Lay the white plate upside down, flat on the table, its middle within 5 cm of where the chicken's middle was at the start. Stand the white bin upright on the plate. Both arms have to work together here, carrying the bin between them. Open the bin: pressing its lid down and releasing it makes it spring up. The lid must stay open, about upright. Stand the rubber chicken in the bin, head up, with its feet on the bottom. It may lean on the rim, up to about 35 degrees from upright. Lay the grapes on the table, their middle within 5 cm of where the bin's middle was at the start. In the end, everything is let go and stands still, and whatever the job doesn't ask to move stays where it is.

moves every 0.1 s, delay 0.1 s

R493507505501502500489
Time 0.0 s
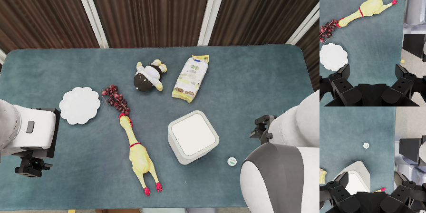C567 R562634277498600501496501400085e558552158 L436633281501600504500504400085e433553159

R486514509502504501489
R476524515502506502468
R468534517502508502479
R464539519501509503480
R462542520501509503473
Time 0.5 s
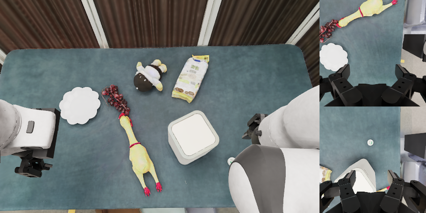C567 R557638281498600506491505401056e557551160 L436633281501600504500504400085e433553159

R462541520501509503479
R463540520501509503479
R464538519501509503472
R467535517501508503478
R471532514500507503479
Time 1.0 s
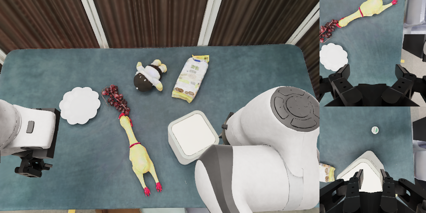C567 R545650288496599510481509402026e557547170 L436633281501600504500504400085e433553159

R475528511500506503491
R478523509500506503500
R481520507500505502490
R483517505500504502490
R484515504500504502490
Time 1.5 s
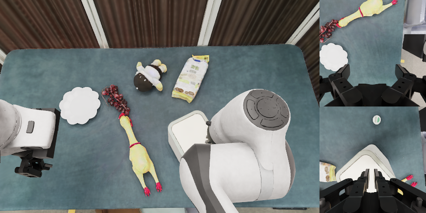C567 R539657293495599512475510404006e556545179 L436633281501600504500504400085e433553159

R484514504500504502500
R485513504500503502500
R485514503500503502500
R486513503499503502499
R488512502499502502499
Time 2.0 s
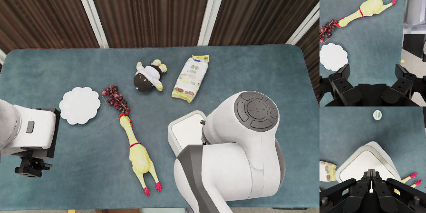C567 R537660294495599513472511405001e555545182 L436633281501600504500504400085e433553159

R489510501499502502499
R490508501
R490507500
R490506500
R491506500
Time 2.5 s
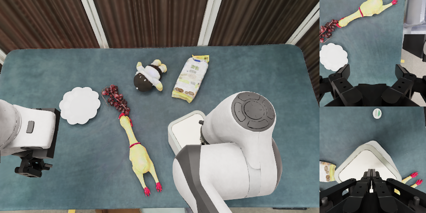C567 R536661295495599513471511405001e555545183 L436633281501600504500504400085e433553159

R492506500
R495505500
R498503501
hold
hold
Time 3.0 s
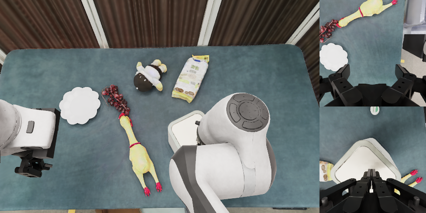C567 R533663294494599512470510405001e555544185 L436633281501600504500504400085e433553159

R501498501
R501497501
R501498500
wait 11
R501502499
R500505499
R500508498
R499509498
R499512498
R499514499
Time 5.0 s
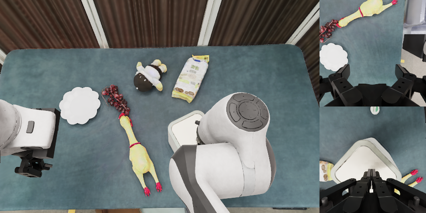C567 R533663294494599512470510405001e555544186 L436633281501600504500504400085e433553159

R498515500
R498517501
R498518502
R497517502
R497516501
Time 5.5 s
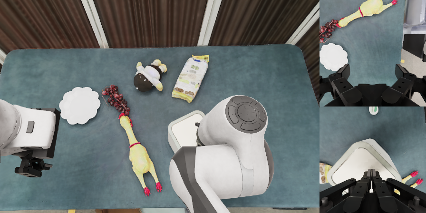C567 R534666294494599512470509405001e555544187 L436633281501600504500504400085e433553159

R497516501
R497515501
R497516501
R497517501
R497518501
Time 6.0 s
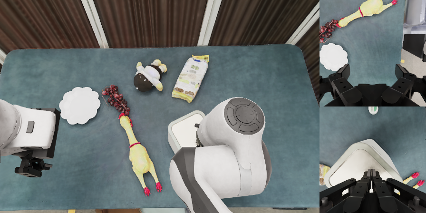C567 R534668294494599512470509405001e555544189 L436633281501600504500504400085e433553159

R500500500500500500499
hold
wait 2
R502490496
R504479492
R511466476
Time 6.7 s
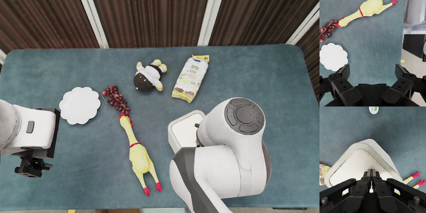C567 R534668294493599512469509405001e555544188 L436633281501600504500504400085e433553159

R518455460
R504459457499503499514
R487467459497505498512
R475479466496506498511
R463491476494508497514
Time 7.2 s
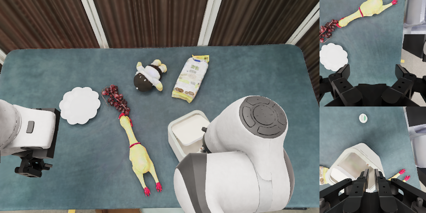C567 R534655284494600507466504406013e556547172 L436633281501600504500504400085e433553159

R456499484492508497513
R451501491491509497513
R463502497493506498505
R461505502491507499512
R458508505489508499513
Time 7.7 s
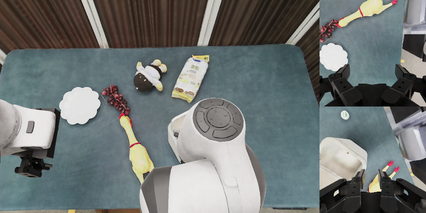C567 R521652277498600500456499410026e554548170 L436633281501600504500504400085e433553159

R451510505487510498512
R460509506490507499500
R459514511489508499509
R459517514488509499509
R457519517486511498509
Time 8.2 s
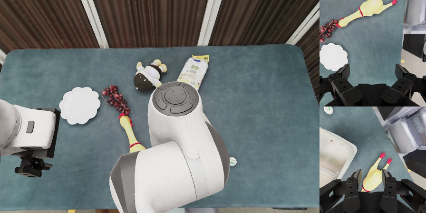C567 R507654278499599489446490416043e551545183 L436633281501600504500504400085e433553159

R458525524486511497505
R462529530486511497500
R467533536486511496500
R473536539486511496500
R476537542486510496500
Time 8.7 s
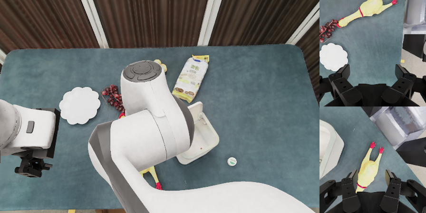C567 R493661283498597474434479428052e549546207 L436633281501600504500504400085e433553159

R478537543487509497500
R485528534491506497500
R486528534491506497500
R487529534491507496500
R486531538491508496500
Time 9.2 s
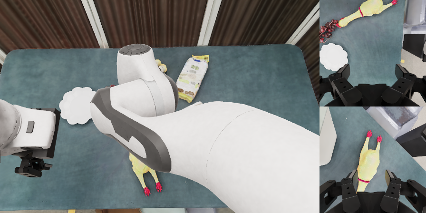C567 R486672294496592460426470439052e547555233 L436633281501600504500504400085e433553159

R489527531494506496500
R488530532493506496500
R487530530493505495500
R487528530494505495500
R488527529495504495500
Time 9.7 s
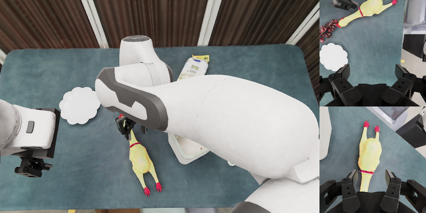C567 R481679303492587451420465451052e546565248 L436633281501600504500504400085e433553159

R491524525496503495500
R493521522496502495500
R495518519497502496500
R496516517498501496500
R497515516499501496500
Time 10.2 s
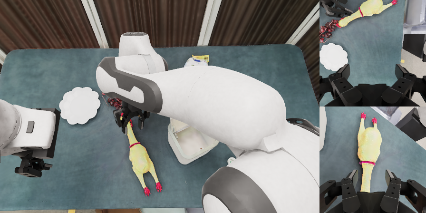C567 R478685309491584446417463458052e543575256 L436633281501600504500504400085e433553159

R497514514499501496500
R497514514500501496500
R498514513500501496500
R499512511500500496500
R500511509500500496500
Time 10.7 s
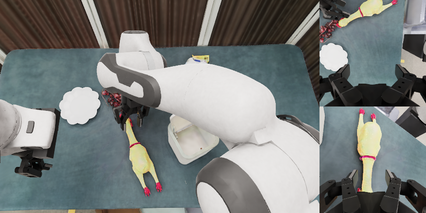C567 R476687312490582444416463461052e542579259 L436633281501600504500504400085e433553159

R501509507501499496500
R501508506501499496500
R502508506501499496500
R502508506501499496500
R502508505501499497500
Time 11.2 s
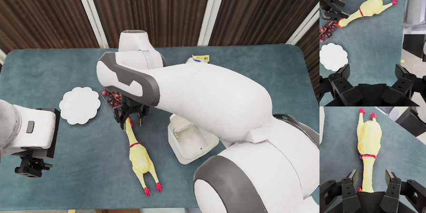C567 R476688313491582444415464461052e541581260 L436633281501600504500504400085e433553159

R501506504
R500504502
hold
hold
R501498500
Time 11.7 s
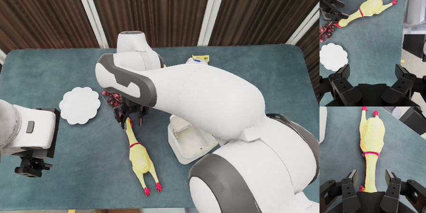C567 R476691314493583444415466460052e540583261 L436633281501600504500504400085e433553159

R501498499
R501498499
R501498499
R501498499
R501498499
R501498499
R501498499
R501498499
R501498499
R501499499
R501499499
R501499499
R501499499
R501499499
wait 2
R501500498
R501501498
R500513491500501500500
R498525484500502500500
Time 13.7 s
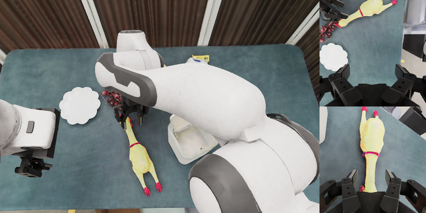C567 R476690314493583444415466460052e540583261 L436633281501600504500504400085e433553159

R496536479501504500500
R495542477501505501500
R494534481501504501500
R493525486501504501500
R492516493501504502500
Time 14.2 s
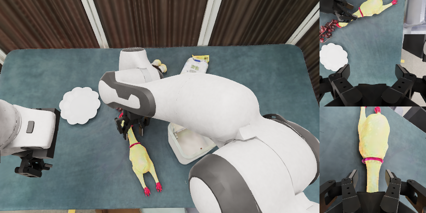C567 R477701307493583444414467461052e540583261 L436633281501600504500504400085e433553159

R491511497501503502500
R491508499501503502500
R491507500501503502500
R491506501501503502500
R491505501501503502500
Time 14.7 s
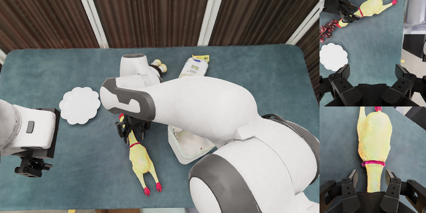C567 R477704304493583444414467462052e540583261 L436633281501600504500504400085e433553159

R491505502501503502460
R490504502501503502460
R492504502501502502460
R495504501501501501463
R496504502501501501475
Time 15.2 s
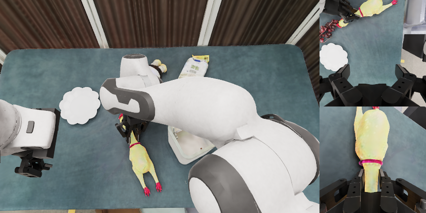C567 R476705304491583444413466463026e540583261 L436633281501600504500504400085e433553159

R497503502500501501474
R497503502500500501474
R497503502
R497503502
R497503502
R497503502
R497503502
R497502502
R497502502
R497502502
R496492498
R495481495
R494467490 L497504504499498499500
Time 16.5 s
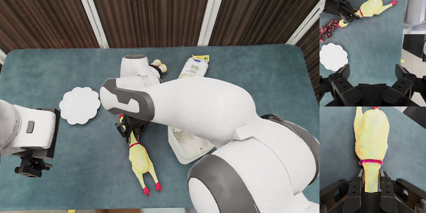C567 R475705304490583444413466464026e540582261 L436633281501600504500504400085e433552160

R494455486502499501490 L494508509498495498500
R498446481 L491511513497493498500
R503455482 L492511513497493498500
R508453482502498500490 L489517520495490497491
R510452481503498501490 L486521527493487496491
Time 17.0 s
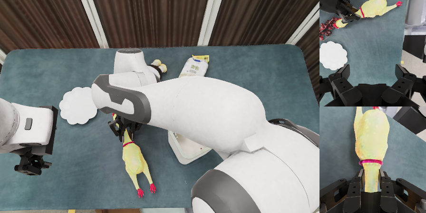C567 R471693303488584448414465463026e540574255 L434635283502600503504503400085e433551163

R511448480504497503490 L483525533492484494491
R514444481507496505490 L481528538491483493494
R518442483510495507490 L480530540490482493494
R521445485512494508490 L481530540490482493494
R523448485513494509490 L481530540490481493493
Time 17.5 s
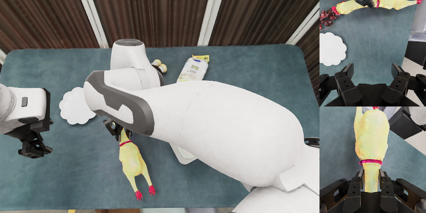C567 R471676300484588455416463459026e543562243 L427643292508600496521495402071e433546179

R524450485514494509490 L480531541490481493495
R523456486514494508490 L481528538491482494495
R523456486515494508490 L481529539491482494494
R522455486515493509490 L481529540491481494494
R521458486514493508490 L482527538492483494494
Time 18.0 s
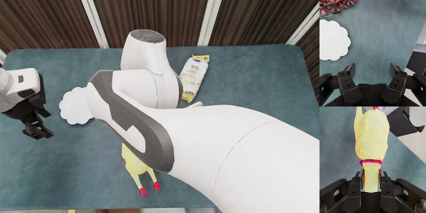C567 R476658299473592470423461449026e548550224 L419653303516598489540483410062e431544202

R521457486515493507490 L481528538491482494494
R521457486515494507490 L480529538491482493494
R520460487514494507490 L482527535491483493494
R521459487515494507490 L481528536490483493494
R522458488516494508490 L481528537490482493494
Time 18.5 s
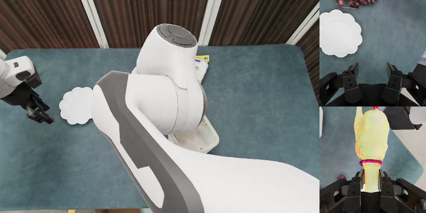C567 R480642298462591485431462438026e550545204 L412663315525596485555473421053e428548222

R521462488515494507490 L482527536490483494494
R521461487515494507490 L481528537490482493493
R519460487515494507490 L481529538490482493494
R516462487515494507490 L482527536491483493495
R515461486515494507490 L481528537491483493494
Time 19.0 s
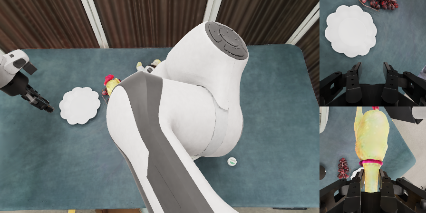C567 R485626297451587500439466429026e552545186 L405672326535592482568462437041e423557239

R514460485516493507490 L480529538491482493494
R512463485515493507490 L481527537491483493494
R513465485515493507490 L481528538491483493494
R514466485515494508490 L480529539490483493494
R514470485514494507490 L482528537491483493494
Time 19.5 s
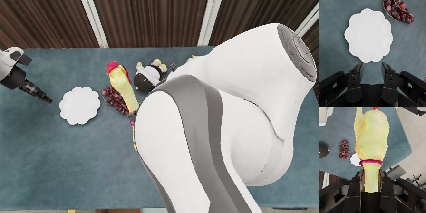C567 R490610297441579514446473420026e556547173 L397682337545588482576452456033e417570253

R517478484515494507490 L487535533492485494500
R519484482515493507490 L493542529493487494500
R521489481515493507490 L498545525494488494500
R528498479516493508490 L502536518495492495500
R535504477518493509490 L503525513497494496500
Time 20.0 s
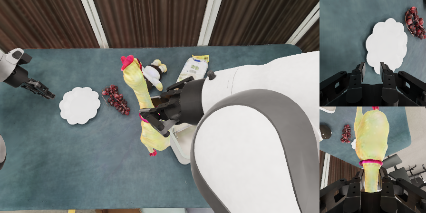C567 R498600295431568524452482414026e560550162 L393695346552584483579446472029e411585263

R529507478515494507490 L503512509498496497500
R530511479515494507490 L504506508499497497500
R531513481515494507490 L504504506500497497500
R531513484515494506490 L505506505500497497500
R531510494512495505490 L505508505499497497500
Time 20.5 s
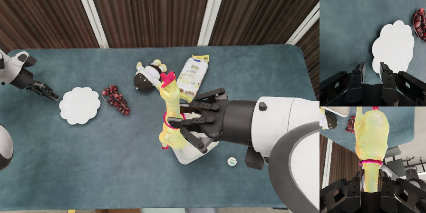C567 R513604292422554532457492410026e566555154 L393700348553583483579444474029e410590266

R526505502509495503490 L504509504499497497500
R520500507507495501490 L504509505499497498500
R514499509505495500490 L503507505500497498500
R509500509503494500490 L503506506500497498500
R506501511502494499490 L502505506500497498500
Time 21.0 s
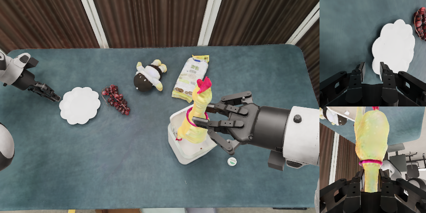C567 R525606294420547538457498410026e569555153 L394702347553583482579444475029e410591266

R503500511501493499490 L502505507500497498500
R501498511501493498490 L502506506500497498500
R500497511500493498490 L502506507500497498500
R500497510500494498490 L502506506500497499500
R501497509501494498490 L501504505
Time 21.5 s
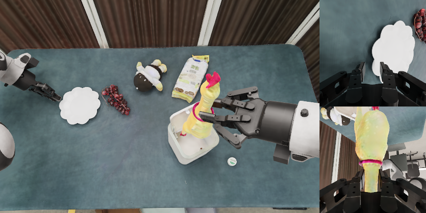C567 R528607297420546538457499410026e570553157 L395703348554582482578443476029e409591266

R501498508501493498490 L500502504
R499498506501493498490 L500501503
R497498504501493498490 L500500503
R495498502500493498490 L500501502
R494498501500493498490
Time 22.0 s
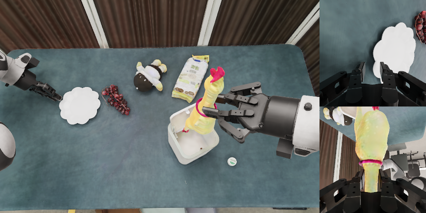C567 R530607300420545538457499410026e570552160 L395703348555582483579443477029e409592267

R494497500501494498490
R495497500501494498490
R496498501500495497490
R498500501500496497490
R499502501500498498490
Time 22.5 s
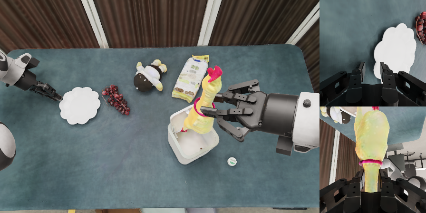C567 R529606300418546535460500408026e569551161 L395704349555582483579443477029e409592267

R500502500
R500502499
R500500498
R499499498
R499499498
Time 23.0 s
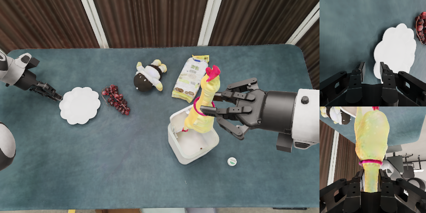C567 R529606300418547534462500408026e569551163 L395704349555582483579443477029e409592267

R499499498
R500499498
R500499498
R501499498
R501499498
R501499498
R501499498
R501499498
R501499498
R501499498
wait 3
R501502499
R500502499
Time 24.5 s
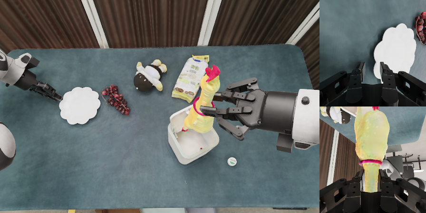C567 R528606300418547534462501407026e569551162 L395704349555582483579443477029e409592267

hold
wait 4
R500506501
R500512501
R500524501
R500534502
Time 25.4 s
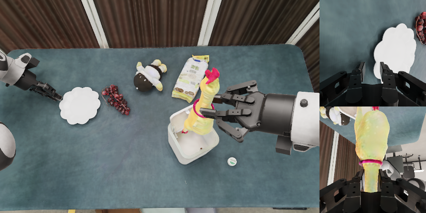C567 R529608299419547534461499408026e569551162 L395704349555582483579443477029e409592267

R499543503
R499549505
R499547507
R500549509
R500550510502498502490
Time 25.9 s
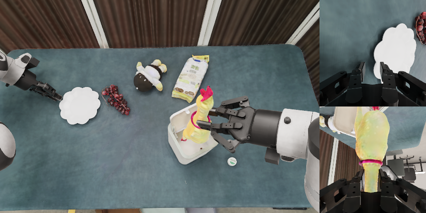C567 R529622297419548535460500408026e569550165 L395704349555582483579443477029e409592267

R499551510503498502490
R500553507505498503490
R500554505508498503490
R501546504507499503490
R502546501510499504490
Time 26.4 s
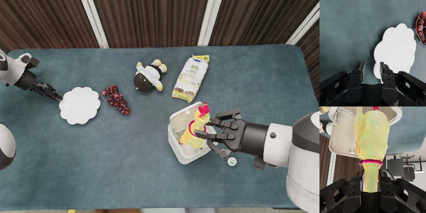C567 R529639296417543536461503408026e570547174 L395704349555582483579443477029e409592267

R503546499512499505490
R501535500510499504490
R501528501508499504490
R500520504507498503490
R499514506507498503490
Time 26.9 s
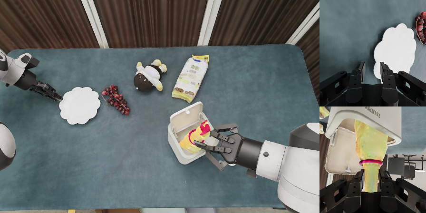C567 R531652293416536540461511409026e570545184 L395704349555582483579443477029e409592267

R500513506506499503490
R500512506505499502490
R499511506504499502490
R499509507503499501490
R499507508
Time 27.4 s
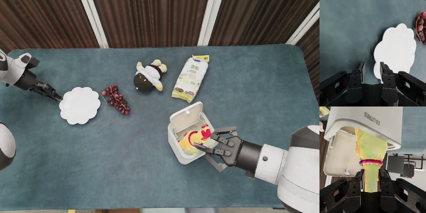C567 R531654292415533541461514409026e570545188 L395704349555582483579443477029e409592267

R499506508503500501537
R499506508503500501537
R499506508502500501537
R499507507501499501529
R500507506501499500517
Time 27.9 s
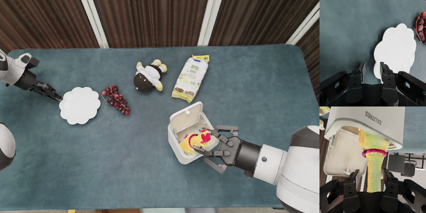C567 R530654293415531542461515409050e570545189 L395704349555582483579443477029e409592267

R501505506500499499506
R501504504
R501501502
hold
R500497499
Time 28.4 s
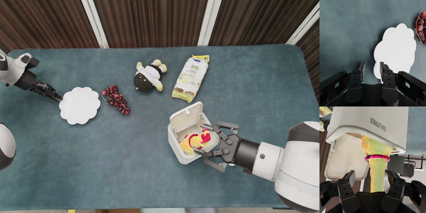C567 R531656294415532541462515409062e570544194 L395704349555582483579443477029e409592267

R499497498
R499497498
R499497498
R505495495500500501512
R510493493500500501512
R523489486500500501518
R535485480500500500507
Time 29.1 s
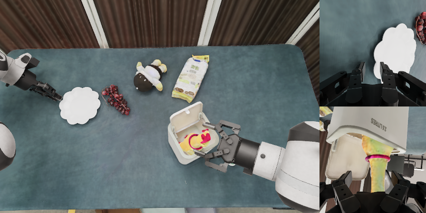C567 R531656294414532541462515409073e570544194 L395704349555582483579443477029e409592267

R534483482500501501506
R532479482
R526480481
R522483480
R519486480
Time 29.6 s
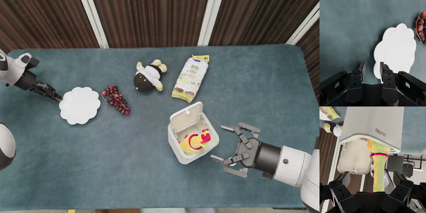C567 R543653290415532541462516409080e572545188 L395704349555582483579443477029e409592267

R515488482
R512490483
R510491484
R509491485
R509491485
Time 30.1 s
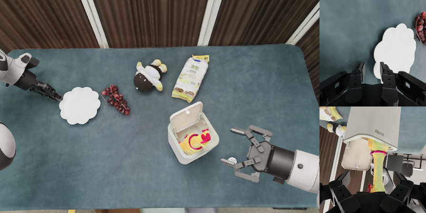C567 R549650288414531541462516409080e572546183 L395704349555582483579443477029e409592267

R509491486
R508491487
R506492488
R503493489
R502494490
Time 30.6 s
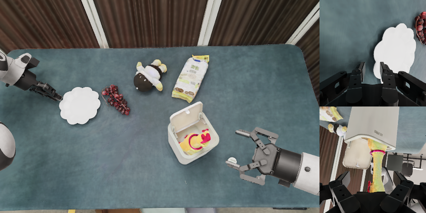C567 R552649286414531541462516409080e572546181 L395704349555582483579443477029e409592267

R501495491
R501495491
R501495491
R501495492
R500495494
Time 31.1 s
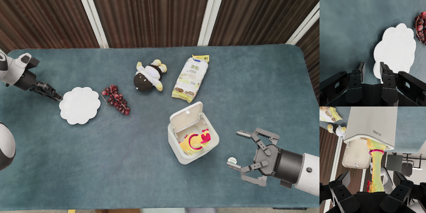C567 R552649285414532541462515409080e572546180 L395704349555582483579443477029e409592267

R499497496
R499499498
hold
R501503501
R501504502
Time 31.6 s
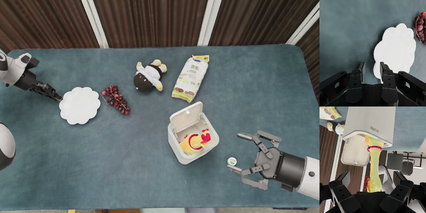C567 R552647283414530542461515409080e572547176 L395704349555582483579443477029e409592267

R501503502
R501503502
R501503502
R501503502
R501503502
R501503502
R500503501
R500502501
R500502501
R500502501
R500502501
R500502501
R500502501
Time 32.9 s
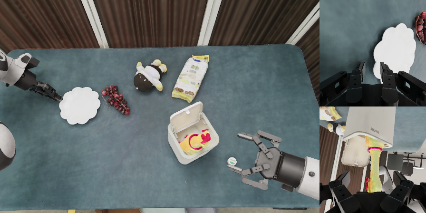C567 R552648283415531542461515409080e572547176 L395704349555582483579443477029e409592267

hold
hold
R500499502
R500499502
hold
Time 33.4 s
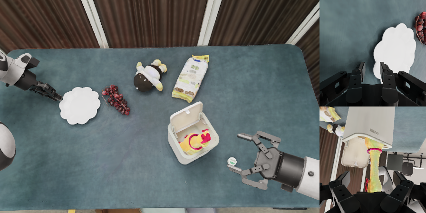C567 R552648283414531541461515409080e572547176 L395704349555582483579443477029e409592267

hold
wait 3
L505504500
L509507501
L510508501
L510507501
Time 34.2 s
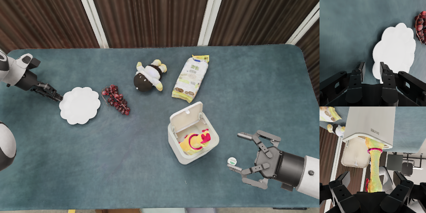C567 R552648284414531541462515409080e572547177 L396704348555582483578442477029e409592267

L510505501
L509503501
L510502500
L507500501
L508500501
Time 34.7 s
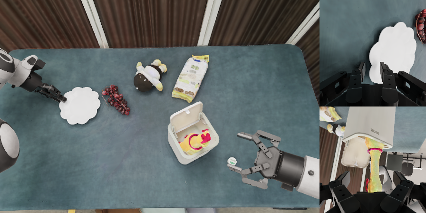C567 R552648284414531541462515409080e572547177 L399706347554582482579443476029e411592267

L509501501
L509502501
L509502501
L508502502
L507502502
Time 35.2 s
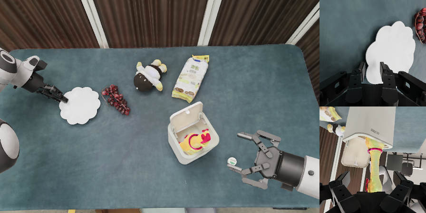C567 R552648284414531541462515409080e572547177 L401706347554582482579443476029e412590267

L505502503
L505502503
L505502503
L505502503
L505502503
L504502503
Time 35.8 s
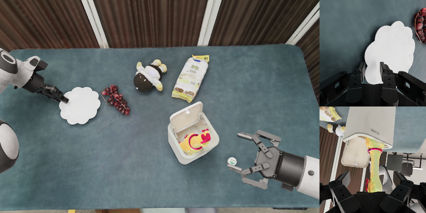C567 R552648284414531541462515409080e572547177 L401706347554582482579443476029e412590267

L504502503
L504502503
L504502503
L503502502
L501502502
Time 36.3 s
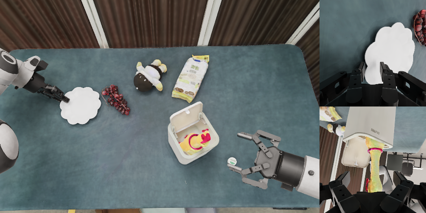C567 R552648284414531541462515409080e572547177 L402706347554582483579443477029e412590266

L501502501
L501502501
R500500502502497498500 L502503501500500499471
R501500504504494497500 L503504501500500499471
R502500508508488494500 L503504501500500499471
R503501512510483491500 L499503500500501500486
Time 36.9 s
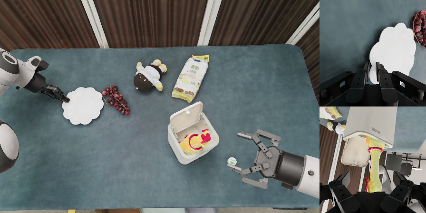C567 R552647284414530540464519409080e572546178 L403706347555582483578442477012e412590266

R505503514511479489493 L495503499500501501490
R507505514511477488493 L495504499500501501490
R508506514511476488491 L495492499500501501490
R509507513512476488500 L495481499
R510506511510478489495 L495467498
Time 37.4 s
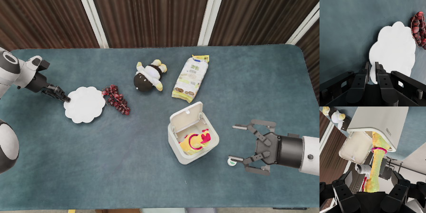C567 R551646289409534525489538408072e572545191 L404706348556581484578442477010e413589266

R510505509509481489500 L495454496499500502490
R510504508508483490500 L495447494498499503491
R509502504505488493500 L493458493498500503493
R508500504506488493500 L497461487497498507494
R509500504507486492500 L501463481494496510495
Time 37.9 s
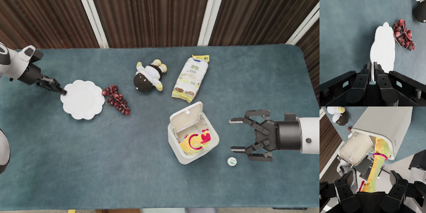C567 R552648294409541511512549414068e570545203 L406692349557581486578442477005e414582262

R509500504507485491500 L505462477493496513495
R509500507509483490495 L511461473492494517495
R509501510510481489495 L515461470491491521495
R508501507507485491495 L509471473493493517495
R508501508508483490500 L511472470493492518495
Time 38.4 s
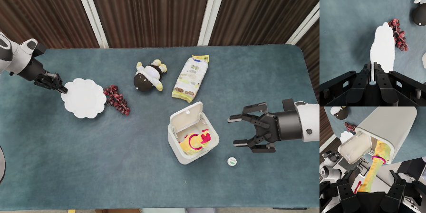C567 R553648296412547501530558424063e569546208 L413680345547587484587451490005e422571255

R509501509509481489500 L510473468493491519495
R510500506507485490500 L502480474494493516495
R510499509508485490495 L507476473494493517495
R511500509510483489495 L509473472493491519495
R512499510512480488493 L512469470492489522495
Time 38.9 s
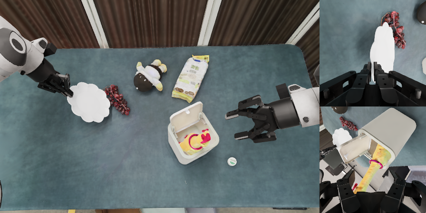C567 R554648300417556491549563439061e567547214 L421673337533592481594467505005e430561246

R512499513512478487500 L516465470492488523495
R511498510509484489500 L508471477494492518495
R512498511509484489500 L507471477494491518495
R513499511510483489500 L506471474493490519495
R515499513512481487494 L508470471491488522495
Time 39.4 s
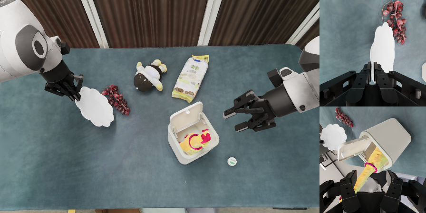C567 R554649304426565482567564462056e565547218 L432665330516596476597489521005e436554236

R515498516514480486494 L514468469491487523495
R515498518515480486492 L517470469491487523495
R515498519515480485500 L517473470491487524495
R516498519516480485495 L516479470491487524495
R516498519516480485500 L516484471491487524495
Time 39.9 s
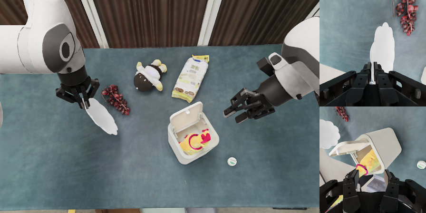C567 R556649308440577476580560493048e563548220 L444658319498594465591516537005e440551231

R516497519516480486494 L517489472491487525495
R516496520516480486500 L517492474491487525495
R516495520517480486495 L518496476491487526495
R516494520517480486500 L518499478491487526495
R514492515513486489500 L507499490494491520495
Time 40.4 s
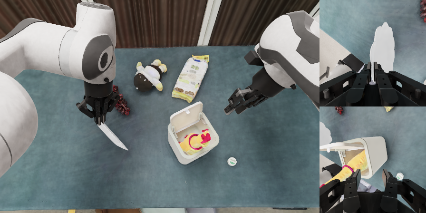C567 R558651314457587477584548526041e562548220 L458657305483586452576542549005e445552230

R513490512511490491500 L508499493494491520495
R514489511510491492500 L510498493493490522495
R514489509509494493500 L516498489492488524495
R513488507507497494500 L523500487491488525495
R511488505506500495500 L516499495493492519495
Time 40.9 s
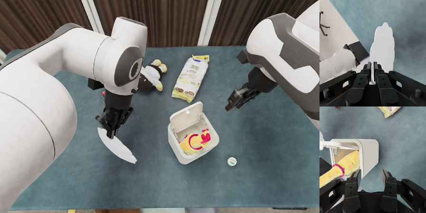C567 R559652317466592479581540542040e561548220 L467659295473576441556562554005e451555234

R511487504505501496500 L518500495493491518495
R511487504505501496500 L518499495493489517495
R510487503505501496500 L515497496494489515495
R508488502504501497500 L512502500495492512495
R505490499502502498500 L508506503497494510495
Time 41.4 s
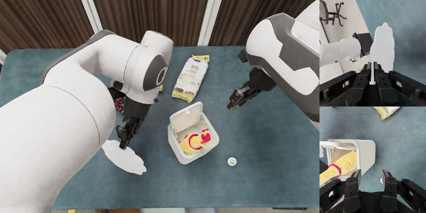C567 R560651318469593482582536545040e561548219 L476663288466565432537576554005e458560239

R503494498 L505507505497495509495
R501499497 L503506506497496507495
R500503497 L502504507498496506495
R500505497 L501501508498497506495
R500504498 L500500509499498505495
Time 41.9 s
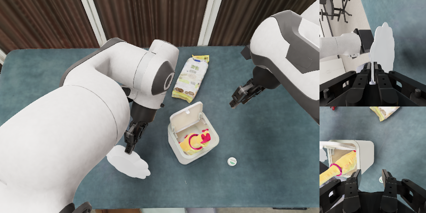C567 R561648318470594484583534544040e562547217 L479668286465561429530579553005e461563242

R500502499 L499500510499498504495
L499501510499499504495
L499501511499499503495
L499500511500499503495
L499498512500499503495
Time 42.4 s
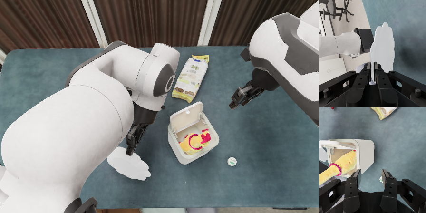C567 R561649318470594484583534543040e562547217 L479670286465559428529580552005e462565244

L499496512501499503495
L499495512501499503495
L499495512501499503495
L498495512
L498496511
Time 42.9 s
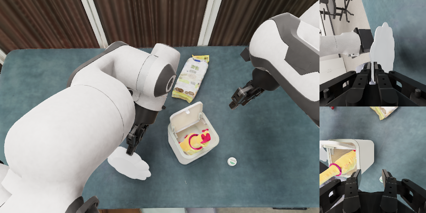C567 R561649318470594484583534543040e562547217 L479671286465560428528580553005e463565244

L496496507
L496497504
L497499502
L498499500
hold
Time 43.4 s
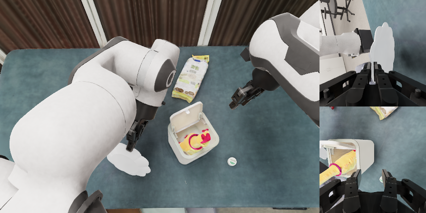C567 R561649318470594484583534543040e562547217 L479670289465559427526581553005e463567245

L498499499
L498499499
L498499500
L497499500
L497499500
L498499500
hold
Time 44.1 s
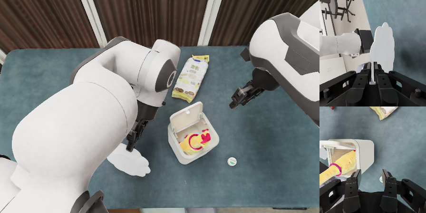C567 R561648318470594484583534544040e562547217 L479670289464559427526581553005e464567245

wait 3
L500504499
L500508499
L500511499
L500513499
L500514499
L500513499
L500511499500500499525
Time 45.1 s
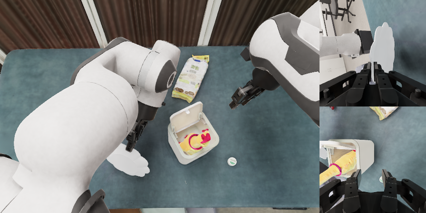C567 R561648318470594484583534544040e562547217 L478671289463558427525581552005e464567246

L500510499500500499525
L501509499500500499525
L501509500500500499514
L501508500
L501506499
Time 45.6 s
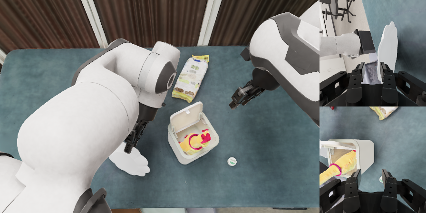C567 R561648318470594484583534544040e562547217 L478672289463558427525581552030e464568246

L501504499
hold
hold
hold
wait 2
L501500501500499499520
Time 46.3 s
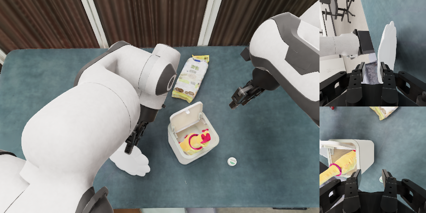C567 R561648318470594484583534544040e562547217 L478674288463558427525581552030e464568247

L502502502500499499520
L507512512501499498520
L512521522502499498508
L511520521
L514528525501499498500
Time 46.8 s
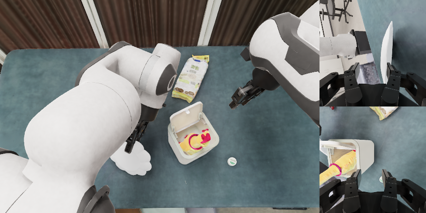C567 R561648318470594484583534544040e562547217 L479676291463560429526580554050e465570248

L516534527502499497500
L514528523502499497500
L513530521502498497500
L513531520503498497500
L513532519503498497500
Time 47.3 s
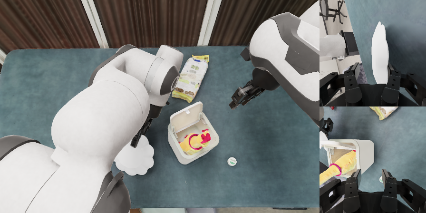C567 R561648318470594484583534544040e562547217 L482687298464564432528577557050e468577253

L512533517502498497500
L510528514
L509524512
L508519510
L508515509
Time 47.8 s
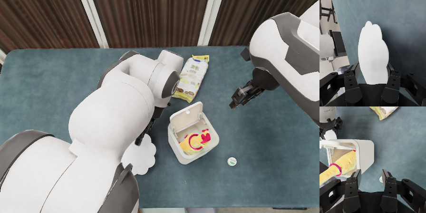C567 R561648318470594484583534544040e562547217 L484698302465567434529575560050e470583256

L509511510
L509507512
L511505516
L512503517
L511502515
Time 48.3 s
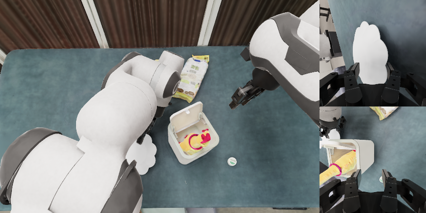C567 R561648318470594484583534544040e562547217 L485701304466567435530574560050e471586258

L510501513
L510500511
L509500511
L509499511
L509499512
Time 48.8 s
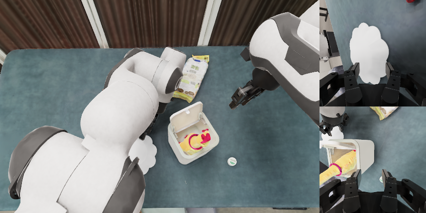C567 R561648318470594484583534544040e562547217 L487702308466568435530574561050e471590260

L508500509
L507500506
L506500504
L505500502
L505499502
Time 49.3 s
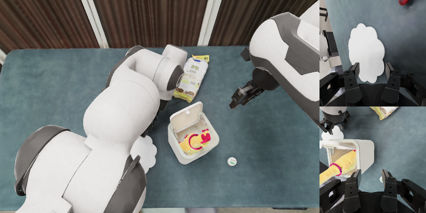C567 R561648318470594484583534544040e562547217 L488702310466568435530574561050e472593261

L505499502
L504500502
L503501502
L501501501
hold
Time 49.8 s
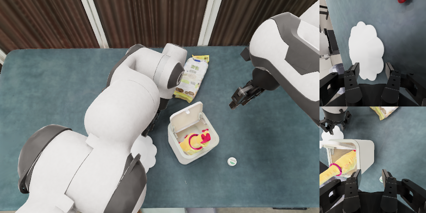C567 R561648318470594484583534544040e562547217 L489702311467567433530575560050e472594262

hold
hold
hold
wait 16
R493506497 L501488501
R486512493 L502477503
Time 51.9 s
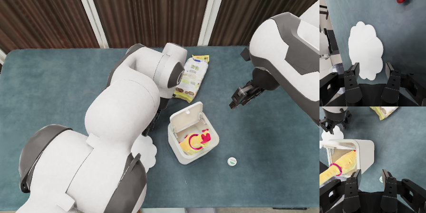C567 R561648318470594484583534544040e561547217 L490701311467567433530575560050e472594262

R477520488 L502463502503502498500
R470526484 L501455501505503496500
R467529482 L499450498507504495500
R474522485503501501500 L497461495506504496500
R478517486503501502500 L493465488508506494496
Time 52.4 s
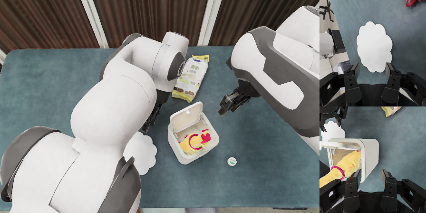C567 R553655314472594481583534544040e560547217 L491688312470570435534571561050e469586258

R481512488504502502500 L490469483511508492500
R481510489504503503500 L488470480513509492500
R484506490504503503500 L485465476514510491500
R487502492504503503500 L483461475515510491500
R490498494504503503500 L483463476515510491500
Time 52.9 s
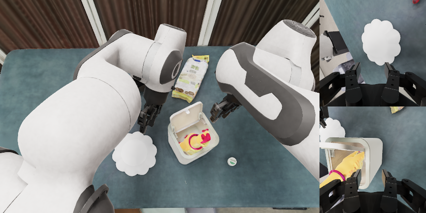C567 R549661312473594480583533545040e559547217 L491674306475580445546559566046e463567245

R492496495504503504500 L483462476516510490494
R493496495504503504500 L483462477516510490494
R493496495504503504500 L484465479515510490494
R494497494503502503500 L486464479517511489500
R495498494502501502500 L489464479518512488500
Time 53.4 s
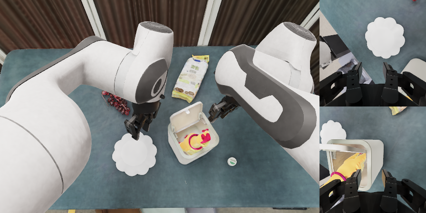C567 R547661311471594482583534544040e560547216 L487659298484591461560540569040e450551225

R497499495 L491472483516510491500
R499500498 L496475484517510490500
L502478486519511488500
R501502502 L512487490520512486495
R501502503 L520494492521513485495
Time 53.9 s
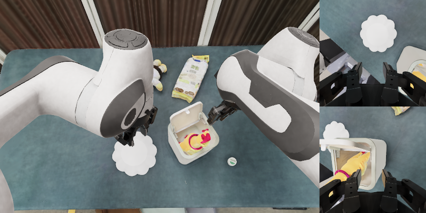C567 R546660309469594484583535544040e561546213 L487648291497598480572516567040e437544205

R501502503 L530506496520512484495
R501502503 L538515499519512484500
R501502503 L532515500514509487500
R501502503 L530517503512508489500
R501502503 L529515506510506490500
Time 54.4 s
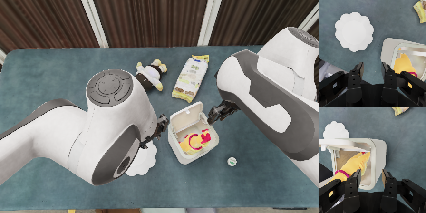C567 R546660309469594484583535544040e561546213 L497652290514599502582488557035e430544195

R501502503 L528513508510506491500
R501502503 L527513508508505492500
R501501503 L524512508507505494500
R501501503 L521512509506504495500
R501500503 L519510509505503496500
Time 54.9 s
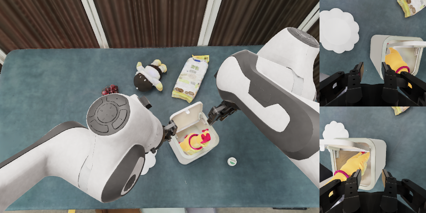C567 R546660310470594484583534544040e561546213 L505656290524596511583474549035e431544196

L517509509504503497500
L516508509504503497500
L516508509504503497500
L516508509504502497500
R500499498 L514508508503502497500
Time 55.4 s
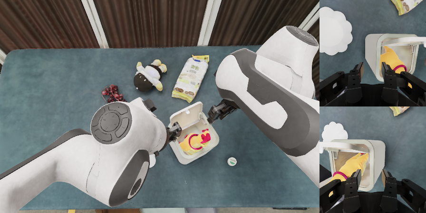C567 R547660311470594484583534544040e560546214 L509658291528595514583469546035e433544198

R500499498 L512506508503502498500
R500499498 L509504508
R500499498 L508503508
R500499498 L507502508
R500499498 L507502508
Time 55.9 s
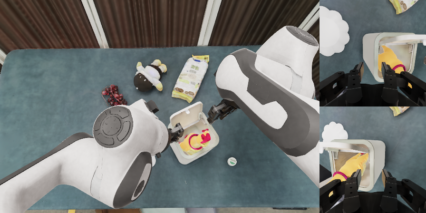C567 R547660311470594484583534544040e560546214 L510659291530594515583467544035e434544200

R500499498 L506502507
R500499498 L505502506
R500499498 L504500505
L503499504
L502498503
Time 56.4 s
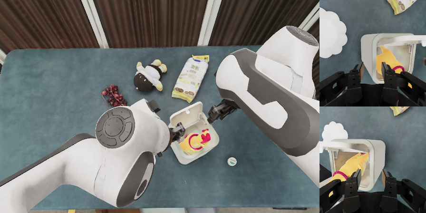C567 R547660310470594484583534544040e560546214 L511661292530594516583466543035e435544201

L501498501
hold
hold
hold
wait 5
R497508498 L503509501
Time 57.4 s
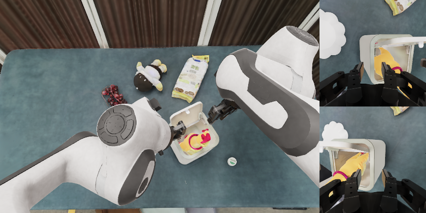C567 R547660310470594483583534544040e560546214 L512660293530594516583466543035e436544202

R494516497 L506516502
R494518496 L506518503
R495522497501501500500 L507520506
R497524499 L508519508
R498524501 L508516509
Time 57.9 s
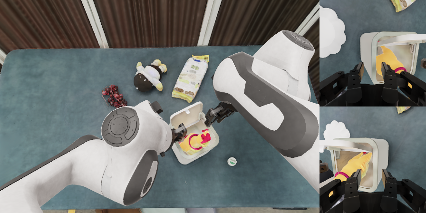C567 R544663308468593483583536543040e560546214 L513665292530594515583466544035e438544204

R499524502 L507514509
R499523503 L506512508
R499522503 L506510508
R499521503 L505509507
R499520503 L505509507
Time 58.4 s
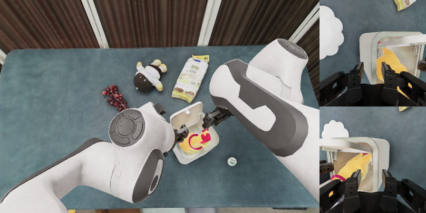C567 R543667307468593483583536542040e559546215 L515669293530594514583467544035e443545208

R500518503 L504507507
R500516503 L504506507
R501514504 L503504506
R501513504 L503502506
R501512504502500498460 L503501506502500500465
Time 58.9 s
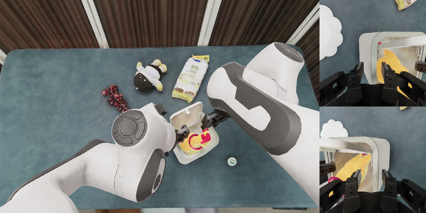C567 R543669307468593483583536542040e559547216 L515671294530594514583467544035e444545209

R501512504502500498460 L503501505502500500465
R500511503501500498461 L502501504501500500465
R500508502500499499475 L501502503501500500480
R494505497498499500488 L504501502501500500488
R494505497498500500488 L504501502501500500488
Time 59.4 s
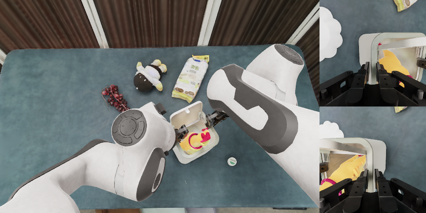C567 R544671309469594486584534543012e559547217 L515672294530594515583466544013e444545210

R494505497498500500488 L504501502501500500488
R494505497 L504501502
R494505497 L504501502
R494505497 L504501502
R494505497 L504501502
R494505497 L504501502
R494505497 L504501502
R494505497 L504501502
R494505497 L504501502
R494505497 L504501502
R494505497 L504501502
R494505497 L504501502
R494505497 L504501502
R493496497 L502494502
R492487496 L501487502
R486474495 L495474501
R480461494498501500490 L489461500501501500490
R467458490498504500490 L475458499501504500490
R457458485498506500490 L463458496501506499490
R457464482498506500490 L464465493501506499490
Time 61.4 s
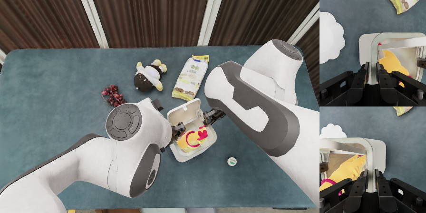C567 R541667310469594486584534542012e559546215 L511667296530594514585467542013e441545207

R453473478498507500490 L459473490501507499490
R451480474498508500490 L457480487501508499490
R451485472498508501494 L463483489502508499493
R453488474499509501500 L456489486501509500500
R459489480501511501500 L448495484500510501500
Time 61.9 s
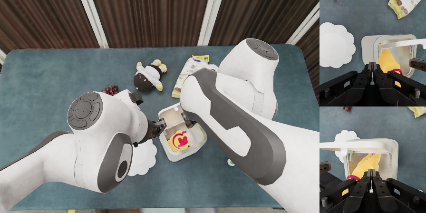C567 R524661305469594486587534534001e558545210 L499661297533594513587465534002e432544201

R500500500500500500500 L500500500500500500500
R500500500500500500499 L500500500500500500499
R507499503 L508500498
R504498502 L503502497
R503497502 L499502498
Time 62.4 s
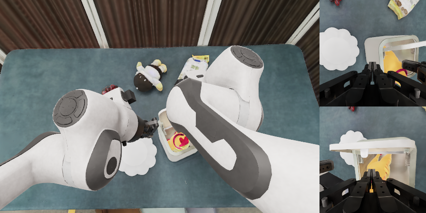C567 R518662303468594487588534532001e558545208 L495660297534593512589464529002e429544199

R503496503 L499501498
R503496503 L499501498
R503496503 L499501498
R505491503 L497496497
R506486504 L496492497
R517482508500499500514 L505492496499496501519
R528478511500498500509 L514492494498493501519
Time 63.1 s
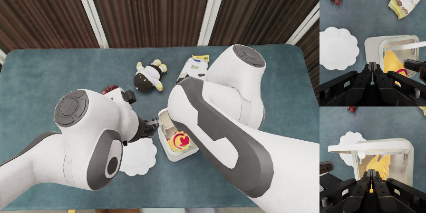C567 R519662304468594488588534531001e558545209 L495660297534593512588464531002e430544199

R537484512500496500527 L517496494498493502534
R541490511500496499517 L515500496499495502522
R537496509500496498518 L509504500499496502515
R530500507499496498506 L504506503500496503500
R524502506498495498500 L503506504500497502500
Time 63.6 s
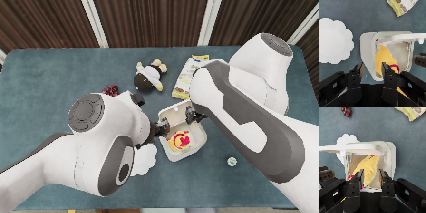C567 R529658309466593489587536533029e560545209 L502659295533594512586465537035e432544199

R520503506498495497509 L501504504500498502500
R518503506498496497510 L500502504
R516502505498497497509 L499500503
R516501504498497497500 L498499503
R516500504498497497500 L498499502
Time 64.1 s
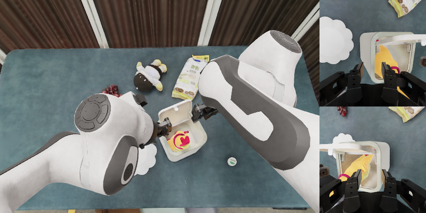C567 R534659311466593489587536535038e559546211 L503661295532594512585466539035e433544201

R516500504498496498500 L498499502
R514500503498497498500 L498499502
R512500502498497498500 L498499502
R509499500498497498500 L497500501
R507498500498497498500 L497500501
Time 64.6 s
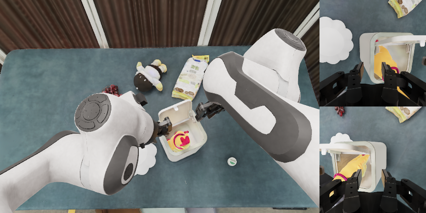C567 R537660312466593488586536536038e559546213 L503660296532594513585466540035e433544201

R507498499498498498500
R507498500498498498500
R506499500499498498500
R505499500
R502500500
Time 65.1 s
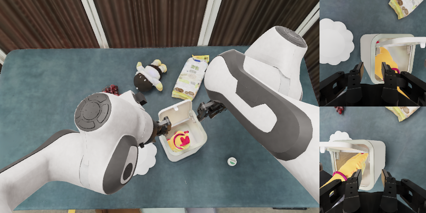C567 R539659312468594487586535537038e559546213 L502660296531594513586466539035e434544201

hold
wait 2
R495510498 L503509500
R492518497 L506517501
R491520496 L507518502
R489522496 L509520502
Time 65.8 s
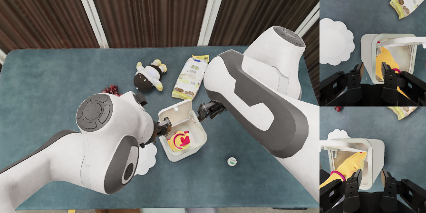C567 R539661311469594485586535538038e559546214 L502662296530594513586467539035e434544202

R487521497502502500500 L511518502
R486519497502503501500 L512515502
R487514497503503502500 L511510502
R488512498503503502500 L510508503501501497500
R488510498503502502500 L510507503501502497500
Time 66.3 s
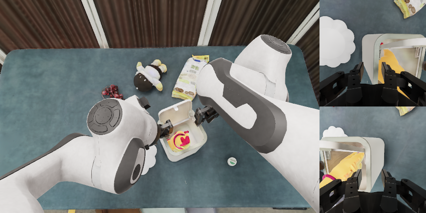C567 R538667310471594483586534538038e557547218 L503668296528595513586469541035e439544206

R488510498503502502500 L510508503501502497500
R488511498503502502500 L509509503501502498500
R488512498503502502500 L509509503
R488511498503502502500 L509507503
R489509498503502502500 L509506503501502498500
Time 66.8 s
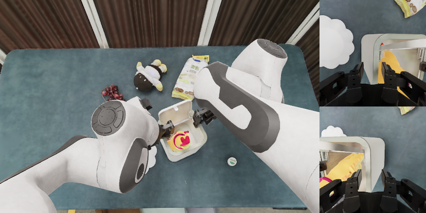C567 R537670310471594483586533538038e557547219 L504671297528595513586469541035e441545208

R490506499503502502500 L508503503501502497500
R490504499503502502500 L507502502501502497500
R490503499503502503462 L506501502501502497465
R490503500503503503462 L506500502501501498465
R493503498502502502463 L506500502501501498465
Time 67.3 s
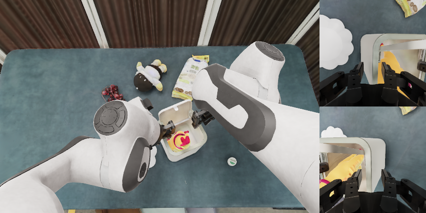C567 R536671310470594484586534537030e556548219 L505672297529595513586469541028e442545209

R496501498502501501477 L506500501501501498480
R497500497500501500487 L504501501501501498487
R498500497500501500487 L504501501501501498487
R498500497500501500487 L504501501501501498487
R498500497 L504501501
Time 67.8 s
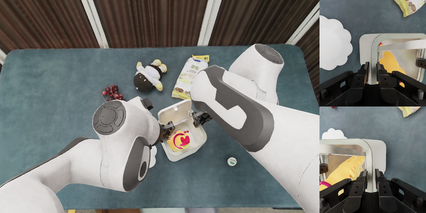C567 R535672310469594486586534538014e556548219 L505672297530595513586467540013e442545209

R497500497 L504501500
R497500496 L504501500
R497500496 L504501500
R497500496 L504501500
R497500496 L504501500
R497500496 L504501500
R497500496 L504501500
R497500496 L504501500
R497500496 L504501500
R497500496 L504501500
R497500496 L504501500
R496493496 L503495499
R495487496 L502489499
R489474494500502500490 L496475498
R483460492500503500490 L489462497501501500490
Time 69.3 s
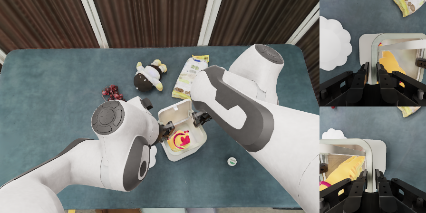C567 R535672311469594486586534538014e556548219 L505672298531594513586467539013e441545209

R470458487500506500490 L475459494500504500490
R458459480499509501490 L463460491500507499490
R457467477498509501490 L462468488499507499490
R453476473498510501490 L457477485500509499490
R451482472499512501490 L455483484500509499490
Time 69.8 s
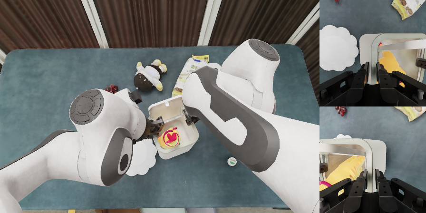C567 R526664309468594489588533533013e557546213 L496664298531594511588467533013e434544203

R454486474499512501490 L459487486500509499490
R452487473499512502490 L457488486501510500490
R450487473499513502490 L455488486501511500490
R453487475499512502490 L458487486501510500490
R451486474499512502490 L457487486501510499490
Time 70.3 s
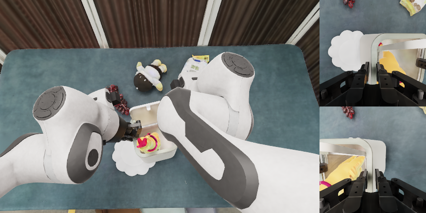C567 R512663303469595493592532521013e557545208 L481664296532595506592467522013e428544198

R453486475499512503490 L459487486501510499490
R456486476499511503490 L462487486501509499490
R465487479499509503490 L472487487501507499490
R472492482499507502490 L480493487501505499490
R478496484499506502490 L485497488501504499490
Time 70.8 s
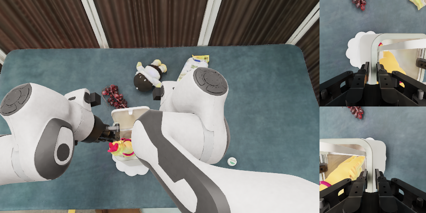C567 R498663298468595497594532510013e555544205 L467664295532595503594468511013e423545194

R480499485499505502490 L488500489501503499490
R482499487499505502490 L489500490
R484499490499504502490 L492500492
R487499493499503502490 L494500494
R488499494499502502490 L496500495
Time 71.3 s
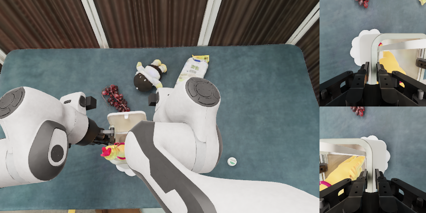C567 R495666295467595498594533507013e555544204 L463666293533594501594467508013e422545194

R489499496 L497500496
R490499497 L497501496
R490500497 L498501497
R490500498 L498501497
R490500498 L498502497
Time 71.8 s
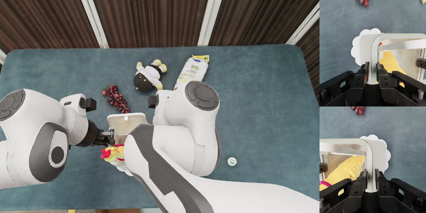C567 R495667294467594498594533506013e555544204 L463667292533595501594467507013e422545194

R491500499 L498501498
R491500499 L499501498
R491499499 L499501498
R491499499 L499501498
R491499499 L499501498
R491499499 L499501498
R492499499 L499501498
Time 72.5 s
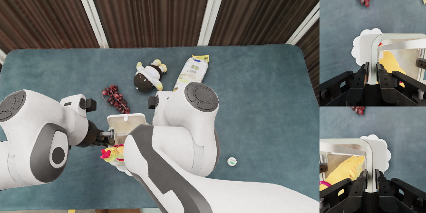C567 R495668294467594498594533506013e554545205 L463668292532595501594468507013e423545194

R492499499 L500501497
R493500499 L500501497
R493500499 L501501497
R493500499 L501501497
R493500499 L501501497
R493500499500500501525 L501501497500499499525
R493500499500500501525 L501501497500499499525
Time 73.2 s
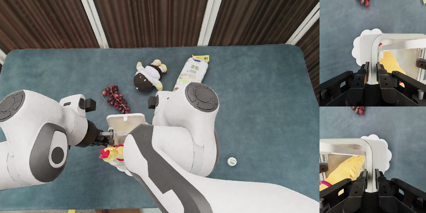C567 R494668294466594498594534505013e554545205 L462668292532595502594468507013e422545194

R493500499500500501525 L501501497500499499525
R496500500500500500516 L500501495500500499516
R502500503501500499505 L499502494
R506501505 L498501495
R506501505 L499499496
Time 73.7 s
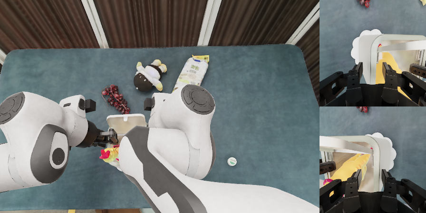C567 R491667292465594498593535505038e554545205 L463668292533594502594467508038e422545195

R506501504 L500498498
R505500503 L500497498
R505500503 L500497498
R504499502 L500497498
R503499502 L500497498
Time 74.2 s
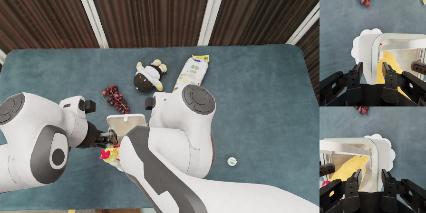C567 R492668293465594498593535505038e554545205 L463669292533594502594467508038e422545194

R505492501 L497490498
R506485501 L494484498
R510471500 L487470498
R513459497 L480458500
R522455492498500499500 L470460511496497503511
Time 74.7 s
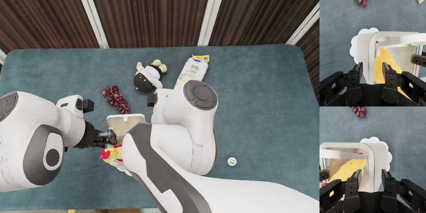C567 R494666296467594499594533506038e555545204 L462664291535593502593464506038e420545191

R530456487499500498500 L464467522494494504511
R534461484499500497500 L461478530491492505511
R539470481499500496500 L460491536489492507515
R541478479499500494500 L458502541487491508514
R544484477499501493500 L457509545486491509514
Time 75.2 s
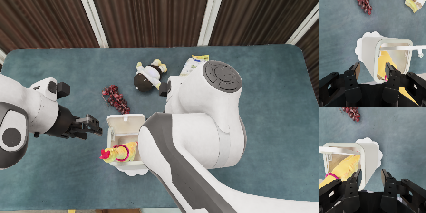C567 R505653296471596499596529506038e560544196 L452651296539592500592462512054e419546188

R534489477499501495500 L465512539487493509500
R534489476500501495500 L469515541486493509512
R537488476500500494500 L473516544485492508512
R542486475500500493500 L472516549484491507512
R533487477500500496500 L477515542487492506500
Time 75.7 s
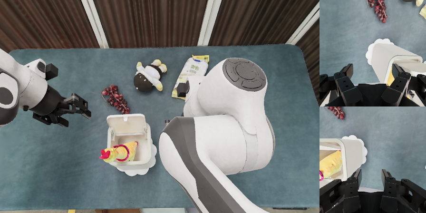C567 R519650294480598499598520506038e564544188 L441653307534594490592469523074e426545204

R534487477500501496500 L483522545486491506507
R536488477500500495500 L491528546485491505507
R541488476500500493500 L494532549483490505507
R532490478500500495500 L495529542486492506500
R532489477500500495500 L501534541486492506500
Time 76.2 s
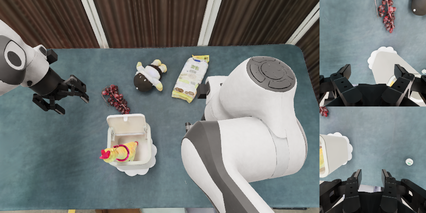C567 R534646292488599499599512505038e566545181 L436657320533592481590475535081e435549224

R534489477500500495500 L508537540486491505500
R539488476500500494500 L513539540486491505500
R532490478501500496500 L511534534488492504500
R526491479501499497500 L512537534488492504500
R521493479501498497500 L514539535487492504500
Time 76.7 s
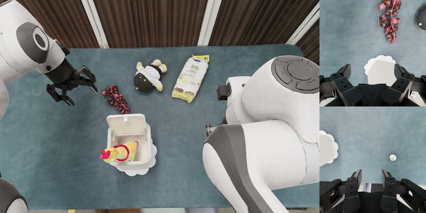C567 R547643289496600500600504504038e567546176 L440667331532591472588483544081e442558242

R520494480500497497500 L517541537486491504500
R515495481500497498500 L514537532488493504500
R509496483 L514540533488493504500
R504498484 L514539531488492503500
R501499485 L514537530488492503500
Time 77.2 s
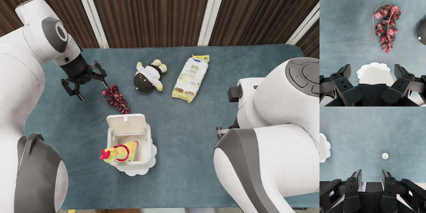C567 R553642288500600500600500503038e567547172 L445676340532588464585490551081e446570255

R501499485 L513535528489493503500
R501499485 L511532524491494503500
R501498487 L510529521492494502500
R500497490 L508526517493495502500
R500497495 L507523514493495502500
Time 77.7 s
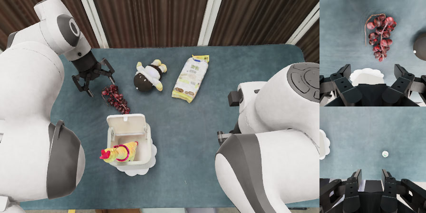C567 R553642285500600500600500505038e567548170 L449684347532586459583496556081e446582264

R500499498 L506521513493495501500
L506520512494495501500
R500501502 L506521511494495501500
R500502503 L506522511494495501500
R500501503 L506520508494496501500
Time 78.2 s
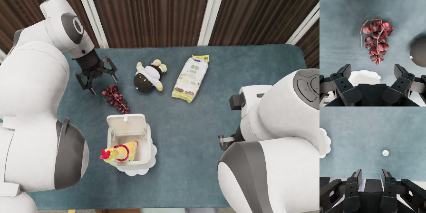C567 R553641283499600501600501506038e568549167 L450686350532584457582498558081e446587268

R500501503 L504518507495496501500
R500501503 L503517505495497501500
R500501503 L503515504496497501500
R500501503 L503514503496496501500
R500501503 L503514503496496501500
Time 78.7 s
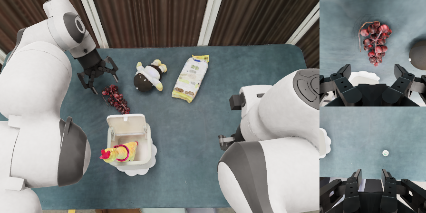C567 R553641283499600501600501506038e568549167 L451687351532584456581499558081e445590269

R500501503 L502514503497497501500
R500501503 L501510504
R500500503 L501505503
R500499503 L501499502
R500499503 L501496501
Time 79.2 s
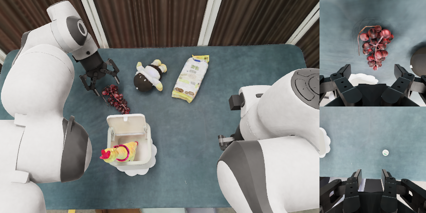C567 R553642283500600500600500506038e568549168 L451692352533583454580502561081e444594271

R500499502 L501495500
L500497499
L500498498
L499498497
L499499497
L499499497
L499499497
L499499497
L499499497
L499499497
L500499497
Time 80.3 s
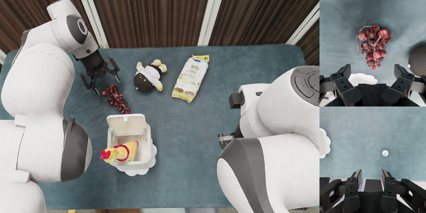C567 R553641284500600500600500506038e568548168 L452691353533583455579501561081e444594271

hold
hold
hold
hold
L501502501
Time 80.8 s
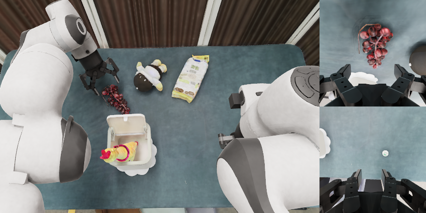C567 R553641284500600500600500506038e568548168 L452690352533583455579502561081e444593271

L501502501
L500502501
L500502502
L499502502
L499501501
L498501501
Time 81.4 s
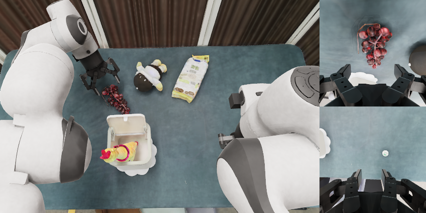C567 R553641284500600500600500506038e568548168 L452691352533583455579501561081e445593271

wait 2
L503511498500499500500
L507521496500497500500
L512530493499495500500
L515533492499494499500
L514526495499494499500
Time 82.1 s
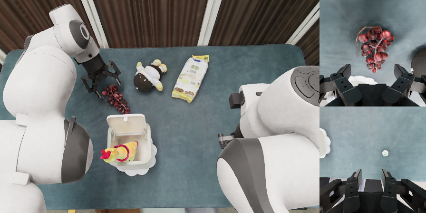C567 R553641284500600500600500506038e568548168 L453696351533583456578502562081e445593271

L513522495499495499500
L512517496500496499500
L512514496500496499500
L511512497500496499500
L510510497499497498500
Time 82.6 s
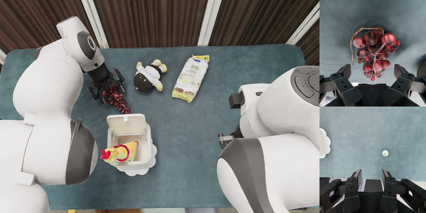C567 R553641284500600500600500506038e568548168 L456704348534583456577502564081e447594271

L510508498499497498500
L509508499500497498500
L509509500500497499500
L509509499500497499500
L509507499
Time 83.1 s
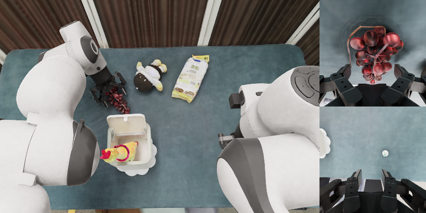C567 R553641284500600500600500506038e568548168 L457707346534583456577503564081e448594271

L508506500500498498500
L507504502500498498500
L506502503500498498500
L506502503500498498500
L506502503500498498500
L506502503500498498500
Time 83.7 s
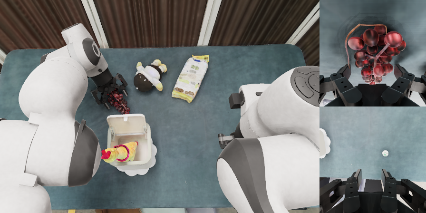C567 R553641284500600500600500506038e568548168 L458708345534583456576503564081e449594270

L504502503
L502502502
L501502502
L500501502
L500500502
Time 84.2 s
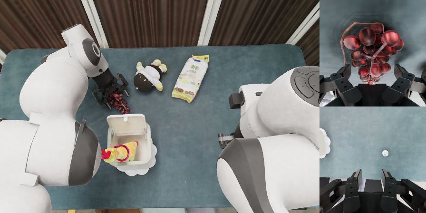C567 R553641284500600500600500506038e568548168 L459708345536583456576502565081e449594271

L500500503
L500499503
L500499503
L500499502
hold
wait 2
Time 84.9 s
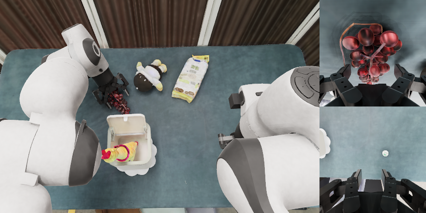C567 R553641284500600500600500506038e568548168 L459708346536583457576501565081e449595271

hold
hold
hold
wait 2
L500499499500500500460
L500500499500500500460
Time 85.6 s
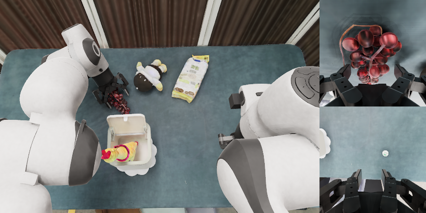C567 R553641284500600500600500506038e568549168 L459709346536583457575501566081e449595271

L500500499500500500460
L500500499500500500460
L500501498500500500460
L500500498500500500460
L500500498500500500460
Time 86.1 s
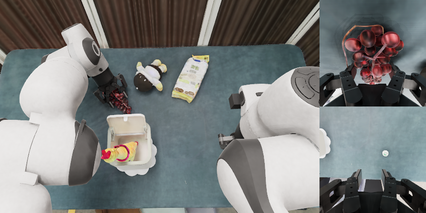C567 R553641284500600500600500506038e568549168 L459708346536583457575501566060e449595271

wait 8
L500489499
L500478499
L504455498500501500490
L507435497500502500490
L518423496500506501490
L526421493500510502490
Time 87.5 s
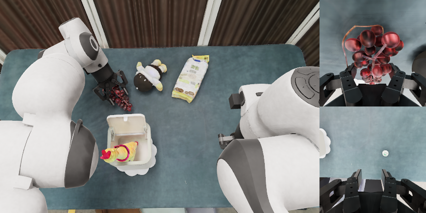C567 R553641284500600500600500506038e568549168 L462699347538582457576499565060e449591269

L536429491500514504490
L543438491500516504490
L547445493500517504490
L547448496500518504490
L545449498501518505490
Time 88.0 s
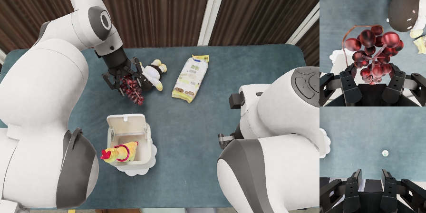C567 R553641284500600500600500506038e568549168 L479674343532581451585498552060e453581263

L544448500501518505490
L545450498502519505490
L547454496502520505490
L542472491502520505490
L537489487502520505490
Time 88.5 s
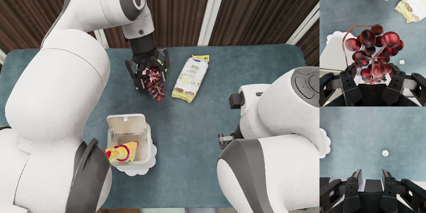C567 R553641284500600500600500506038e568549168 L500654338520581445595498531060e459582261

L532501485502519505490
L524514481502518504490
L517521478502518503490
L513525475502517502490
L505520483502513502490
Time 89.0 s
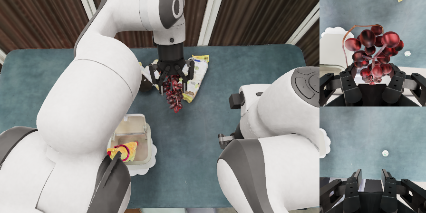C567 R553641284500600500600500506038e568549168 L514656329507582442599500512060e466584259

L502521481502512502490
L500521479503512501490
L501524474503513500490
L499516479503511501490
L500516476503511501490
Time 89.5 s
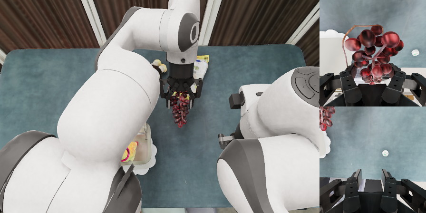C567 R553641284500600500600500506038e568549168 L519667321499581442600501500060e471583255

L501518475503512501490
L502522473503514500490
L499516479503512500490
L500517478503512500490
L500519478503512500490
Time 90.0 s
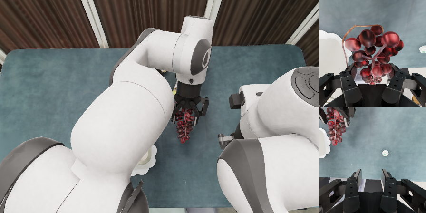C567 R553641284500600500600500506038e568549168 L523676311493581442599501489060e474580251

L502522475503513500490
L500516482503511501490
L500519482503511501490
L501522483503512500490
L501524484503512500490
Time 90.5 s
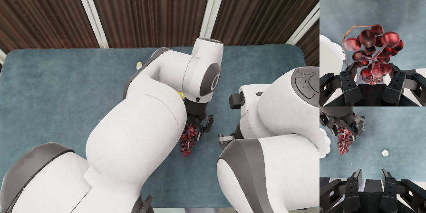C567 R553641284500600500600500506038e568549168 L527686301487581443598501479060e478579248

L500531487503511500490
L499537491503510500490
L497529499503508500490
L495531504503506500490
L495532508503505500490
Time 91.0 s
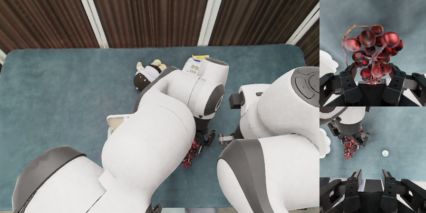C567 R553641284500600500600500506038e568549168 L529697293483581444596501472060e480581247

L495528510503505500490
L496523510502505500490
L497517510502505500490
L499512510502505500490
L500507511502504499490
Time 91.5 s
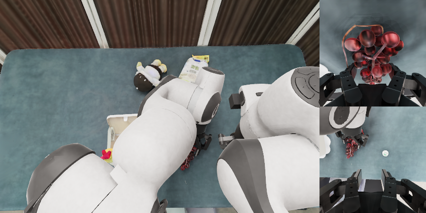C567 R553641284500600500600500506038e568549168 L528707293482581445596501471060e482585248

L500505512502504499490
L500503512502504499490
L500502512502504499490
L500502512502504499520
L500502512502504499520
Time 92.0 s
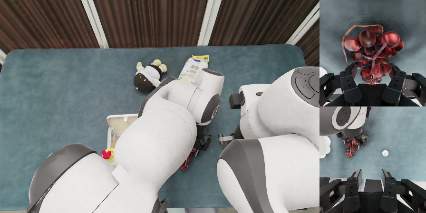C567 R553641284500600500600500506038e568549168 L528708293482582445596501471060e483585249

L500502511502504500520
L500501509502503500516
L500501507
L499501504
L499501501
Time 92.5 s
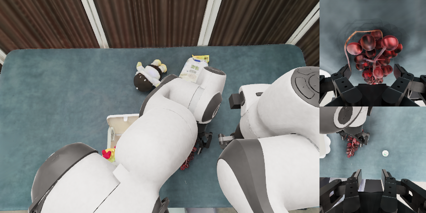C567 R553641284500600500600500506038e568549168 L528708296481583447595501468080e483586249

hold
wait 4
L501492503
L503485508
L505471514
L506459519
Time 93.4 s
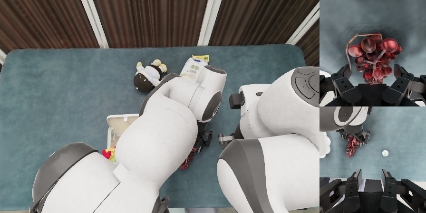C567 R553641284500600500600500506038e568549168 L529707297481583448594501467080e483586249

L505450519
L504445516
L502450509
L500457504
L499472499499498502500
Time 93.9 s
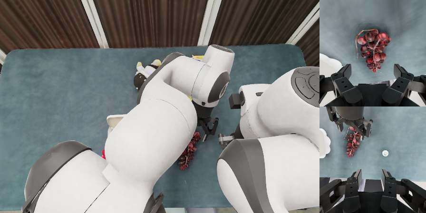C567 R553641284500600500600500506038e568549168 L531691304481583448594500466080e481585250

L498485497499498503500
L497493496499497503500
L497496495499497503500
L498496496500497503500
L498496496500497503500
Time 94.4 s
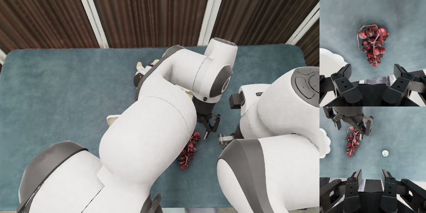C567 R553641284500600500600500506038e568549168 L531687305481583448594500466080e480584250

L498497497500498502500
L499497497
L499497498
L500497498
L500497499
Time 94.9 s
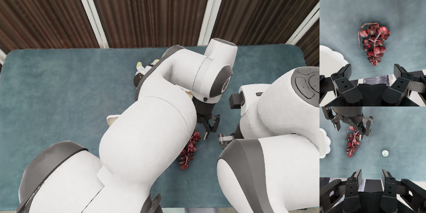C567 R553641284500600500600500506038e568549168 L531686304481583447595501468080e480584249

L500498499
hold
hold
L499501498
L499501498
L499501498
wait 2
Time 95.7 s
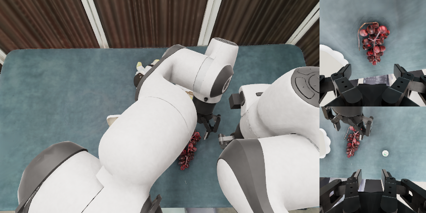C567 R553641284500600500600500506038e568549168 L531686304481583447595501468080e480583249

hold
hold
hold
hold
hold
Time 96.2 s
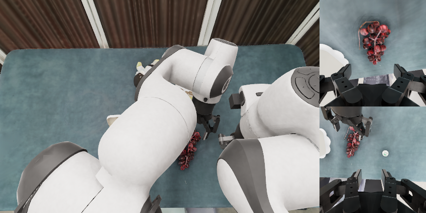C567 R553641284500600500600500506038e568549168 L530686303480583447595502468080e480583249

hold
hold
hold
hold
hold
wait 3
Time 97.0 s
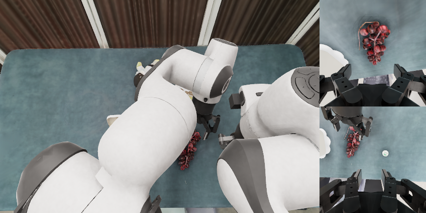C567 R553641284500600500600500506038e568549168 L530686304481583447595502468080e480583249

hold
hold
hold
hold
hold
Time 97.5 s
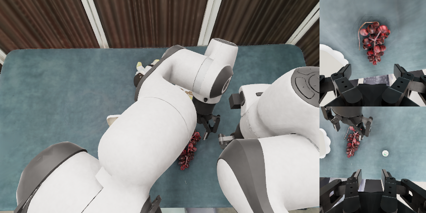C567 R553641284500600500600500506038e568549168 L530686304481583447595502468080e480583249

done
